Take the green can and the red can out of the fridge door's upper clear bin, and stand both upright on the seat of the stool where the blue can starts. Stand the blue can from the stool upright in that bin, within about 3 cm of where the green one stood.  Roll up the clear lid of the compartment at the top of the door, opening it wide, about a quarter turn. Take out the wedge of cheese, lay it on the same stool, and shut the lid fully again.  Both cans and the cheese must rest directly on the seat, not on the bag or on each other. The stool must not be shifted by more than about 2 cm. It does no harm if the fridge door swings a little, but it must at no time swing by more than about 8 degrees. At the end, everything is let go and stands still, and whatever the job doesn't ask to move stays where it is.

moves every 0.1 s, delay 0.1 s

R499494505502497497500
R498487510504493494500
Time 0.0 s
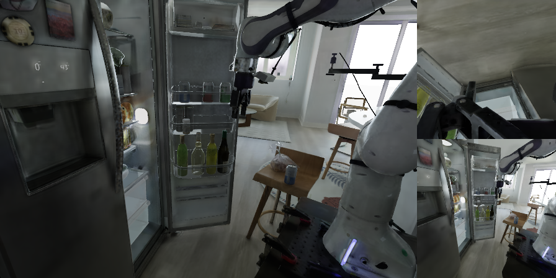C518 R533541450495600499450496413088e619452367

R497477519508488490500
R496469524509484486500
R496465528510482483500
R495463530511481482500
R494463531511481481500
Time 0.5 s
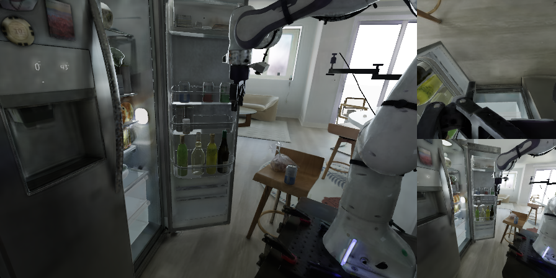C518 R531533456505599510464511407088e616451368

R494463531511481481500
R495463531510481481500
R495462531510481481500
R495461532511481481500
R495461531511481481500
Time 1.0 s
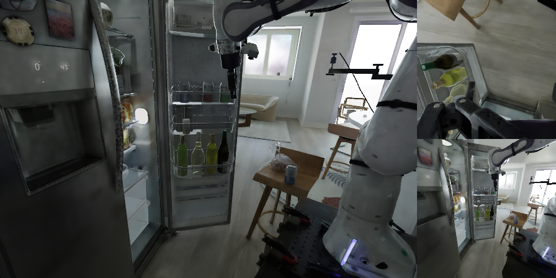C518 R529519467521593529491531405088e609451372

R495461530511482481500
R495461530511482481500
R495461530511482481500
R495461530511482480500
R495461529511482480500
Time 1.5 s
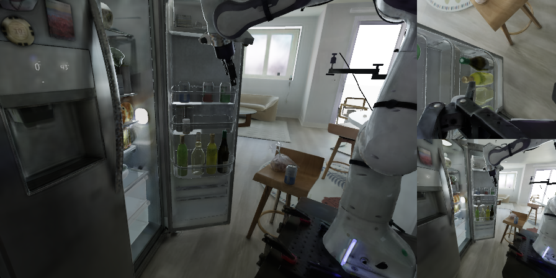C518 R527506479530582549521545413088e604452375

R495461529511482481500
R494461528511482481500
R493461529511482482500
R491461530511481482500
R491461530511481482500
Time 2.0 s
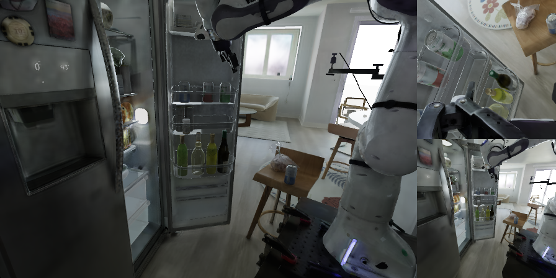C518 R525493489534567566547548427088e601452376

R491462531512481483500
R491462531512481483500
R493462532512481483500
R494462532511481482500
R495462531511481482500
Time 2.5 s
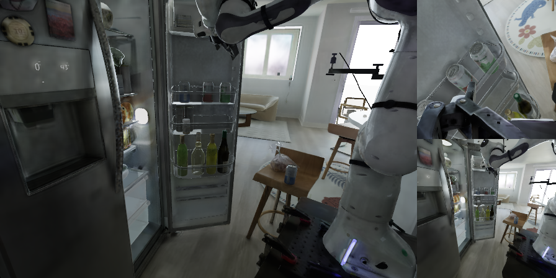C518 R521478500527547584575545451088e601452376

R496461530512481483500
R496461528512481483500
R496461527512481483500
R496461526512481482500
R496461526512481482500
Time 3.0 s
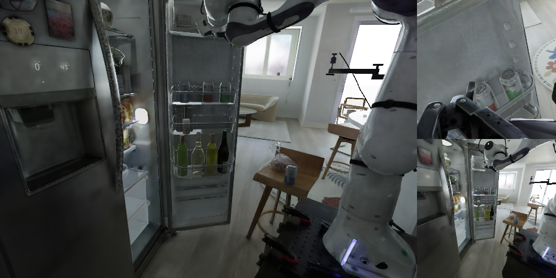C518 R518464512513529595592533477088e603452377

R496461526512481482500
R496461527512482483500
R495462527512482483500
R494462527512482483500
R493468525510485485500
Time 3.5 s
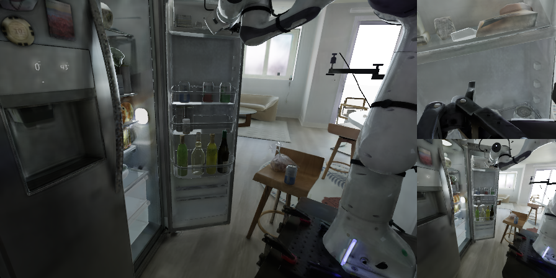C518 R516450522494513599599515504088e604452379

R492473523509487487500
R492483516506492491500
R493491511504495494500
R494496506503498496500
R496497504502499497500
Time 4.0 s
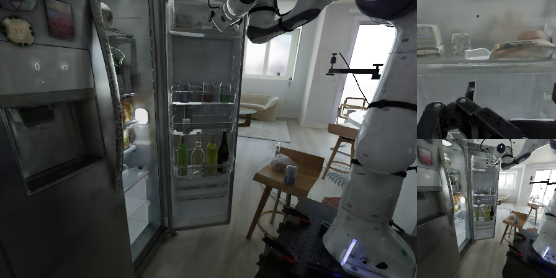C518 R515442528482507598598502518088e603453382

R498498503
R499497502
R499498502
hold
hold
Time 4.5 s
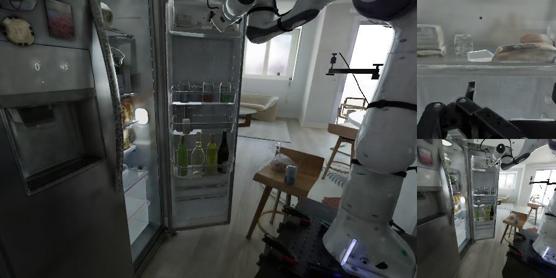C518 R514442528482506598598500518088e602453383

hold
hold
hold
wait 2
R500504509498500500478
R500508519496500499478
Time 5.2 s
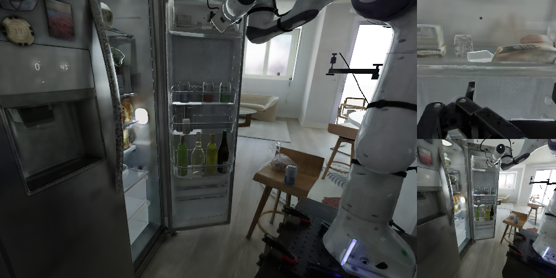C518 R514442529482506598598500518087e602453384

R499512528493500499460
R497515533492500500468
R495511525494499500477
R494509524494499500464
R495508521494499500473
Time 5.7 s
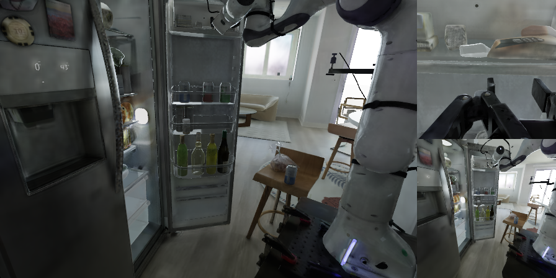C518 R515446537482512598598499519045e598455389

R496507520494500500481
R497505516496500501490
R496505514496500501478
R497505512496500501479
R497505511496500501482
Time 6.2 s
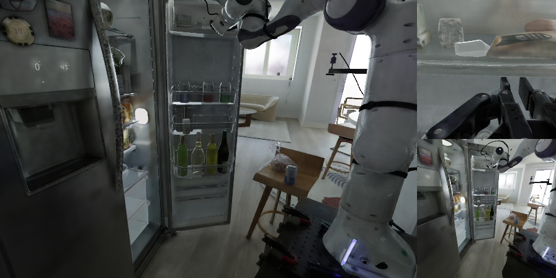C518 R514448543482517597598499519014e595457393

R497505510497500501491
R497505510497500501500
R497506510496499501500
R497505508496499501500
R497504505497499501500
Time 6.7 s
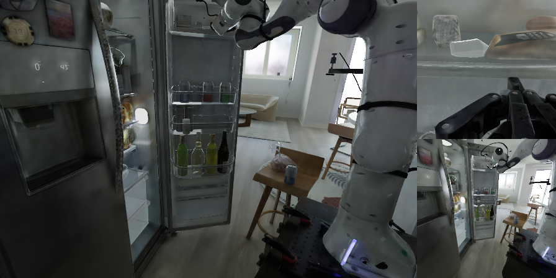C518 R514449547482519596598498519000e593458396

R496503502
R496503500
R496502500
R497503499498500502500
R498502500
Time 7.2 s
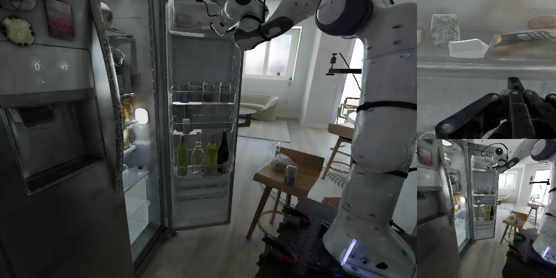C518 R514449548481520596598499519000e592459397

R499502500
hold
hold
hold
hold
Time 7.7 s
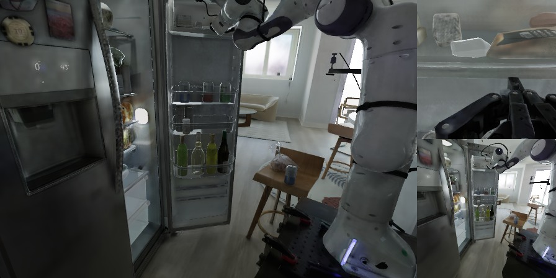C518 R513450548481521596598500520000e592459397

R500500501
R500500503
R500500504
R500501505
R499501506
R499500506
R499500506
R499499506
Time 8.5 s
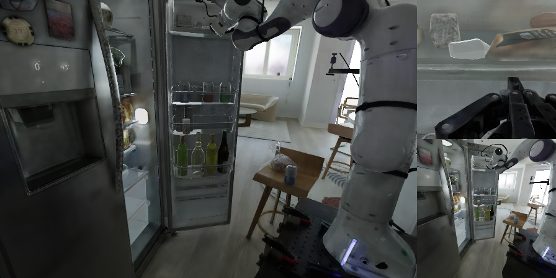C518 R513450550481521596598500519000e591460398

R498499506
R500500500
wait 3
R500497501
R499493503
R499489503
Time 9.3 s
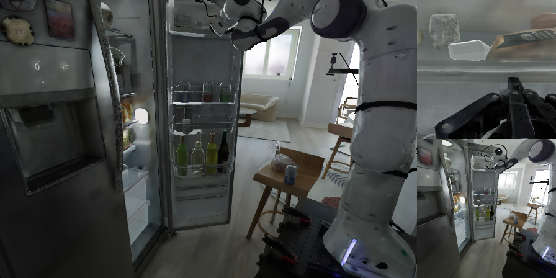C518 R513450551481521596598500520000e591460399

R499486503
R500483503
R500480503
R501468500504500501500
R502458497508500501500
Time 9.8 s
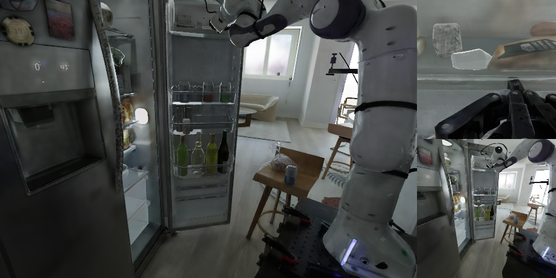C518 R512446550481522596598500520000e590461400

R502452496511500502500
R502449496513501502500
R501449499515501502500
R500449502515500503500
R496452509515500503500
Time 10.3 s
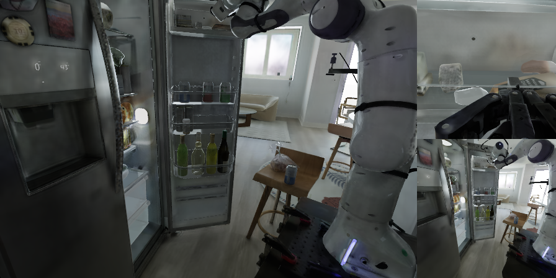C518 R514429549481510598598500519000e590461401

R494454514514499503500
R492458518513499503500
R491460520512499503500
R492472516509499502500
R492482511506499501500
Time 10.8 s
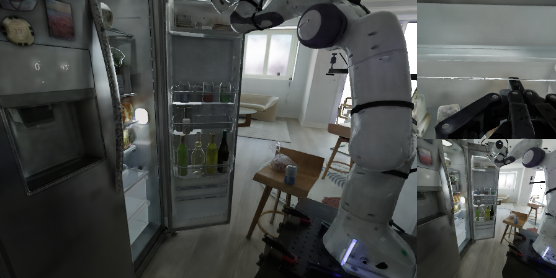C518 R514415553482497598598500518000e586466407

R492490505504499500500
R493493502503498500500
R495494500
R497496500
R497498500
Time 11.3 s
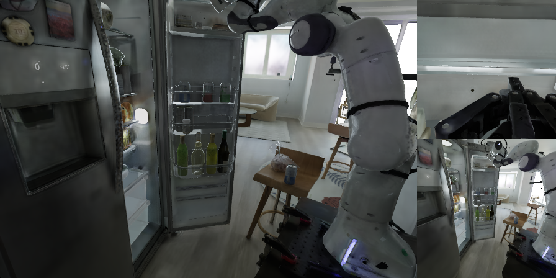C518 R512412555481493598598500519000e584470411

R498500500
hold
hold
hold
hold
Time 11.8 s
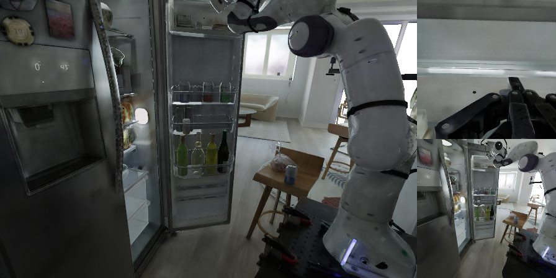C518 R512411555480492598598500520000e584470412

hold
R502506490498502498516
R504511481497504497516
R507521470494506493540
R512529461491509492532
R516528464490509493525
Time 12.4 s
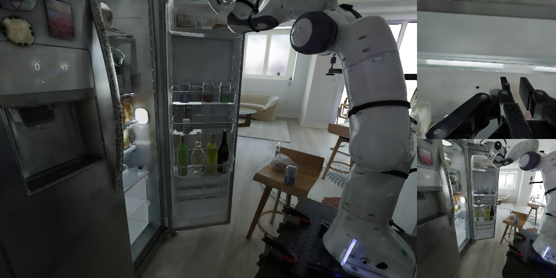C518 R510413552482493598598495518024e584468409

R515536472488511492536
R515541482488512491527
R512538489490510491519
R509534493492509491526
R508528495493508491517
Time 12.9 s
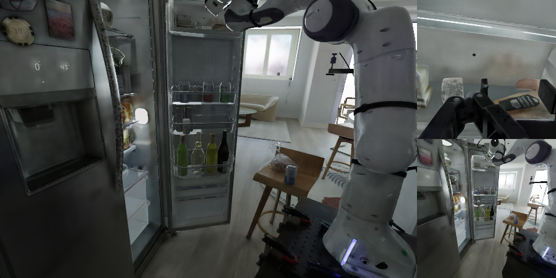C518 R510424546491507599599488509063e586462400

R508524496494508492515
R507520496495507493509
R506516497496506494500
R505514498496506495508
R505512498496505496508
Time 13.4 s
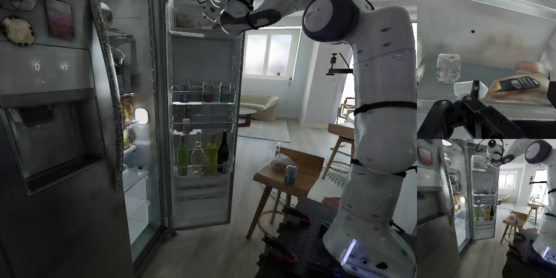C518 R511432546498513599598480505081e585462399

R504511498496505496506
R504510498497505496500
R503509498497505497500
R503506498498505498500
R504502498498504499500
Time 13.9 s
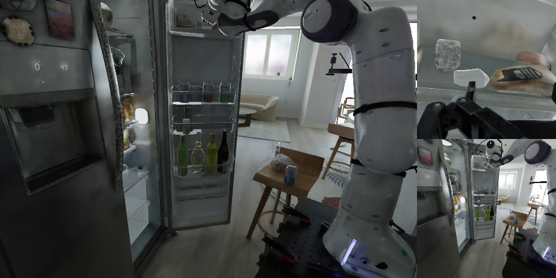C518 R511436547502517599597475503088e584463400

R504499498499504499500
R505498498499503500500
R504498498500503500500
R504498498500503500500
R503498498
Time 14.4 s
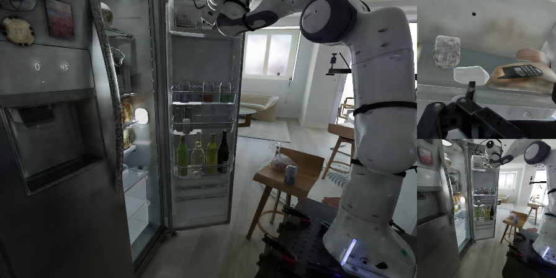C518 R511437547503518598597475502088e583463400

R502498499
R502499500
hold
hold
hold
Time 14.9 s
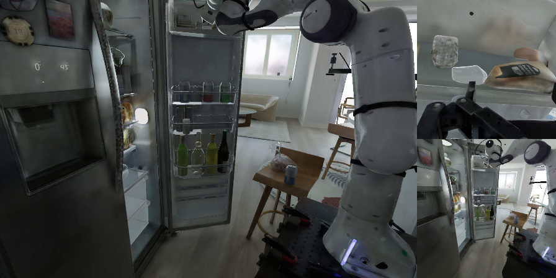C518 R511436546505518598597474500088e583463400

hold
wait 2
R500500508
R501501516500500499500
R501501524
R500502529
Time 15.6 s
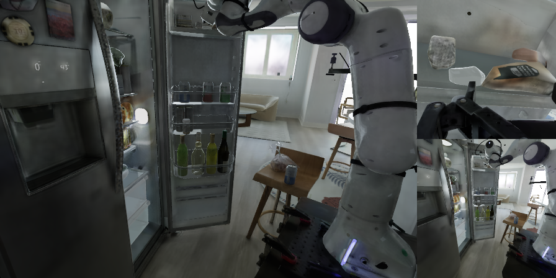C518 R512436548506518598597474499088e582464401

R499502532500498498500
R498501533500498498500
R497500530500497498500
R496499528500497498500
R496498522500496499500
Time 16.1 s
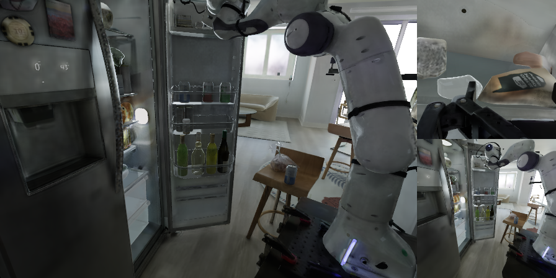C518 R513438557508518598596472497088e578470408

R496498517500496499500
R497498512500497500500
R497497509499497500500
R502498506499497500500
R508499504499497500500
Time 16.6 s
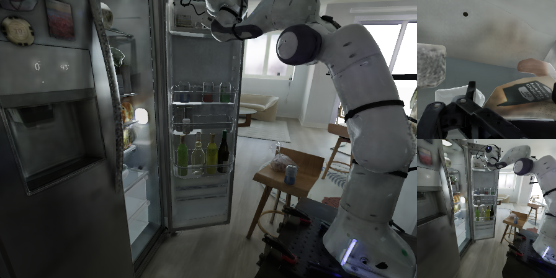C518 R512438561508517598596471498088e575475414

R513501502498497501500
R515501500498497502500
R517503496496498504500
R518505491495499507500
R517506488494499509500
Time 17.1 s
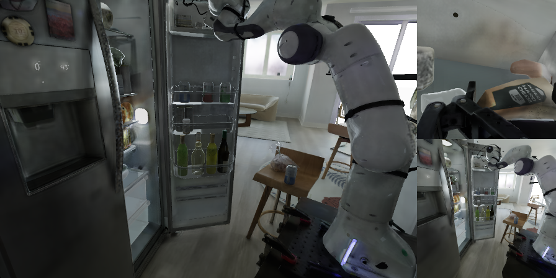C518 R516437562508517598596472497088e577474413

R518508486493499510500
R517510484493500511500
R516512482492500512500
R515513480492500512500
R515514479491501512500
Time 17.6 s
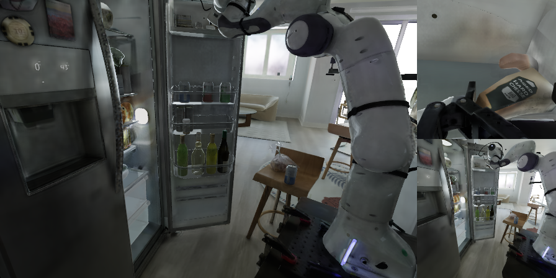C518 R521437560509521597598482495088e580470409

R515515479491501512500
R516515478491502512500
R516515478491502512500
R517514478490502511500
R517513481489501508500
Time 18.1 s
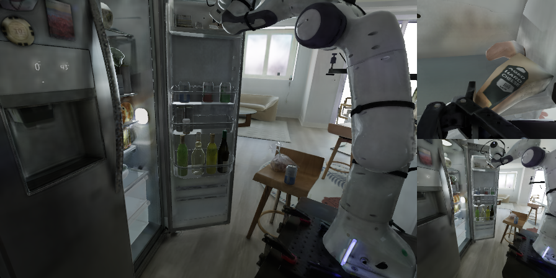C518 R525438556509527596600495493088e584465405

R518512484489500505500
R511510491489499503500
R506509496490498501500
R501508500492497501500
R500505502494497500500
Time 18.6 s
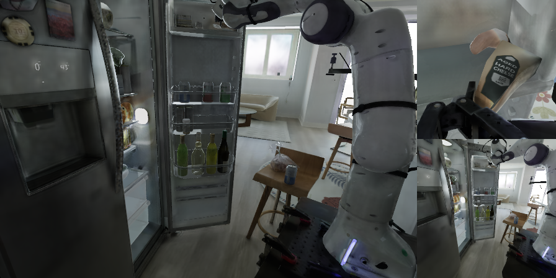C518 R528440553508536593600500491088e586463403

R497503505495497500500
R495503507495497500500
R493502508495497500500
R493501507496497500500
R493500507497497500500
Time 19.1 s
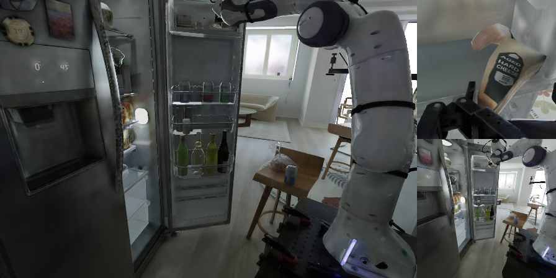C518 R527442553507540591600500493088e585465405

R496500505497497500460
R498500504497498501460
R499500503498498501460
R500500502498498501460
R500501502498497500460
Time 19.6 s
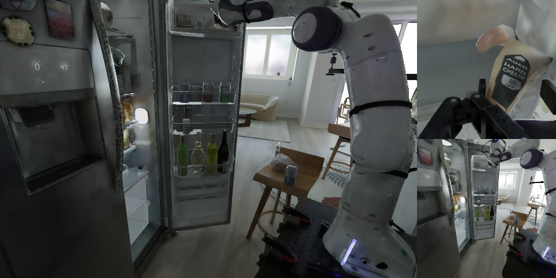C518 R526441555507541591600500493062e583467407

R501501502498498500460
R502501502498498500460
R500501501499499500460
R499501500499499500461
R499501500499500500461
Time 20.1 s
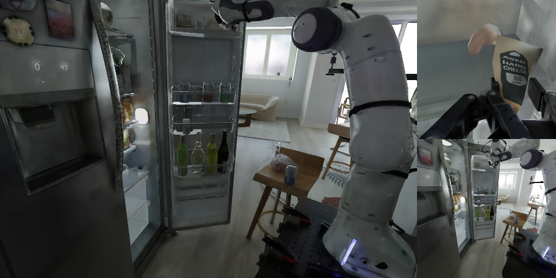C518 R526441555505542590600500495040e583468408

R499501500500500500461
hold
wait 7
R501493491
R503484482
R506484467
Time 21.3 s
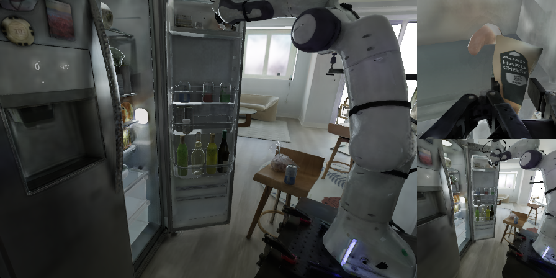C518 R526441555505543590600500495040e583467407

R511484454
R517487444
R518491453
R521499451
R524504450
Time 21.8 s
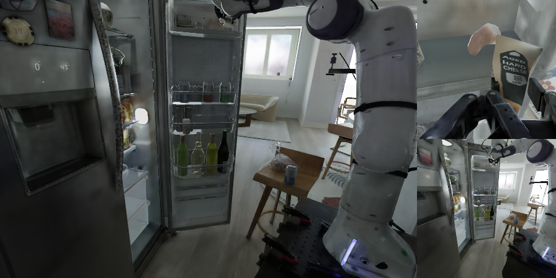C518 R525437543504542590600499496040e588461398

R525507446
R521505455
R524514459500502501490
R527523465501504501490
R530532467501505501490
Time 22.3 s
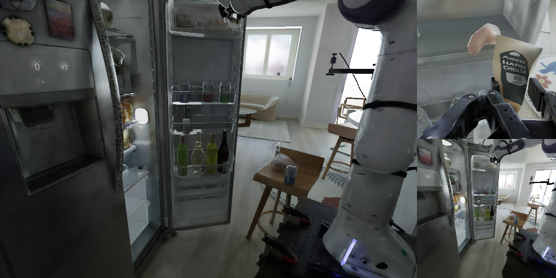C518 R530441531505544590600499495040e598454386

R524524473501504501490
R523526479502503501490
R524527484503503502490
R525533489503504502490
R521524491503503502490
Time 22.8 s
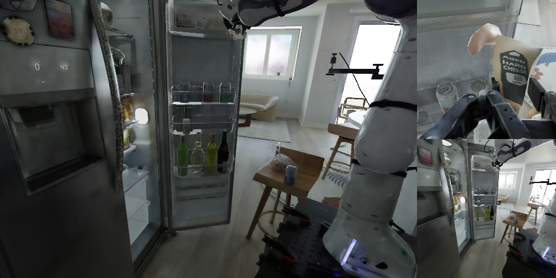C518 R537454525511545588599498489040e605452379

R523525494504503502490
R524526495504503502490
R526530495504503502490
R522522495504502502490
R522522495504502502490
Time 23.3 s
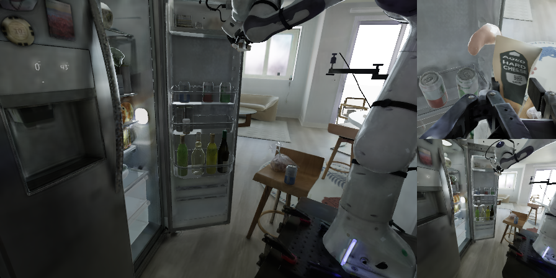C518 R543469524516546587599498483039e608452376

R523524494504503502490
R525529495504503502490
R521521495504502502490
R521522496504502502490
R521523495504503502490
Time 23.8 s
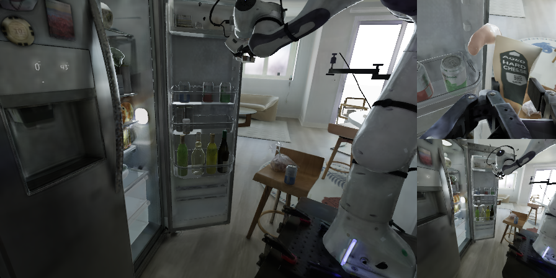C518 R549483523520546587598497479039e610452375

R523528495504503502490
R519520496503502502490
R519522496503502502490
R519523497504502502490
R520528497504503502490
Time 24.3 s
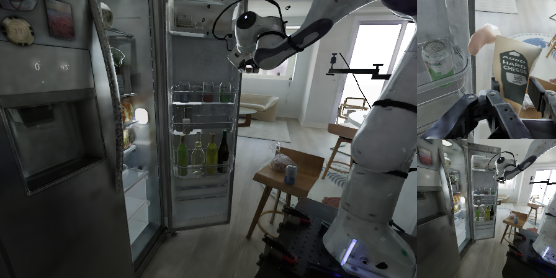C518 R554495523524546585597497474039e610452375

R517521498504502502490
R516523499503502502490
R515525500504502502490
R516531501504502502490
R512524502503502502490
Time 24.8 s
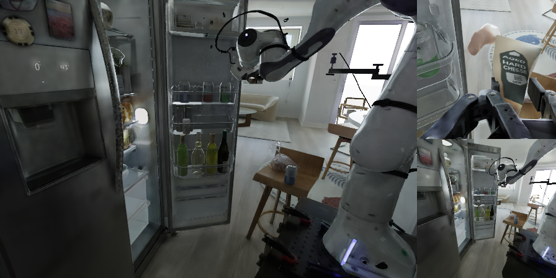C518 R560509521529545585595497469039e610452375

R512526502503502502490
R512527503503502502490
R513532503503502502490
R511523503503502502490
R510525503503502502490
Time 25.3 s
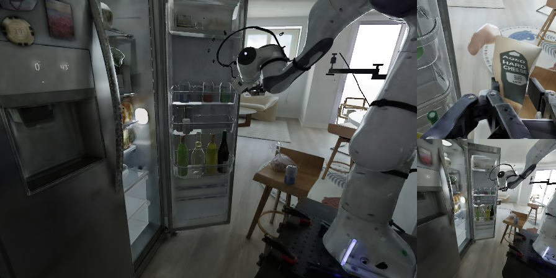C518 R564524521532545583594497465039e608452378

R510527503504502502490
R512532503504503502490
R510524504503502502490
R510526504503502502490
R509527504503502501490
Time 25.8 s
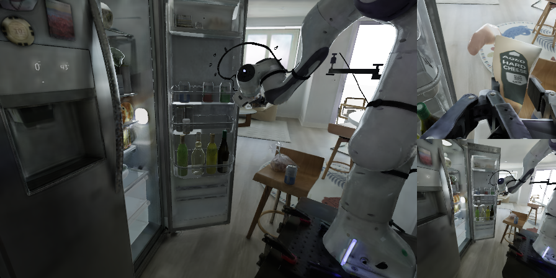C518 R567539520535546582592498462039e605453383

R510532504503503501490
R509524504503502501490
R509526505504503501490
R509527505504503501490
R510532504504504501490
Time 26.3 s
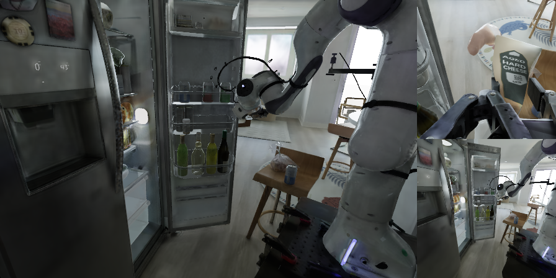C518 R569553519537547580591498459039e600455389

R508523505504503500490
R508525505504503500490
R507526506505503500490
R507531507505503500490
R505522508505502500490
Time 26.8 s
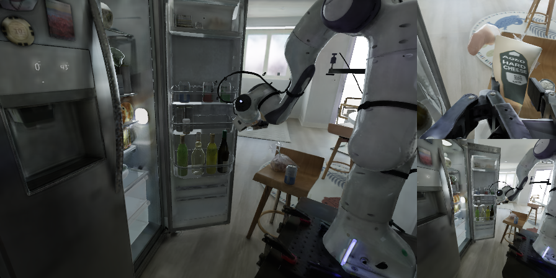C518 R572568518540547578589498455039e595458396

R504524509504502500490
R503525510505503500490
R503530511505503500490
R501522511505502500490
R500525511505502500490
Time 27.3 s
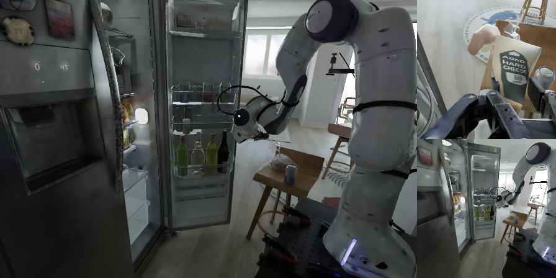C518 R574583517544548576587498451039e589463403

R500526512505502500490
R500531511505502500490
R499523511505501500490
R498525511505502499490
R498527512506502500490
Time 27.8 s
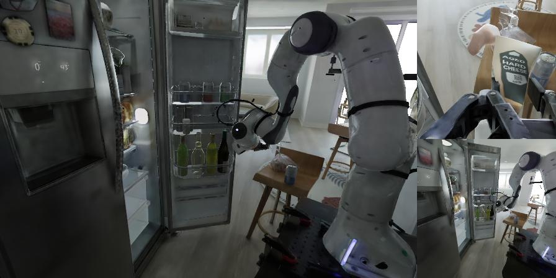C518 R576597516546548574586497448039e582470411

R499532512506502500490
R498525512505501500490
R498526512505501500490
R498524512505501500490
R498523512506501500490
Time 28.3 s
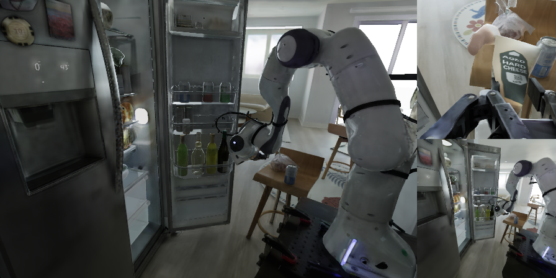C518 R577611516549548573584497445039e577479418

R498520512505501500490
R497514512505501500490
R497509512505500500490
R497505511505500500490
R498503511505500500490
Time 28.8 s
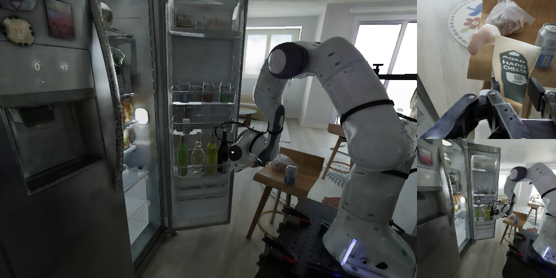C518 R577621516551547572582498443039e573486422

R498501510505500500490
R498501510505500500490
R498500510505500500490
R498500510505500500490
R498498510504500500490
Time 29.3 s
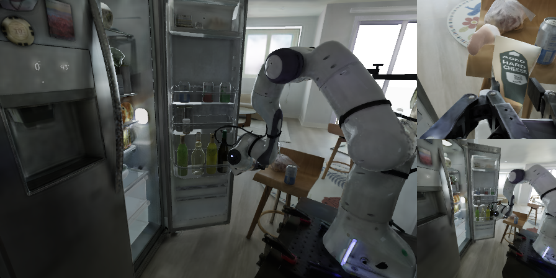C518 R578626516552547572582498443039e571489424

R498495509504500500490
R498493509504500500490
R498491509504500500490
R498490509504500500490
R498490508504500500490
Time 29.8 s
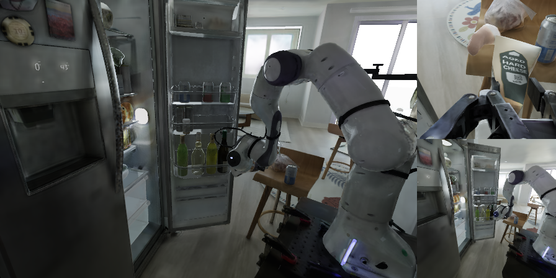C518 R577627517552547572582497443039e570491425

R499490508504500500490
R499492506504500500490
R499494504
R499496502
R499498501
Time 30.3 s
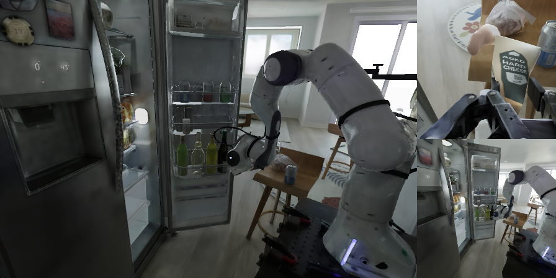C518 R577625519552544573581499442039e570491425

hold
hold
hold
hold
R507505510
R513510521
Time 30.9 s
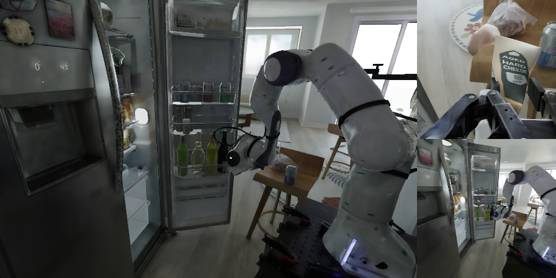C518 R577625519552544574582500443039e570491425

R520516532
R525523539
R526529543
R518526532497500502490
R516526533497500502490
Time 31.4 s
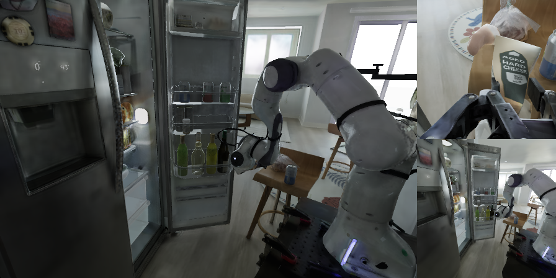C518 R584628529553542574581500442039e572497430

R515526535497499501490
R518527540497499501490
R515524532497499500490
R517526533497499500490
R517527535496499500490
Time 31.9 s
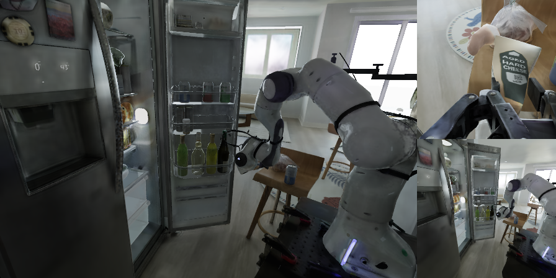C518 R591633540553542573581502441039e575505436

R519528540496498500490
R515524533496498500490
R517525534497498500490
R517527536497498500490
R518529541497498500490
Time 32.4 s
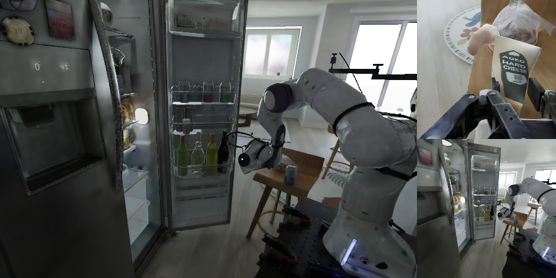C518 R598639551554542573580501440039e580515441

R514525533497498501490
R515528533496498501490
R516530534496499501490
R516531536496499501490
R514536531497499501490
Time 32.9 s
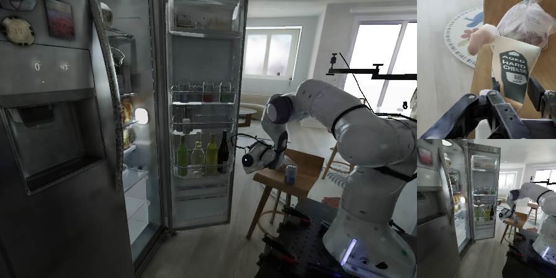C518 R605645563553542574581501441039e585527444

R510538524497499501490
R506538518497499501490
R502534514497500502490
R500530511496500502490
R499525508496499502490
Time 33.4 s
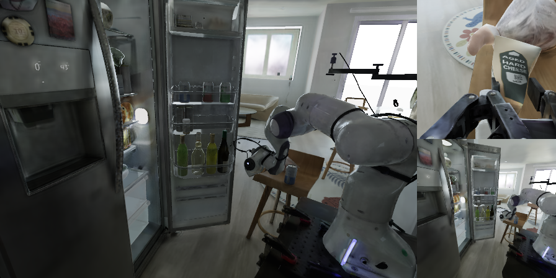C518 R610653570554541574581500441039e591541446

R499523506496499502490
R499521504497499502490
R499520503496500502490
R499520502496500502490
R499520502496500502490
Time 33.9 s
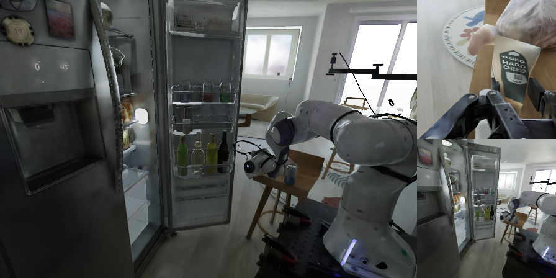C518 R610658572554541574581500441039e593548445

R499517501496500502490
R499515500496500502490
R499512500496500502490
R499511499496500502490
R499510499496500502490
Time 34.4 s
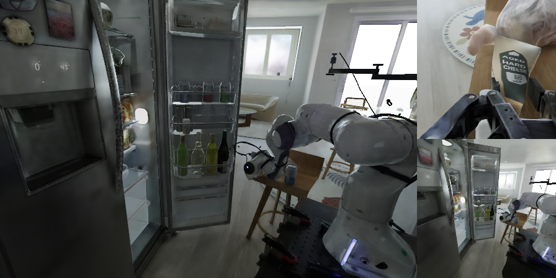C518 R610660572554541574581500441039e594552445

R499509499497499502490
R499506499498499501525
R500504499499499500525
R500501500499500500525
R499501499500500500518
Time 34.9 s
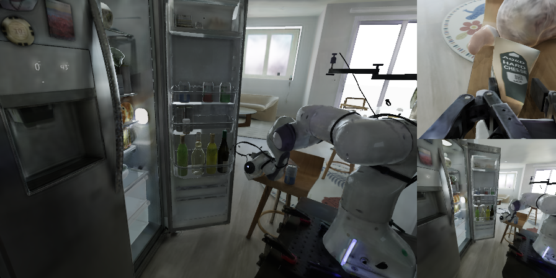C518 R610662572553544573581500441049e595553445

R499502498500500500510
R500503497
R500502498
hold
hold
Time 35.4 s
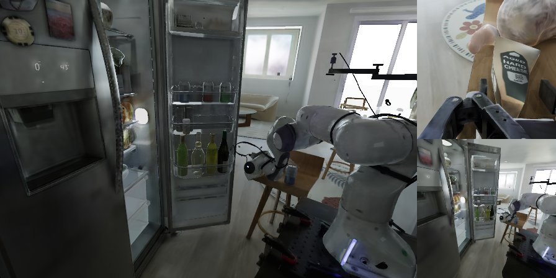C518 R610662572553544573581499441064e595554444

hold
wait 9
R497486494
R493473489
R485454479
R479438470
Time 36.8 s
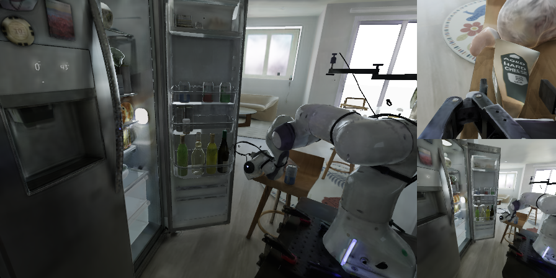C518 R609660572553543573581501441064e592549444

R471432459498500500509
R468432449497500500509
R478451453497501499513
R479452450498501498507
R478451448499501498505
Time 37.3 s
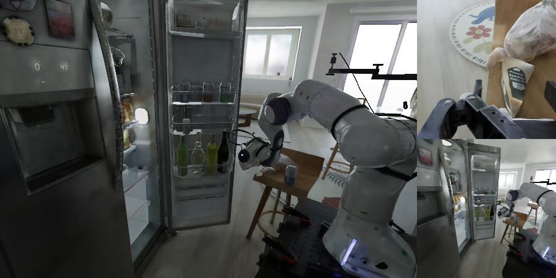C518 R597640564551544573581502442077e581523442

R474442448500500498505
R471433449501499499505
R473424452502497500508
R485441463
R488439466503497500500
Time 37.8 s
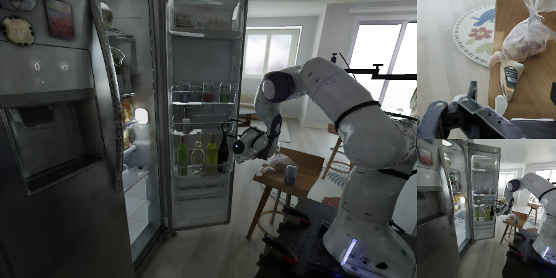C518 R585622550550545574582503443086e575502433

R492435470504496500500
R490425472506494501500
R489416474508493502500
R489411474508493502500
R493433478506494501500
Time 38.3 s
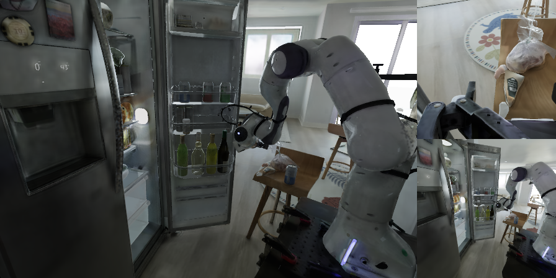C518 R580599542545542579584509447088e577483422

R493433479507494501500
R493431479508493501500
R490421480509493502500
R489413479510492502500
R489409478510492503500
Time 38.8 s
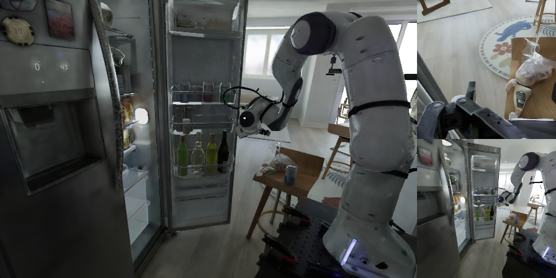C518 R577576537537539584587518454088e586467409

R494431482508494501500
R494432482507494500500
R492429484507493499500
R489419485509492499500
R486411486510491500500
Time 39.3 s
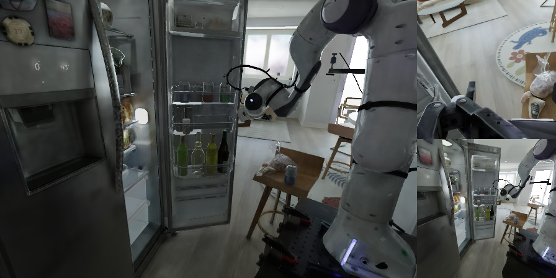C518 R573552531529534589588528461088e598457394

R486408486510491500500
R484409488509490500500
R483410490509490500500
R481411493510490500500
R480411495510491500500
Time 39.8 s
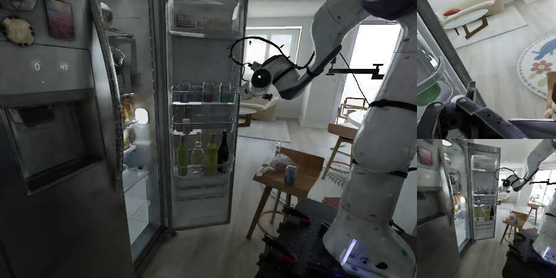C518 R567522528519526595589537472088e610452381

R477410500510491500500
R475409504510491500500
R474410508510492500500
R473412510510492501500
R472414513510493501500
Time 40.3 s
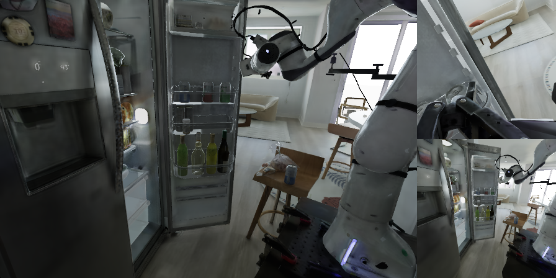C518 R560492528508516598588545486088e617452373

R471414515509493501500
R469415518509493501500
R467416521509493501500
R466418525509494500500
R465419527509494500500
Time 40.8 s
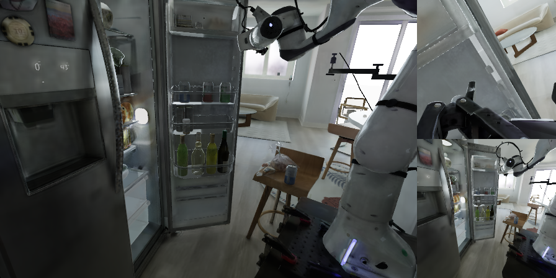C518 R551463531497505600586552500088e616452374

R464419528509494500500
R463419529510493500500
R463418529510493500500
R462418529510494501500
R470440523508496499500
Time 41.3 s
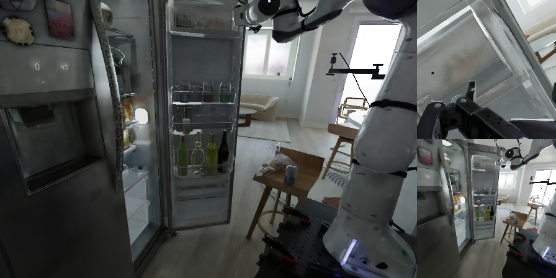C518 R541436537489496599581557512088e609453382

R469441523508496499500
R469438523509495499500
R471437522509495499500
R473440521509496498500
R480459517507498497500
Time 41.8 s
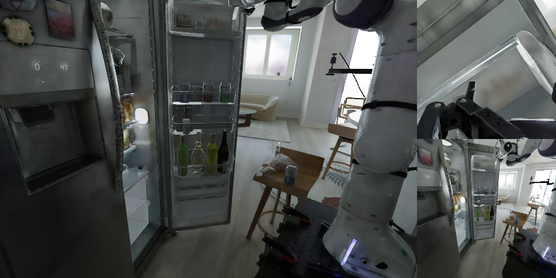C518 R532415542482488598577560521088e600456391

R485475514506499496500
R490487510505500496500
R493491507504500496500
R495493505503500497500
R496493504502500497500
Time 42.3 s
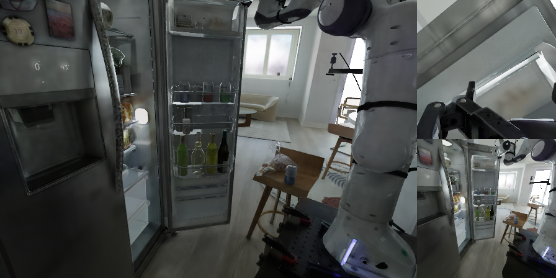C518 R528408545481484597577559525088e596458397

R497495504502501497500
R497497503
R497499501
hold
hold
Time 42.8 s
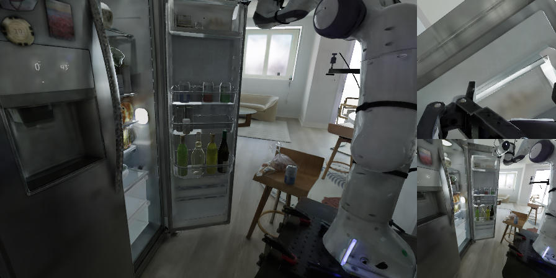C518 R527407547480483597579556526088e594459399

R502501499
R502501499
R502501499
R502501499
R502501499
R502501499
R502501499
R502501499
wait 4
R500502499
R500502499
R500502499
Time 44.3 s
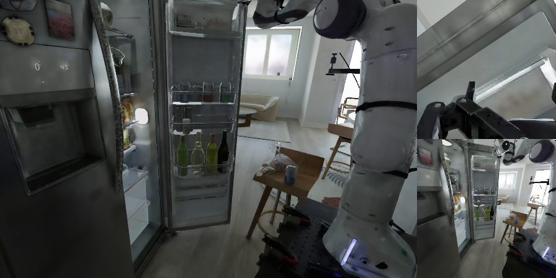C518 R528406547481483597579556525088e594459399

hold
hold
hold
hold
hold
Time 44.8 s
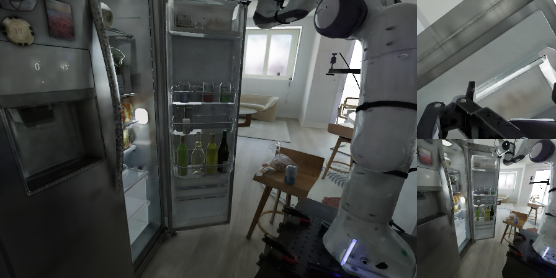C518 R528407546481483597579556525088e595459399

R497500511
R496500523
R493501534
R491499544
R489498544
R489496542503499500500
R492494533504499500500
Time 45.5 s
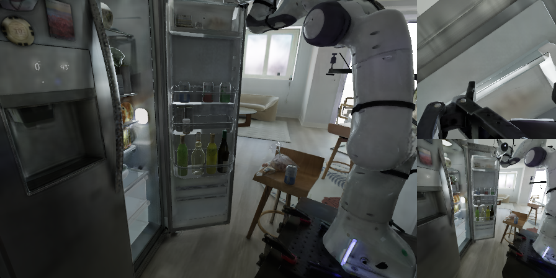C518 R526409555481487597579557523088e591464407

R495491526504499500500
R498490519504500501500
R500490514504500501500
R501499510503500501500
R501506508
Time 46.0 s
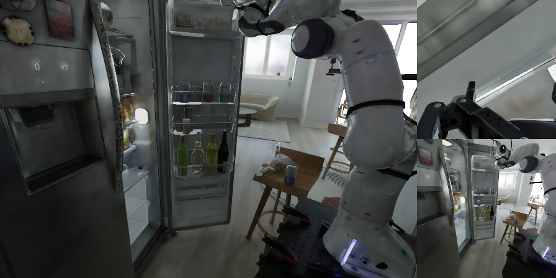C518 R524409561481485597579557524088e588471415

R502512503
R502519500501499500500
R503526495498499500500
R504532491495498499500
R504538488492498498500
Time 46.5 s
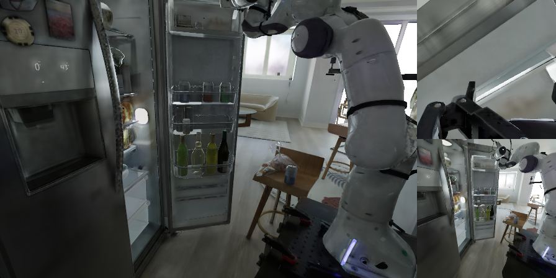C518 R525410560482483597579557525088e588469413

R505543485490498498500
R504548484489498498500
R505547483489498498500
R506542484490499499500
R507536485492499500500
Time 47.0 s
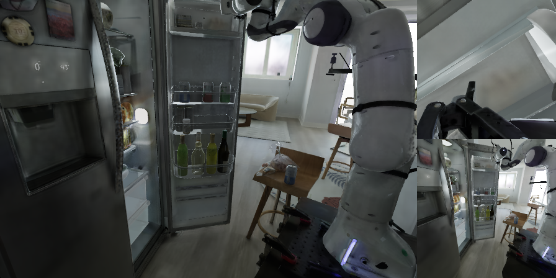C518 R525423556481493598580556520088e591463404

R507533486493500499500
R507533488494500499500
R507528482494501497500
R506522477495501495500
R506516475495502494500
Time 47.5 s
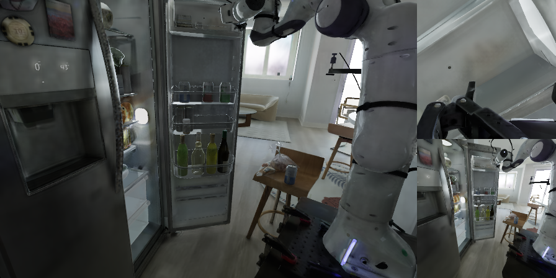C518 R525436551481502598582555515088e595459397

R506510478496501495500
R506509481497501495500
R506508485497501495500
R506507488498501495500
R505505490498501496500
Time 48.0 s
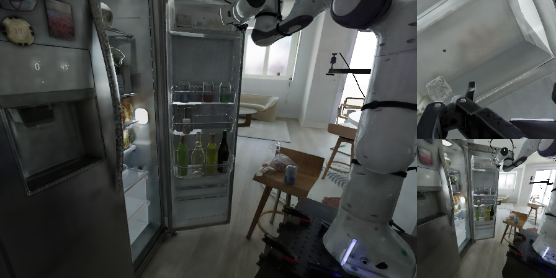C518 R526441544482507598585551512088e599455391

R504503491498501496500
R504502491498501496500
R504502492498501497500
R504501494
R504500497
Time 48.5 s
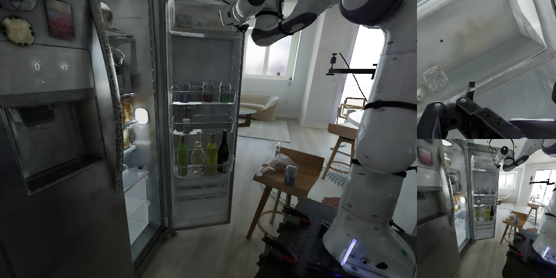C518 R526443540484510598587548510088e601454388

R504498500
R504497501
R503496502
R503496502
R502496502
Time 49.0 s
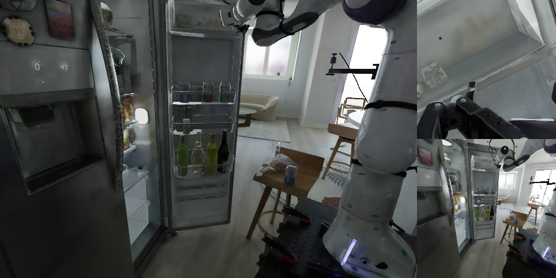C518 R526444539484511598588547509088e602454387

R502497503
R501498503
R501498503
R501498503
R500498503
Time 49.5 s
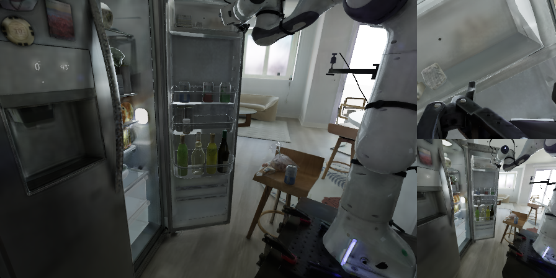C518 R527443539484512598588547509088e602454387

R500498503
R499498502
R499499502
R499499502
R499500502
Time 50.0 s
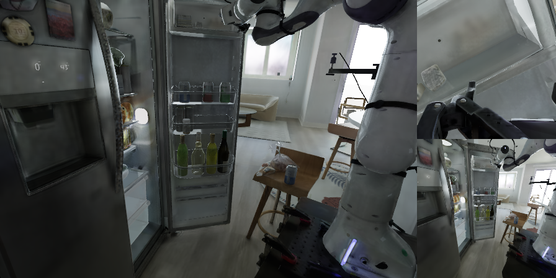C518 R527443539484511598588547509088e602454387

R498500502
R498501502
R498501501
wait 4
R495513497498500497500
R490526494496500494500
R486540491493500491500
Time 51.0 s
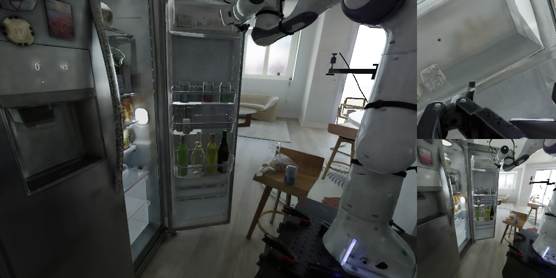C518 R526444540484512598588546509088e602454387

R484549488491501489500
R485552485490502489500
R490540486492502491500
R494540488492502491500
R497543491492502491500
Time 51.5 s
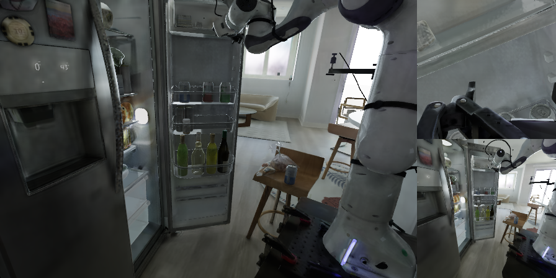C518 R520458538487521597593536505088e600455388

R497549492491502489500
R497541493492501491500
R499542496492501491500
R502543499492501491500
R505548501491502490500
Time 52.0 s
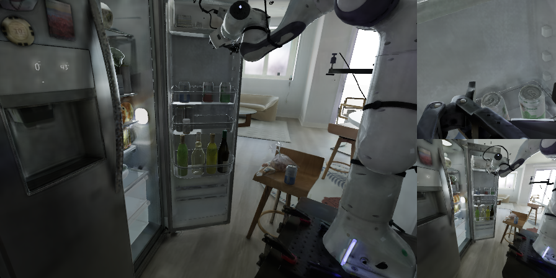C518 R519473538490531595597526501088e597455389

R505539500493502492500
R508538505493502492500
R512539509493501492500
R516543513492501491500
R513535510494501493500
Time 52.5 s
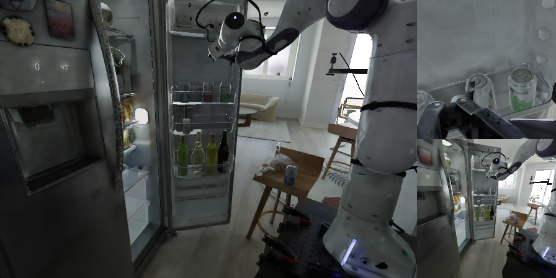C518 R520488542495539592599516498088e594457392

R512534511494501493494
R511532511494500493494
R511530512494500493495
R510526512495500494500
R506519509497500496500
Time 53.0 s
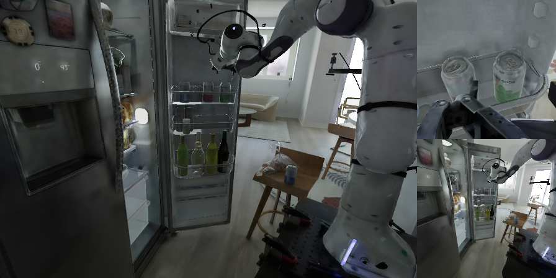C518 R525501547501546589600507496081e591459396

R504514508498500497500
R502511507498500497500
R502509506498499498500
R502508505498499498500
R502507505
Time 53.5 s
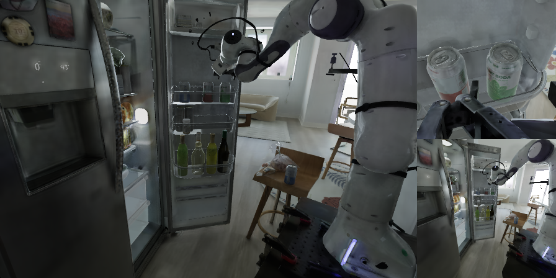C518 R527507550503549587600503495081e590461399

R502507504499499498500
R501507504
R500506504499499498500
R499503503
R499501502
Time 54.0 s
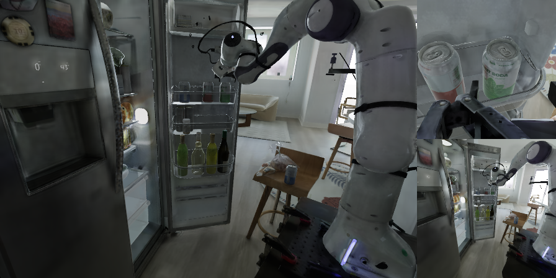C518 R529510551505550586600500495081e589461400

hold
hold
hold
hold
hold
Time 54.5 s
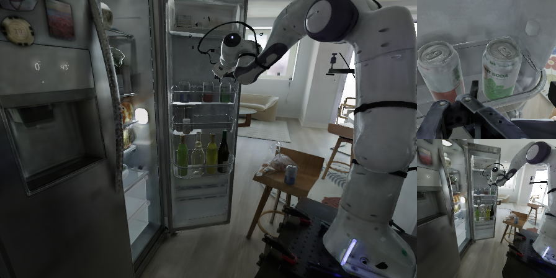C518 R529510552505550586600499495081e589462401

hold
hold
hold
R498504508498501501500
R497508517496502501500
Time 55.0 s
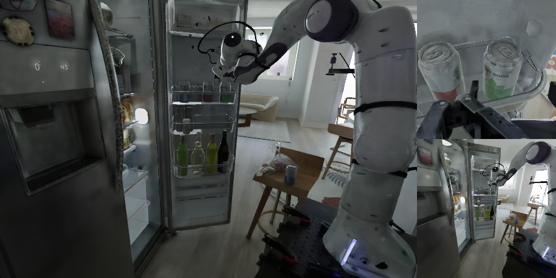C518 R528510552504551586600500495081e588462401

R497511525495503500500
R496513530495503500500
R496514529496503499500
R497514526497503499500
R499513523498503499500
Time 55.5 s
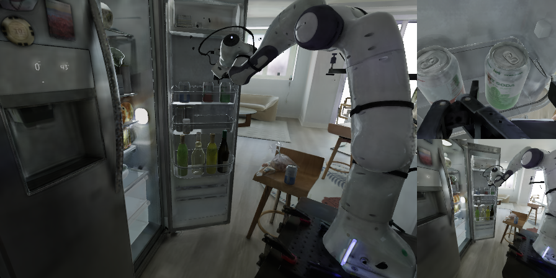C518 R528514560504555583600501494081e585466407

R500512520499502499500
R501512520
R500513521
R499513521
R499512519
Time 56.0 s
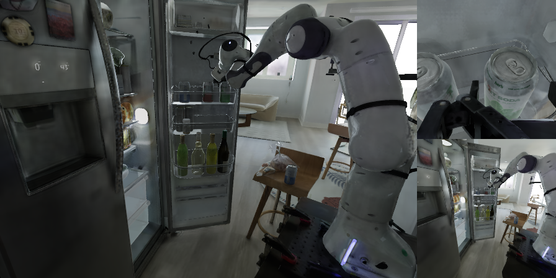C518 R529519567506556583600500493081e582472413

R498511517
R497507512
R497505510
R497504509
R497505509
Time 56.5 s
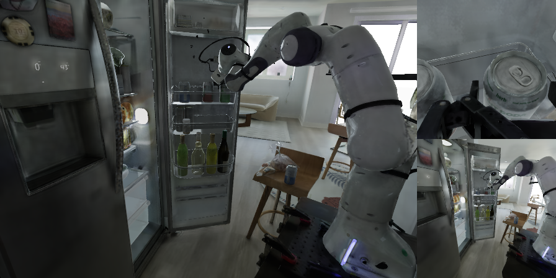C518 R529522572507556583600500492081e581476418

R498506509
R498506508
R498506507
R497504505
R497502503
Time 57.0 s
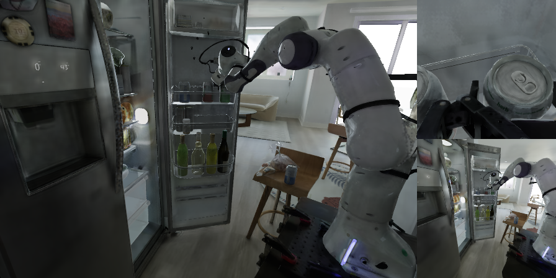C518 R529524575507556583600500492081e580478420

R497501502
R497501501
R498502500
R498502500
R499501500499501500460
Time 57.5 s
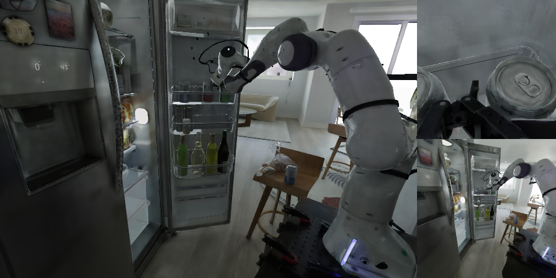C518 R529524575506556583600500493081e580479421

R500501500499501499460
R501500500499501499460
R501501499499501499460
R501501499499501499460
R501501499499501499460
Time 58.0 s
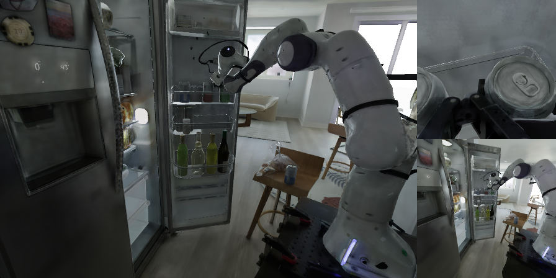C518 R528524576506556583600500492067e580479421

R501501499500501500460
R501501499
R501501498
R501501498
R501501498
R501501498
R501501498
R501501498
R501501498
R501501498
hold
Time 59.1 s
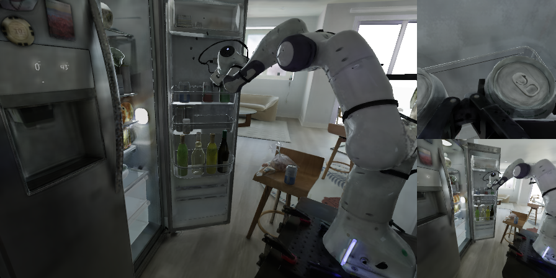C518 R528524576507556582600500492067e580480421

hold
hold
hold
hold
hold
hold
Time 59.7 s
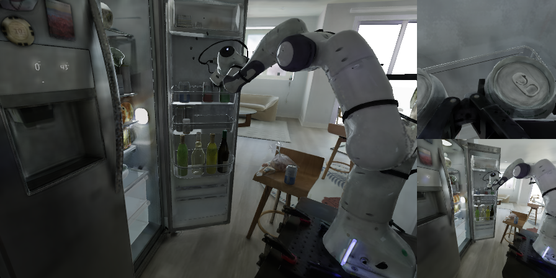C518 R528524576507556583600500491067e580479421

hold
R500486499
R499471499
R498453499
R497434500
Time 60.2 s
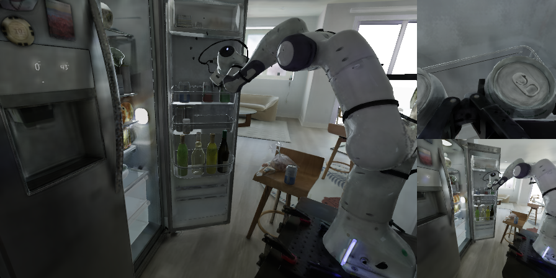C518 R529523575508556582600500491067e580479420

R497426501
R497426504
R501441491
R504455479
R505467473
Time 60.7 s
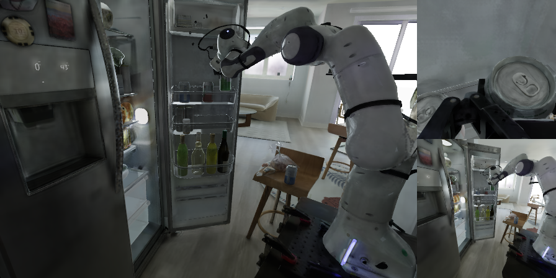C518 R528505572508556582600500490067e582475417

R507475463
R509478455
R512480450
R511481458
R514484459
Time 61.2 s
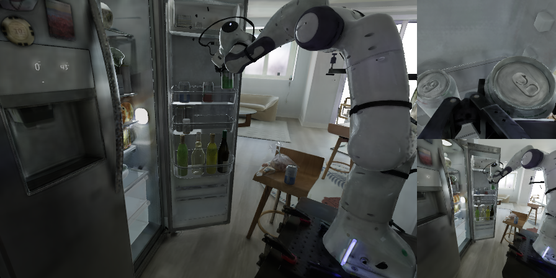C518 R530502559508558581600498491067e587466407

R515487459502500502490
R517490456
R513488465503500502490
R515494469503502502490
R517499473503503502490
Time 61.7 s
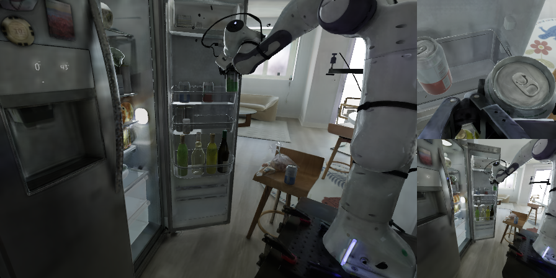C518 R535506544510559580599498489067e594458395

R520506474503505502490
R516501481503504502490
R518503486503505502490
R519505491503506502490
R522510493503507502490
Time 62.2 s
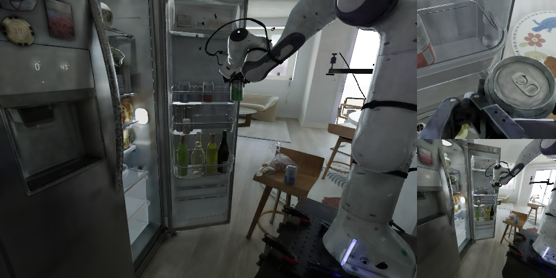C518 R542516534514559579599498484067e599455389

R517503497504506502490
R517504498504507502490
R518505498504507502490
R521509498504508501490
R518502501504507501490
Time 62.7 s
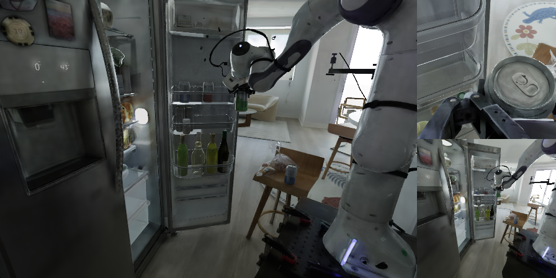C518 R549530529520560577597499476067e600455388

R518503503504507501490
R519504504504507501490
R522509505504508501490
R518503507504507500490
R518505510505507500490
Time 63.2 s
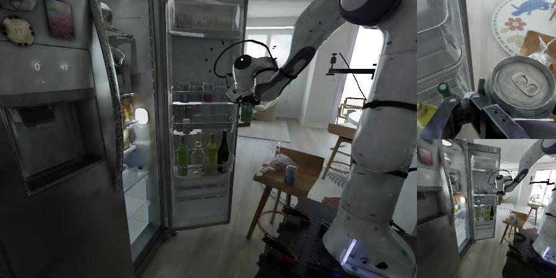C518 R557542524526561575595499469067e601455389

R519508514505507500490
R521513515505508500490
R517508517504507500490
R518509520504507500490
R519510522505507500490
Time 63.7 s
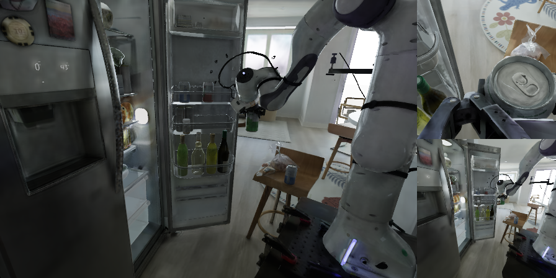C518 R565555521531562572592498461067e599455391

R522514524505507500490
R518508524505506500490
R518510526504506500490
R518511528504506501490
R520515530504506501490
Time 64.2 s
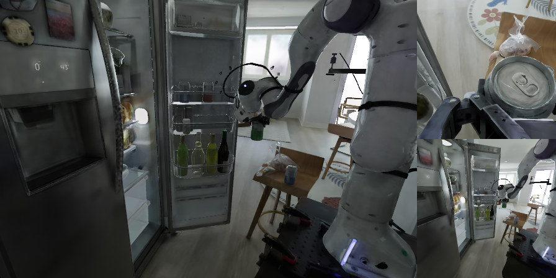C518 R573567521538562569589498454067e596458396

R516510531505504501490
R515511534505504501490
R516513537505504501490
R518516541505504501490
R513510541504503501490
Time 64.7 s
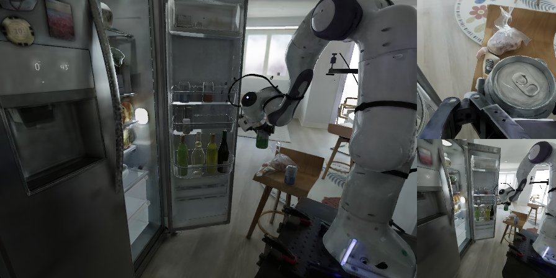C518 R583578522543562566585497447067e593461402

R514512543504503501490
R515513545505503501490
R518517547505504501490
R514512545505503501490
R515514546505503501490
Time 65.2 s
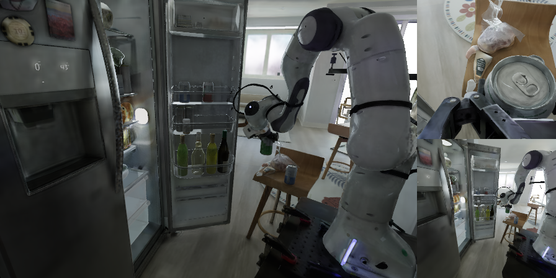C518 R591589526547562563581497442067e590467410

R515516547505502501490
R518520548504503500490
R514514545504502500490
R515516546504502500490
R514516545505502501490
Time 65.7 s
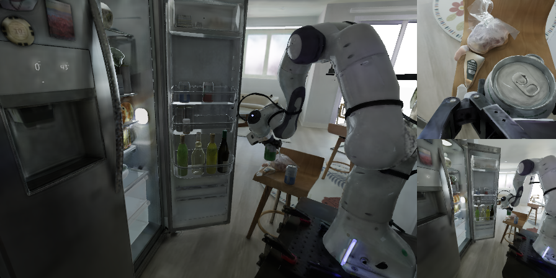C518 R600600531550562560578497438067e587474419

R514515545505502501490
R512514543505501501490
R508508541504501501490
R505504539504500501490
R503501537504500501490
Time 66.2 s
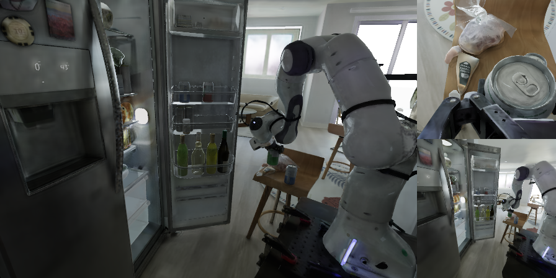C518 R606609536553562558575497434067e586482426

R502500535504500501490
R502499533504500501490
R501499532504500501490
R501498532504500501490
R501498531504500501490
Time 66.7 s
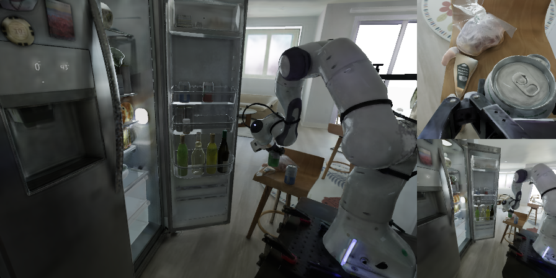C518 R609613538554562557575497433067e586485429

R501497531504500501490
R499495530504500501490
R498493529504500501490
R497492528504499501490
R496491527504499501490
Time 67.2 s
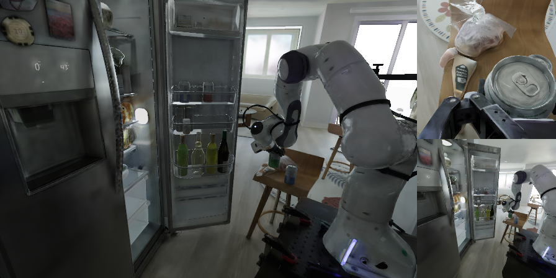C518 R610615539554562557574497433067e586487430

R496491526504499501490
R496490526504499501490
R497491524503499501490
R497492520
R497495513
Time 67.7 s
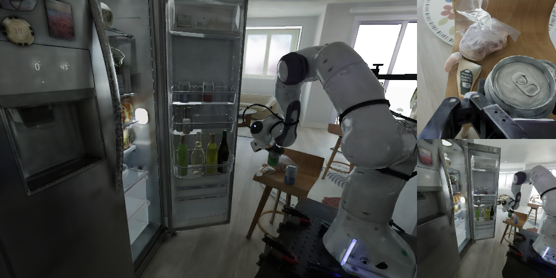C518 R610613543554561558574499433067e586488431

R497497507
R498499501
R499500498
R499500497
R499500497
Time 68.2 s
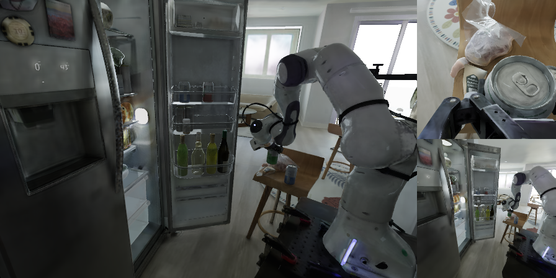C518 R609612547553560560575500434067e586489432

R499500497
R500500497
R500499498
R501499498
R501499498
R507509504
R513520510500502500490
R518531517
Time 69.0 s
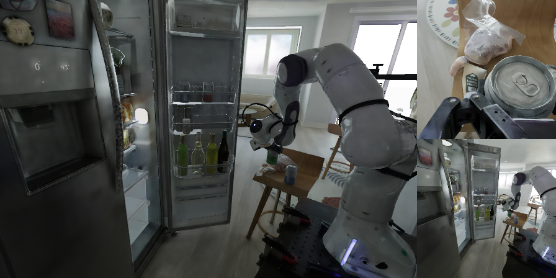C518 R610613546553561559575499433067e586491433

R521539525
R520543530501501501490
R519546532
R516546532502501501490
R512542529
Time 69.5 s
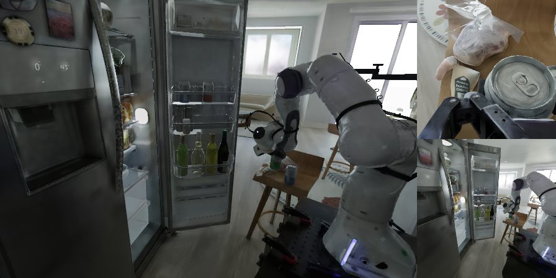C518 R618625552555561557572498431067e589501439

R508540525
R504536521
R502531517
R500525514
R499521512
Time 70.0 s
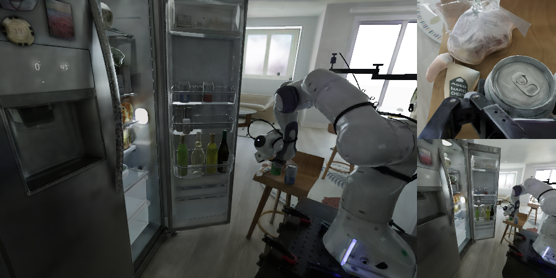C518 R622638557556561556572498431067e591514444

R499518510
R499517508
R499516507
R499515506
R499515506
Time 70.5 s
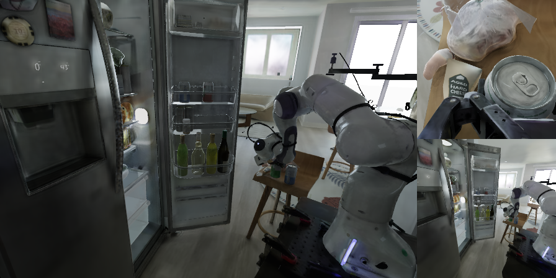C518 R623643558556560557572498431067e591520445

R499514506
R499512505
R499509504
R498507504
R498506504
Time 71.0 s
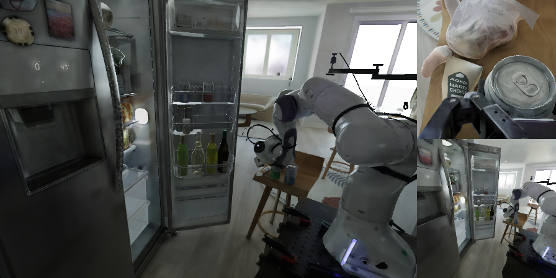C518 R623645559556560557572498431067e592522446

R498505503
R498506503
R499505502501501501514
R499504502501501501513
R500502501501501501513
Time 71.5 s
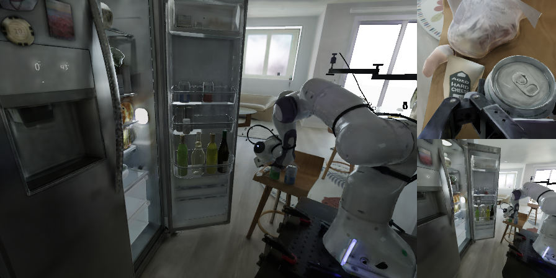C518 R623646560555561557572499431070e592523446

R500501500500501500507
R500503497
R500505496
R500504496
R501503497
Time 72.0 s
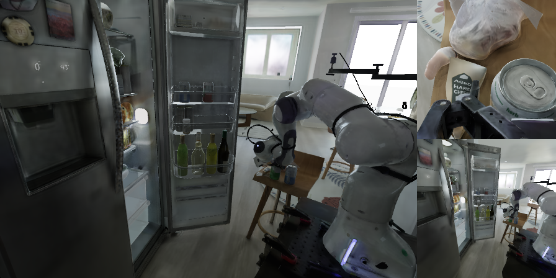C518 R622646561555561557572500431080e592524446

R501501498
hold
hold
R501498500
hold
hold
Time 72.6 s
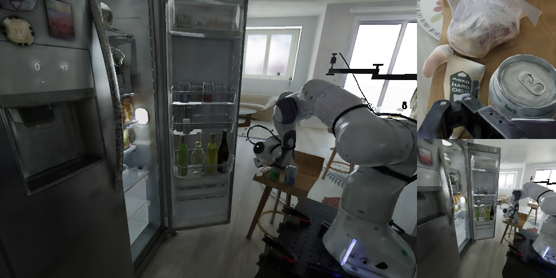C518 R622647560555561557572500430080e592524446

hold
hold
R493492493
R487485486
R481477479
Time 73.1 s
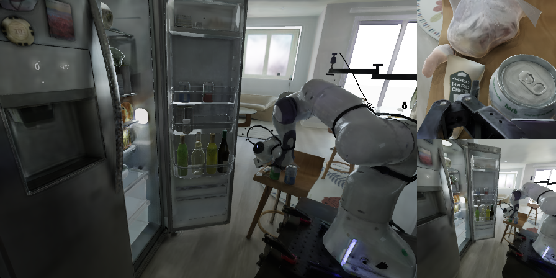C518 R622647560555561557572500430080e592524446

R477471472
R473464465
R470459459
R486461453501498500500
R503465448501496500500
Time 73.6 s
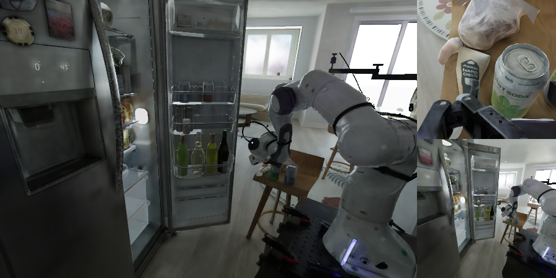C518 R612639553555561557573499431080e586514443

R517472449501496501500
R528480450500496502500
R531486455500495503500
R529489460500495503500
R525491465500496503500
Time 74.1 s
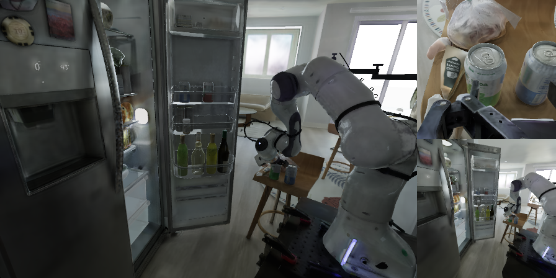C518 R618632540553559561577498436080e583501437

R517492472500497503500
R512492477500497504500
R510492480500498504500
R511492482500498503500
R511493484500498503500
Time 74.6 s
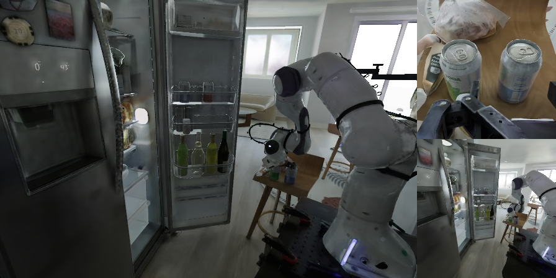C518 R624632533550559563580498439080e585497436

R511493485500499503500
R511493486500499503500
R511493486
R510492487
R508492489
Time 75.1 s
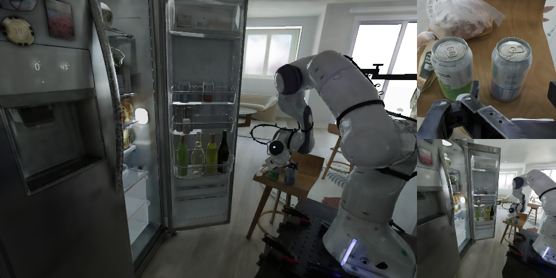C518 R627632530548560564581498441080e586495435

R506493492
R504493493
R504493494
R504494494
R503495496
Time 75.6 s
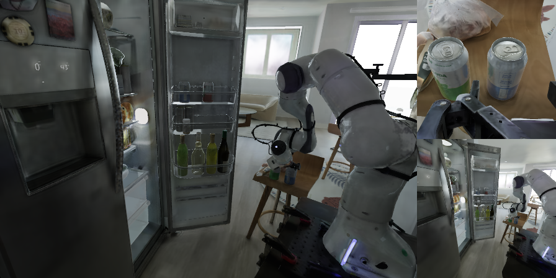C518 R628631528548560564581499441080e587494435

R501498497
hold
hold
R499502500
R499502501
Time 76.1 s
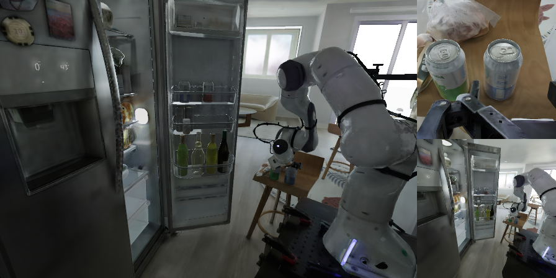C518 R629629527547560564580500441080e587492434

hold
hold
R500501502
R500501502
R500501502
R500501502
R500501502
R500501502
R500501502
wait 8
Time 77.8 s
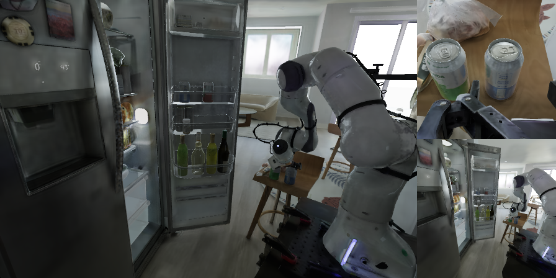C518 R629630527547561564581500441080e587493435

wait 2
R506507508
R512515517
R519523525
R523530531
R521529528
R517529527
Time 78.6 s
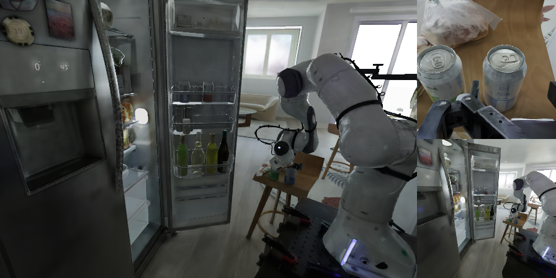C518 R634634533548560564580499440080e589499438

R512526524
R509523522
R507519519
R505516516
R504513513
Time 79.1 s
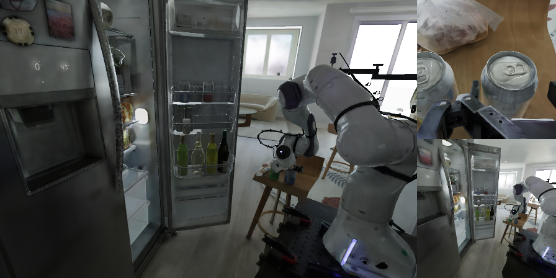C518 R639642541548560564580500440080e593509443

R504511511
R504510509
R504510508
R504510507
R503510507
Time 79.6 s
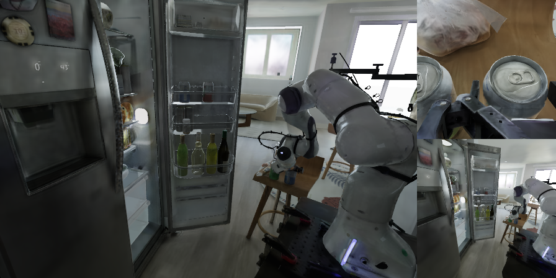C518 R641644544547560565581500441080e595514445

R502508505
R501506503
R500505502
R500504501
R500504500
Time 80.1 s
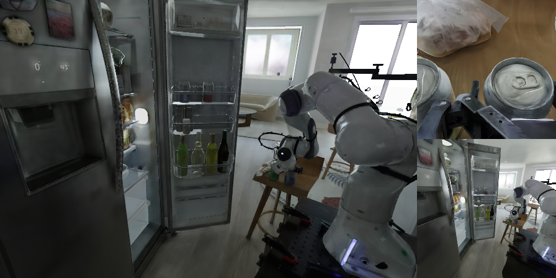C518 R642646546547560565581500442080e596516446

R500503500
R500503499499500501460
R501502499499500500460
R501500499500500500460
R500499500500500500460
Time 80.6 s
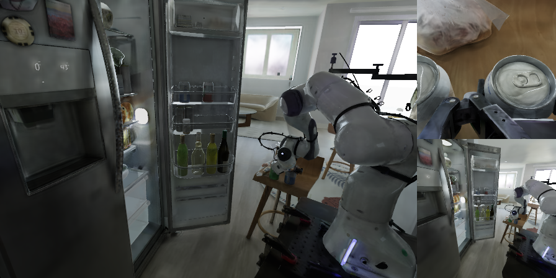C518 R642647546546561564581500442068e597516446

R499499499500500500460
R499499499500500500460
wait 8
R498485497
R496471495
R491452490
R488435486
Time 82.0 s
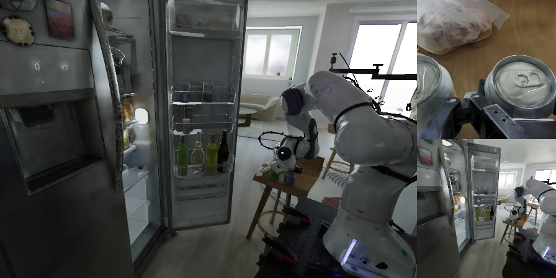C518 R641645545546561564581500442067e597513445

R484423478
R481419471
R477419464
R474421460
R471423460
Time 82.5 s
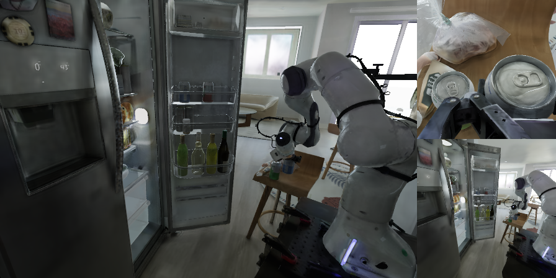C518 R633623540545562565582500443067e593494436

R468423463501500499490
R465424469502498499490
R463425475503497498490
R461426480503496498490
R460428484503496497490
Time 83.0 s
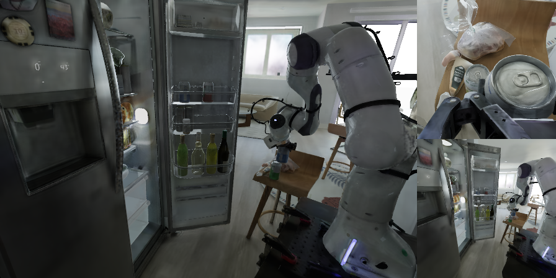C518 R616600530542563566584500446067e590474419

R459429487503496498490
R459430488503496498490
R459430489503495498490
R459430490503495498490
R458430491503495498490
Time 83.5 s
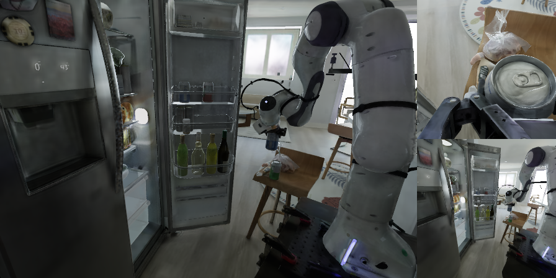C518 R596579526536562570589500454067e594462403

R458430491503495498490
R458430493503495499490
R458430495503495499490
R459429499503495499490
R460429501503495499490
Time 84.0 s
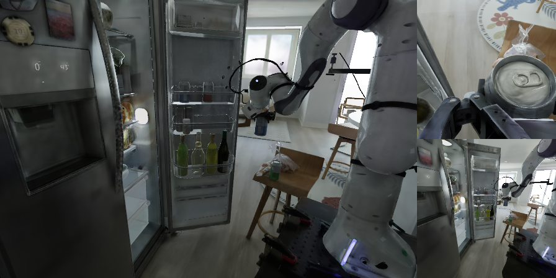C518 R576558523530561573593500463067e601455391

R461427507504494499490
R461425511504494499490
R461424516504494499490
R461424518504493499490
R462424521504493499490
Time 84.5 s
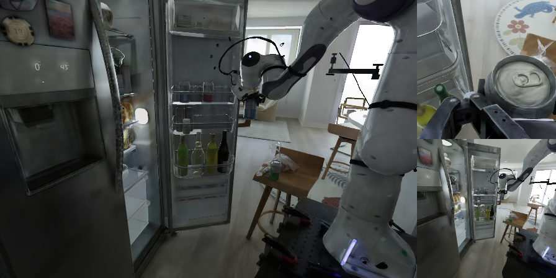C518 R559535523521560577596501473067e606453385

R462424523503493499490
R463424525503493499490
R462424527504493499490
R462431538504493499490
R462439549504494498490
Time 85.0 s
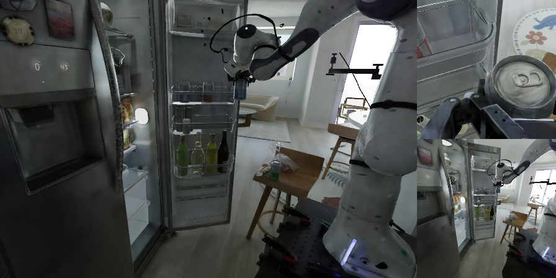C518 R544511528510559580599501486067e605453384

R468456558503495498490
R474471560504497498490
R480481558504498499490
R485485553505498499490
R488485543505499500490
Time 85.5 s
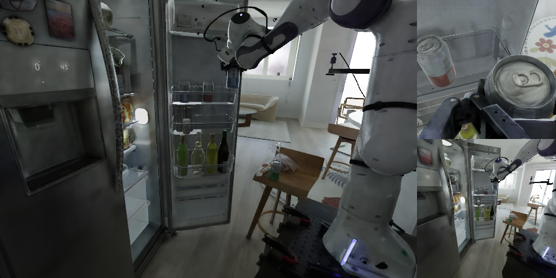C518 R535501541506560580600500493067e596456391

R490484537505499500490
R491484532504499500490
R492484528504499500490
R492485526504499501490
R492486524504499501490
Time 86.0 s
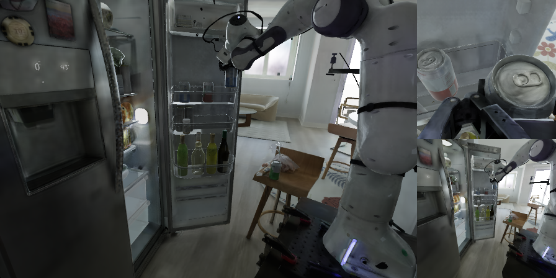C518 R534500549505560580600499495067e590459397

R492487524504499501490
R492487523504500501490
R492487521504500501490
R492488518504500501490
R493488515504500501490
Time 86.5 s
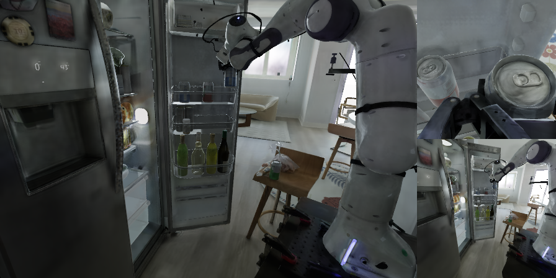C518 R533500553504559580600499495067e588461399

R493488513504500501490
R494487512504500501490
R494487512504500501490
R495489511503500501490
R497493508
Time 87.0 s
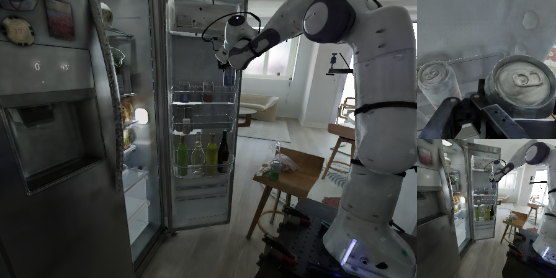C518 R532498555504558582600500495067e587462401

R499497505
R500499502
hold
hold
R501500498
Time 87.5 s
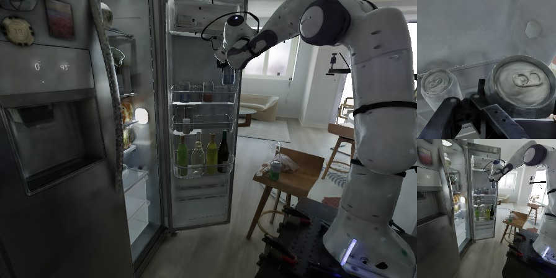C518 R531497557504556582600500495067e586463402

R501500498
R501501498
R500501498
R498501509
R495501520
R493501531
R492502540
R490504544
R489505546
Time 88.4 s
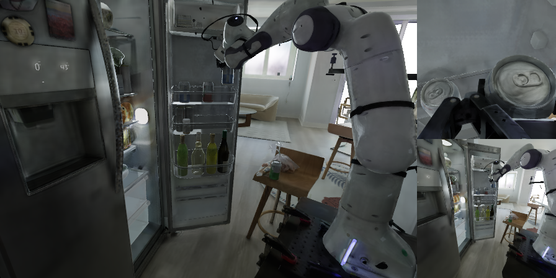C518 R530497564502557582600501496067e583467407

R491514537
R494523527
R496534516
R498540508
R499540504
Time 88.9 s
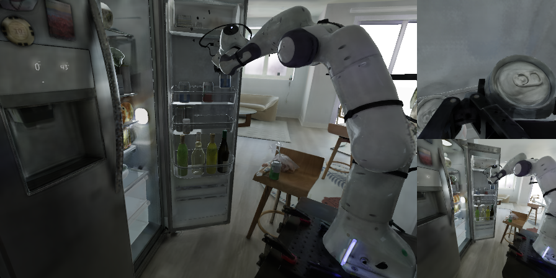C518 R527504574503557582600499497067e578476416

R502538502
R504534500
R505526498
R505521497
R504517496
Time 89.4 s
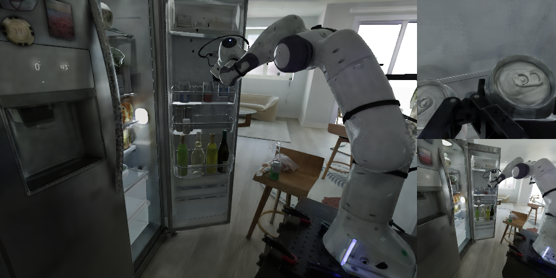C518 R526516576502557582600500497067e576479418

R504515496
R504514496
R504514496
R504512496
R504512496
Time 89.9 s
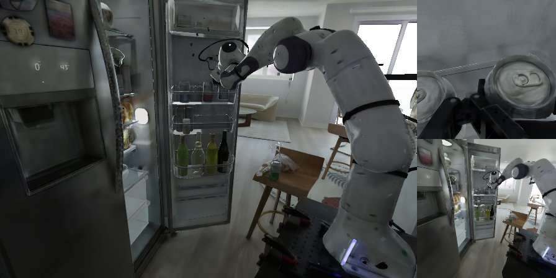C518 R526521575502557582600500497067e576479419

R504512496
R504510496
R504508496
R503506496
R503504496
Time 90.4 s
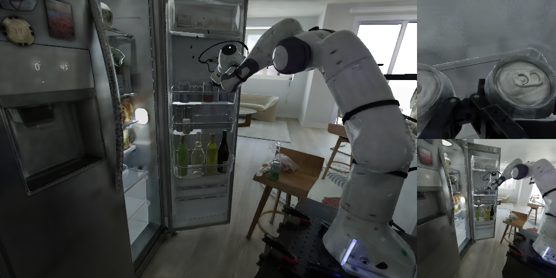C518 R527523575503557582600500497067e576480419

R503503496
R503502497
R502500497
R502499498500500500514
R501499497500500500513
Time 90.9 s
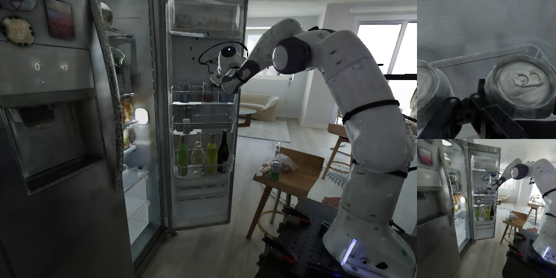C518 R527524575504556583600500495067e575480418

R501499498500500500513
R501501498499500500507
R501506498
R500508498
R499508499
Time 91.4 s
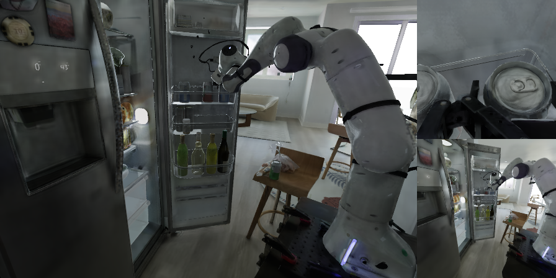C518 R528523575504556583600500495080e576479418

R499505500
R499502500
hold
hold
hold
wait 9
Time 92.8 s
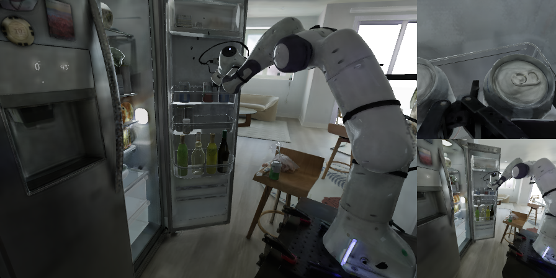C518 R528524574504557582600500496080e576478417

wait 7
R499494492
R499488483
R498482473
R499479464
R502476455
R505475448
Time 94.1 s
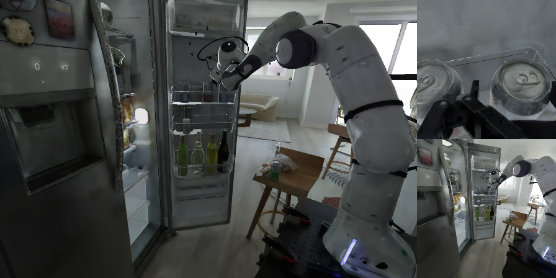C518 R525518570503556583600500497080e577475414

R497478449
R488481451499500501500
R486488460
R479496472500499501500
R476501482500499500500
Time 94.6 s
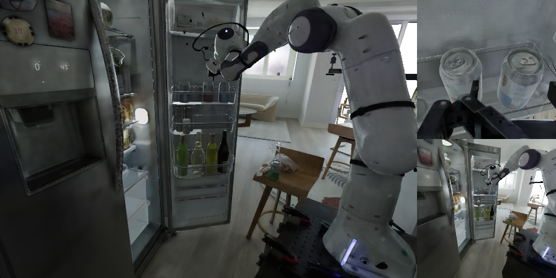C518 R519509556502557582600499498080e579467404

R475504489500499500500
R476503494
R480500498501500501500
R482499501
R484500503502500501500
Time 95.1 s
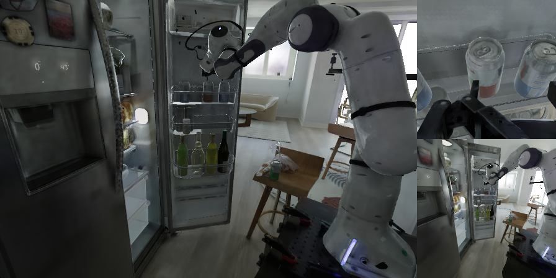C518 R510509551499558582600499502080e578467403

R485501503
R486501503
R487501502
R487500502
R487501502501501501500
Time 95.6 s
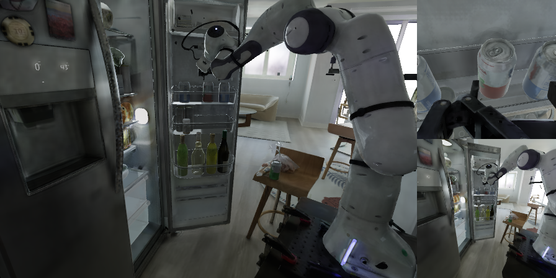C518 R506509551498557582600499503080e576468404

R490501502
R493501502
R495501502
R497501502
R497502502
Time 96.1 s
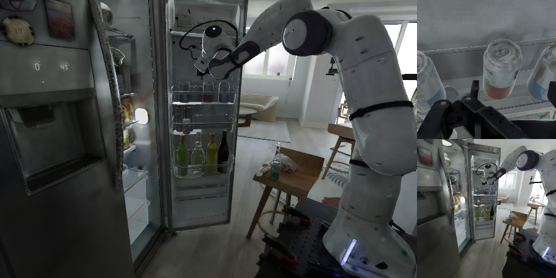C518 R504508551498557582600498503080e575469404

R497502502
R497502502
R498501501
hold
hold
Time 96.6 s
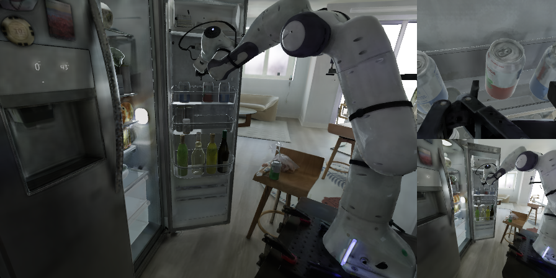C518 R502509551498557582600499503080e574470405

hold
hold
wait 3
R500508510
R500515520
R500523532
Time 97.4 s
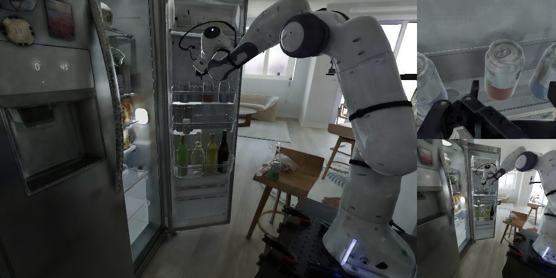C518 R503510552499556583600500502080e573471405

R499526540
R496522537
R494518535501496500500
R493514531501496500500
R493511528501496500500
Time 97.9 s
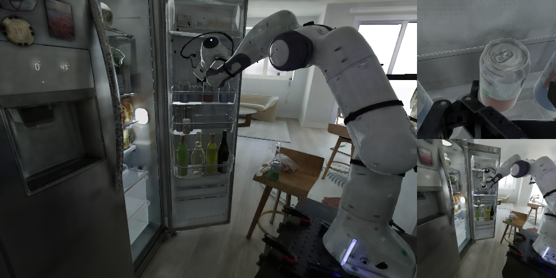C518 R504519562501558582600499499080e570478413

R494508524502496500500
R494506521502496500500
R495505518501496501500
R496504516501496501500
R497504515501496501500
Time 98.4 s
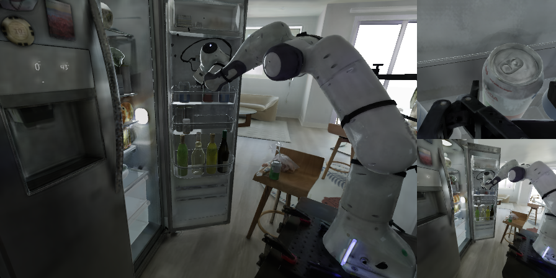C518 R503523568501557582600499499080e568485418

R497503514501497500500
R497504513501497500500
R497504513501497500500
R498503511500497500500
R499501508500497500500
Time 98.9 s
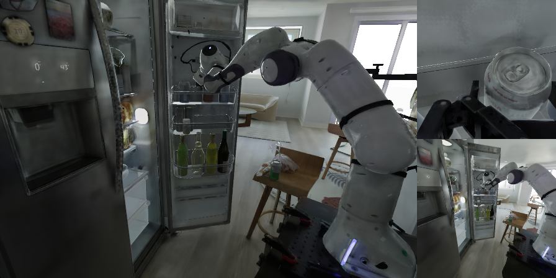C518 R503524571501556583600500499080e567488421

R500500506500497500500
R500500505500497500500
R500500504500497500500
R500500504500497500500
R500500504500497500460
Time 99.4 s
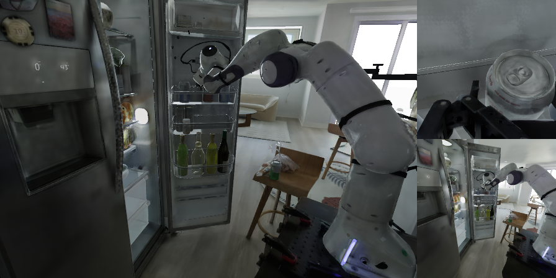C518 R502524572500556583600500500080e567490422

R500500503500498500460
R499500502500498500460
R499500501500499500460
R499500500500500500460
R499500500500500500460
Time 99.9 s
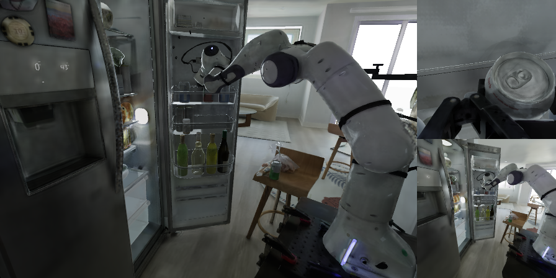C518 R503524573498557582600499502067e568490422

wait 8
R500487497
R501473496
R502455493
R504438491
R506434491
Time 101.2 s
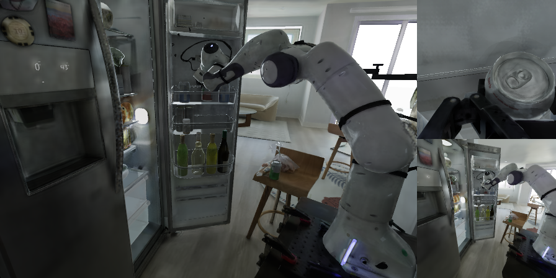C518 R501520573497557582600500503067e568490422

R507437492
R510448481
R512459471
R513472471
R516482460
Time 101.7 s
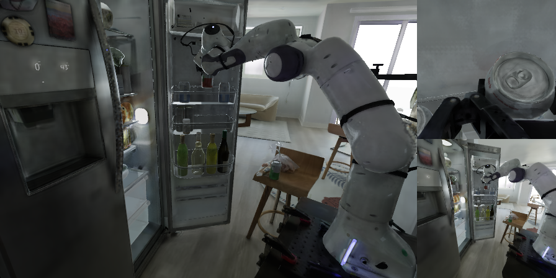C518 R501502570496556583600502504067e570485420

R520489452499502498490
R523492444
R522493452
R525496450
R528498448
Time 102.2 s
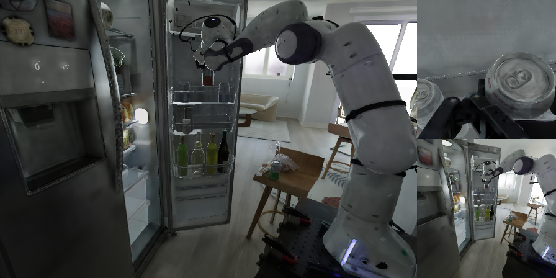C518 R502499557497557582600500503067e574473409

R530500444
R526499453
R530505455501503501490
R535510457501504501490
R540516457501505501490
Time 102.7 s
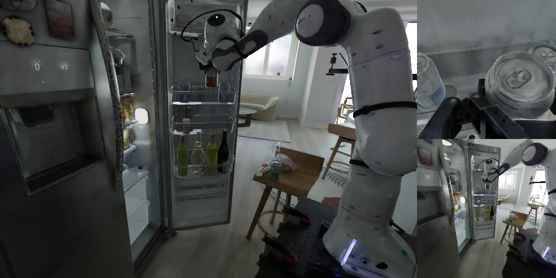C518 R508501544500557582600499501067e581464399

R533511465501503501490
R535514470501504502490
R538517475501504502490
R542523477501505502490
R534516481501504502490
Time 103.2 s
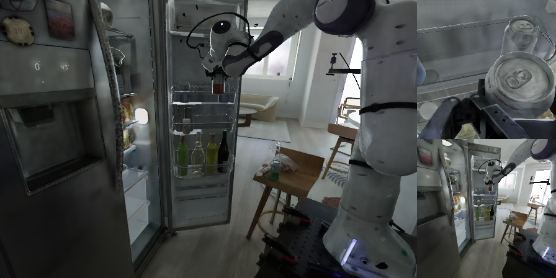C518 R518509535505558581600498495067e588459393

R534517482502504502490
R535518483502505502490
R538522483502505502490
R531515485502504502490
R532516485502504502490
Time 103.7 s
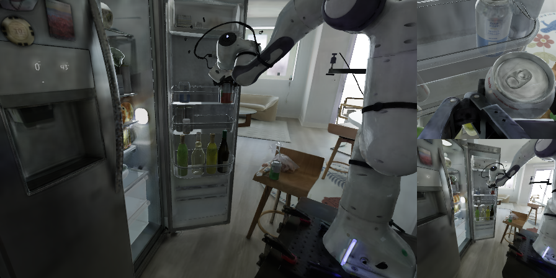C518 R529520532511559580599498488067e592457391

R534517485503505502490
R538521485503505502490
R532514487502504502490
R533515487502504503490
R534515487502504503490
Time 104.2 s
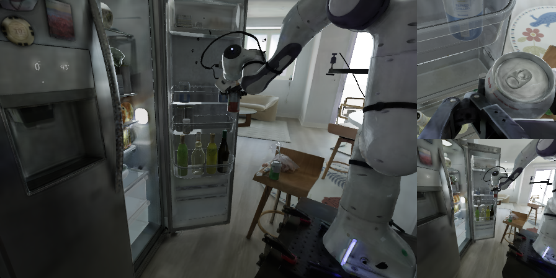C518 R539531530516559579598497482067e595456390

R538520487503505503490
R531514489503503502490
R532515489502503502490
R533516489502504502490
R537519489502505503490
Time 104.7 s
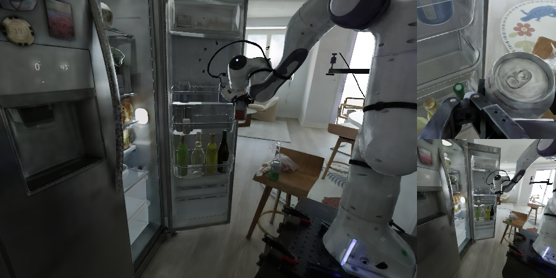C518 R549541528521560577597497475067e596456390

R530513490503503503490
R531515491503503502490
R533516492503503502490
R536521492502504502490
R529515494502503502490
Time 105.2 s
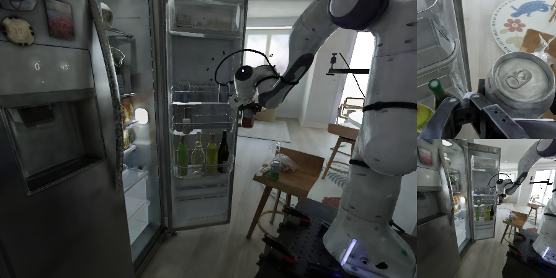C518 R560551525526560576595498469067e597456391

R530517495502503502490
R531519496503503502490
R535523496503504502490
R529518497503503502490
R529519497502503502490
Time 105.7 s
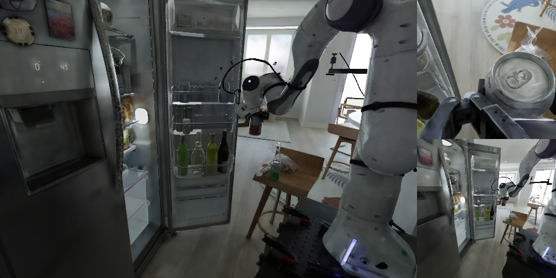C518 R571561524530560574593498464067e597457393

R530519498502503502490
R535523498502504502490
R528517498502503501490
R530518499502503501490
R530519500503502501490
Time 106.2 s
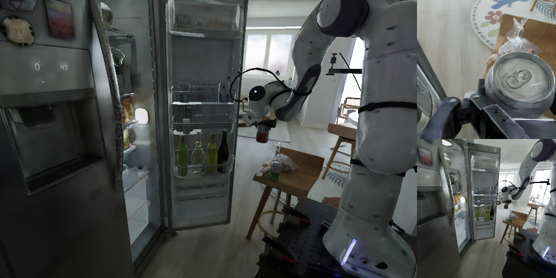C518 R582571524534561572591498458067e595458397

R535523500503503502490
R529517499502502502490
R530518500502503502490
R531518501502503502490
R534521503502503501490
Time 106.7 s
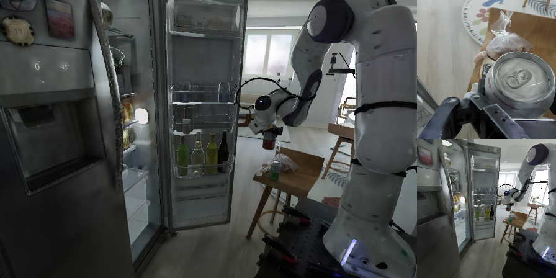C518 R593580523538561570589498454067e592461402

R528515504502502501490
R529516506503502501490
R530517507503502501490
R534521508503502501490
R527515507502501501490
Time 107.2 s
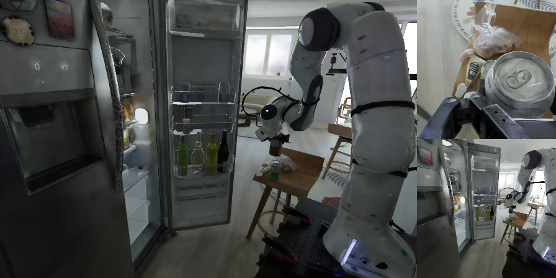C518 R604590523541561568586498450067e590465408

R529517507502502501490
R530518508502502502490
R534521508503502502490
R527515507502502502490
R527516507502502501490
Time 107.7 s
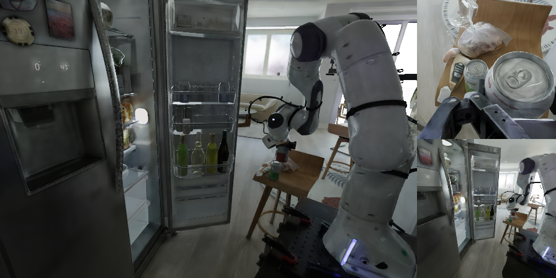C518 R616600524544561566584498446067e588471416

R524515507
R523515507502501501490
R523513507502501502490
R518509506
R515505506502500502490
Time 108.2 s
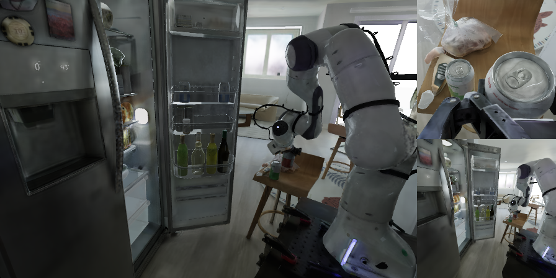C518 R625608525547561564582497443067e588477422

R512502506
R511500505502500501490
R510499504
R509499504
R509498504
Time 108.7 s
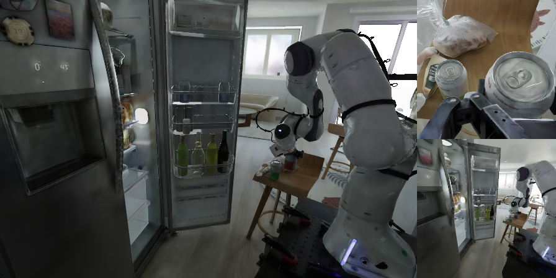C518 R629612526548561563581497441067e589480425

R509498504503500502490
R509497503503500502490
R506495503
R504493503
R503491503
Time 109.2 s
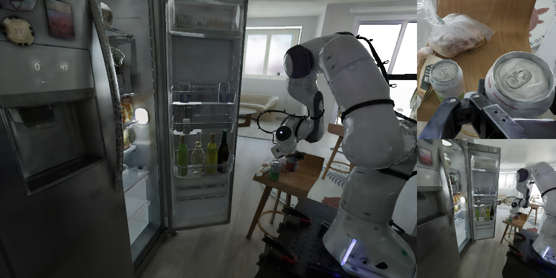C518 R631614526548561563580498440067e590482427

R503490503
R503490503
R503491502
R502492500
R500493499
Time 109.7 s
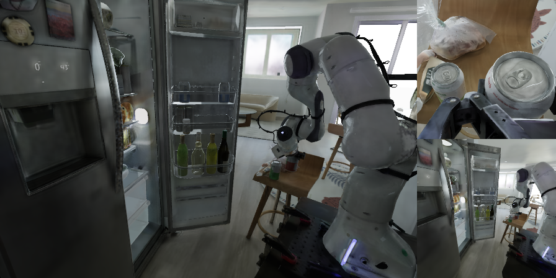C518 R632614527547561564581500441067e590482427

R499494498
R499496497
R500499496
R500500495
R500501496
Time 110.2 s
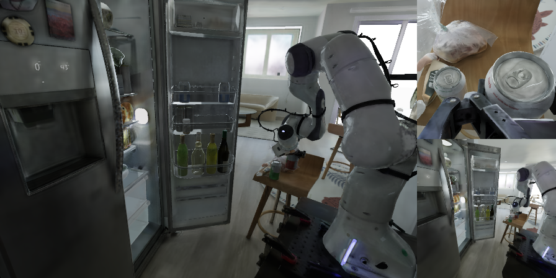C518 R632612527546560565581501441067e591480427

R500501498
hold
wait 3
R506509508
R511519514
R517531521
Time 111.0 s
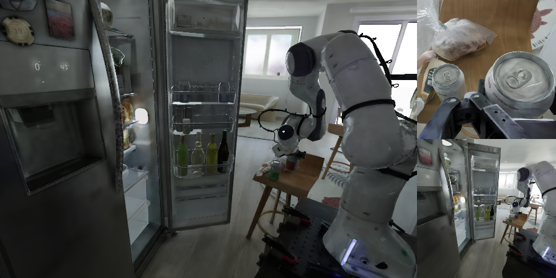C518 R632613527546561564581500441067e591481427

R521541528
R522547531
R520552532
R518555531
R514551528
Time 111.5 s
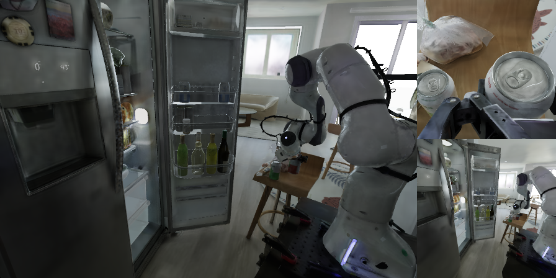C518 R639622533547560564581500441067e595490435

R510549523
R506545518
R503540514
R502535511
R501531509
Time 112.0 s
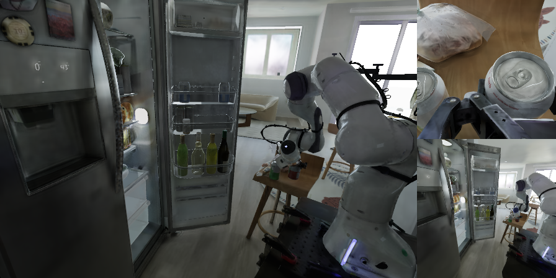C518 R643634539547560564581500441067e597502441

R501528507
R501526506
R501525504
R501524504
R501524503
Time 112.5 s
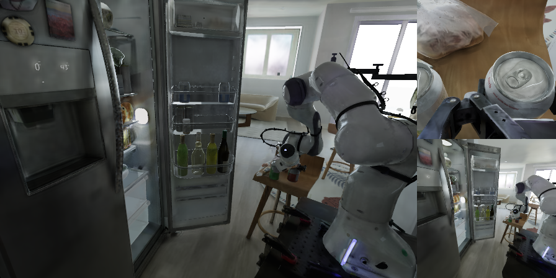C518 R643639540547560564581500441067e598506443

R501524503
R500521502
R500519502
R500516501
R500515501
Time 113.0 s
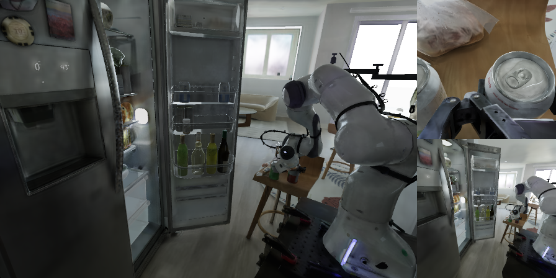C518 R644642541547560565581500441067e598509444

R500515500
R500515500
R500514500499500500514
R500510500499500500513
R500505501500500500513
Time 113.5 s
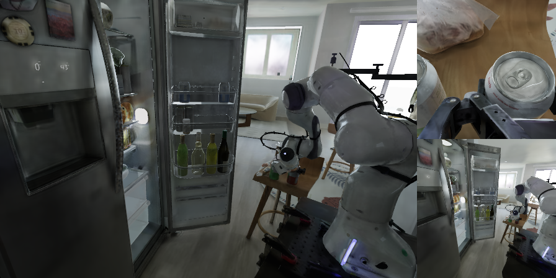C518 R644645541547560565581500441070e598511445

R500502500500500500507
R501503497
R500503496
R500503496
R500502497
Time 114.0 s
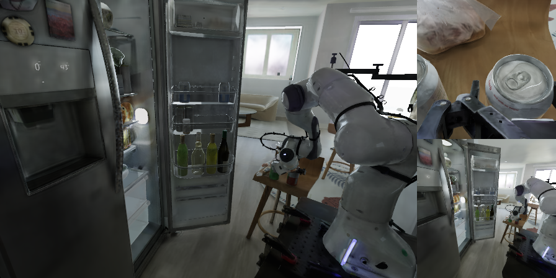C518 R644645542547560565581500441080e598512445

R500501498
hold
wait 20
R494491491
R488484483
R481474474
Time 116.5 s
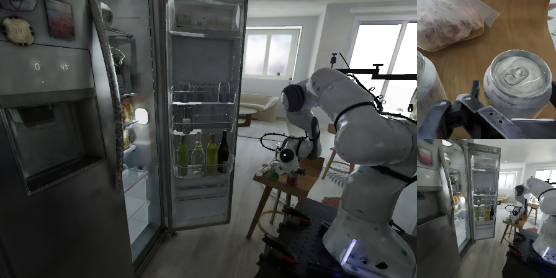C518 R643646540547560564581500441080e597511444

R476466469
R473453462
R472443457
R477430461501501499505
R484420467501501499505
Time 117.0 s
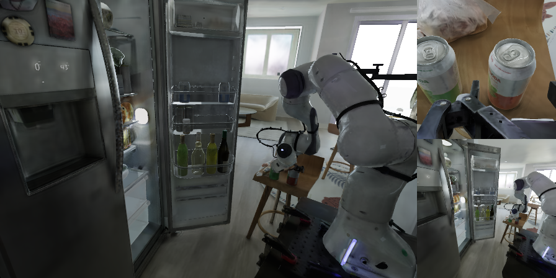C518 R633634530546562564582500442081e591497438

R491424476501501499507
R496432480
R500455485
R502474490
R502488494
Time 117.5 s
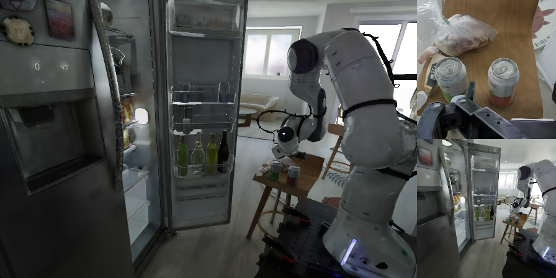C518 R629612523545560566582502442088e591478425

R502495498
R502496501
R502495504
R502495504
R502495504
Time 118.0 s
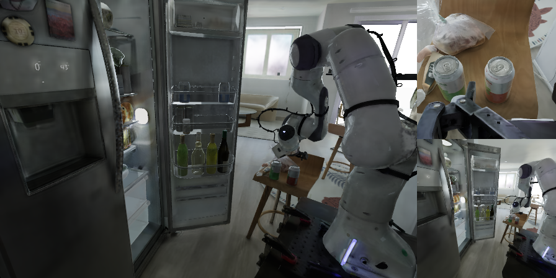C518 R629611521546561564581501442088e592476423

R502496504
R502498504
R501499503
R501500502
hold
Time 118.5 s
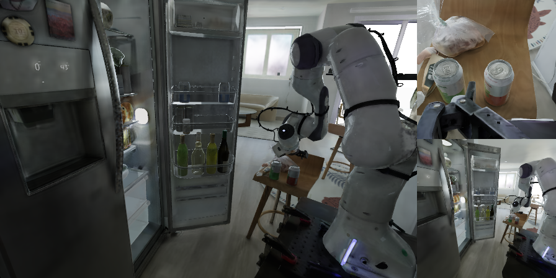C518 R630610521546561564581500442088e593476422

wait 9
R499502501
R499502501
R499502500
hold
hold
hold
hold
hold
hold
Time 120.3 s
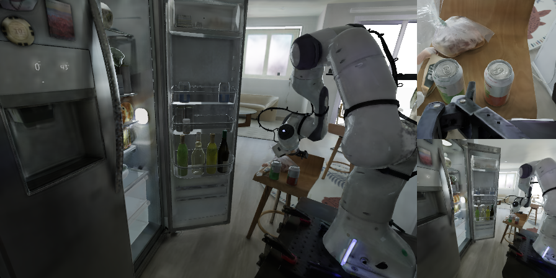C518 R630610521547561564581500442088e593476423

hold
hold
hold
hold
hold
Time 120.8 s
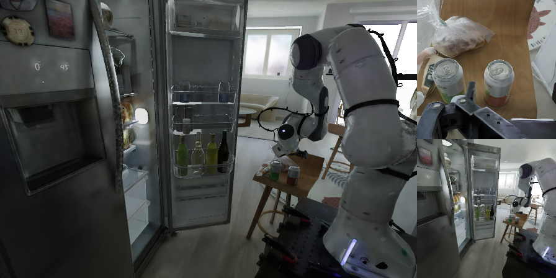C518 R630610522547561565581500442088e593476423

hold
hold
hold
hold
hold
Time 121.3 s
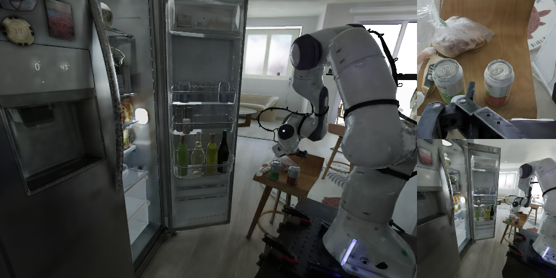C518 R630610522547561565581500442088e593476423

done
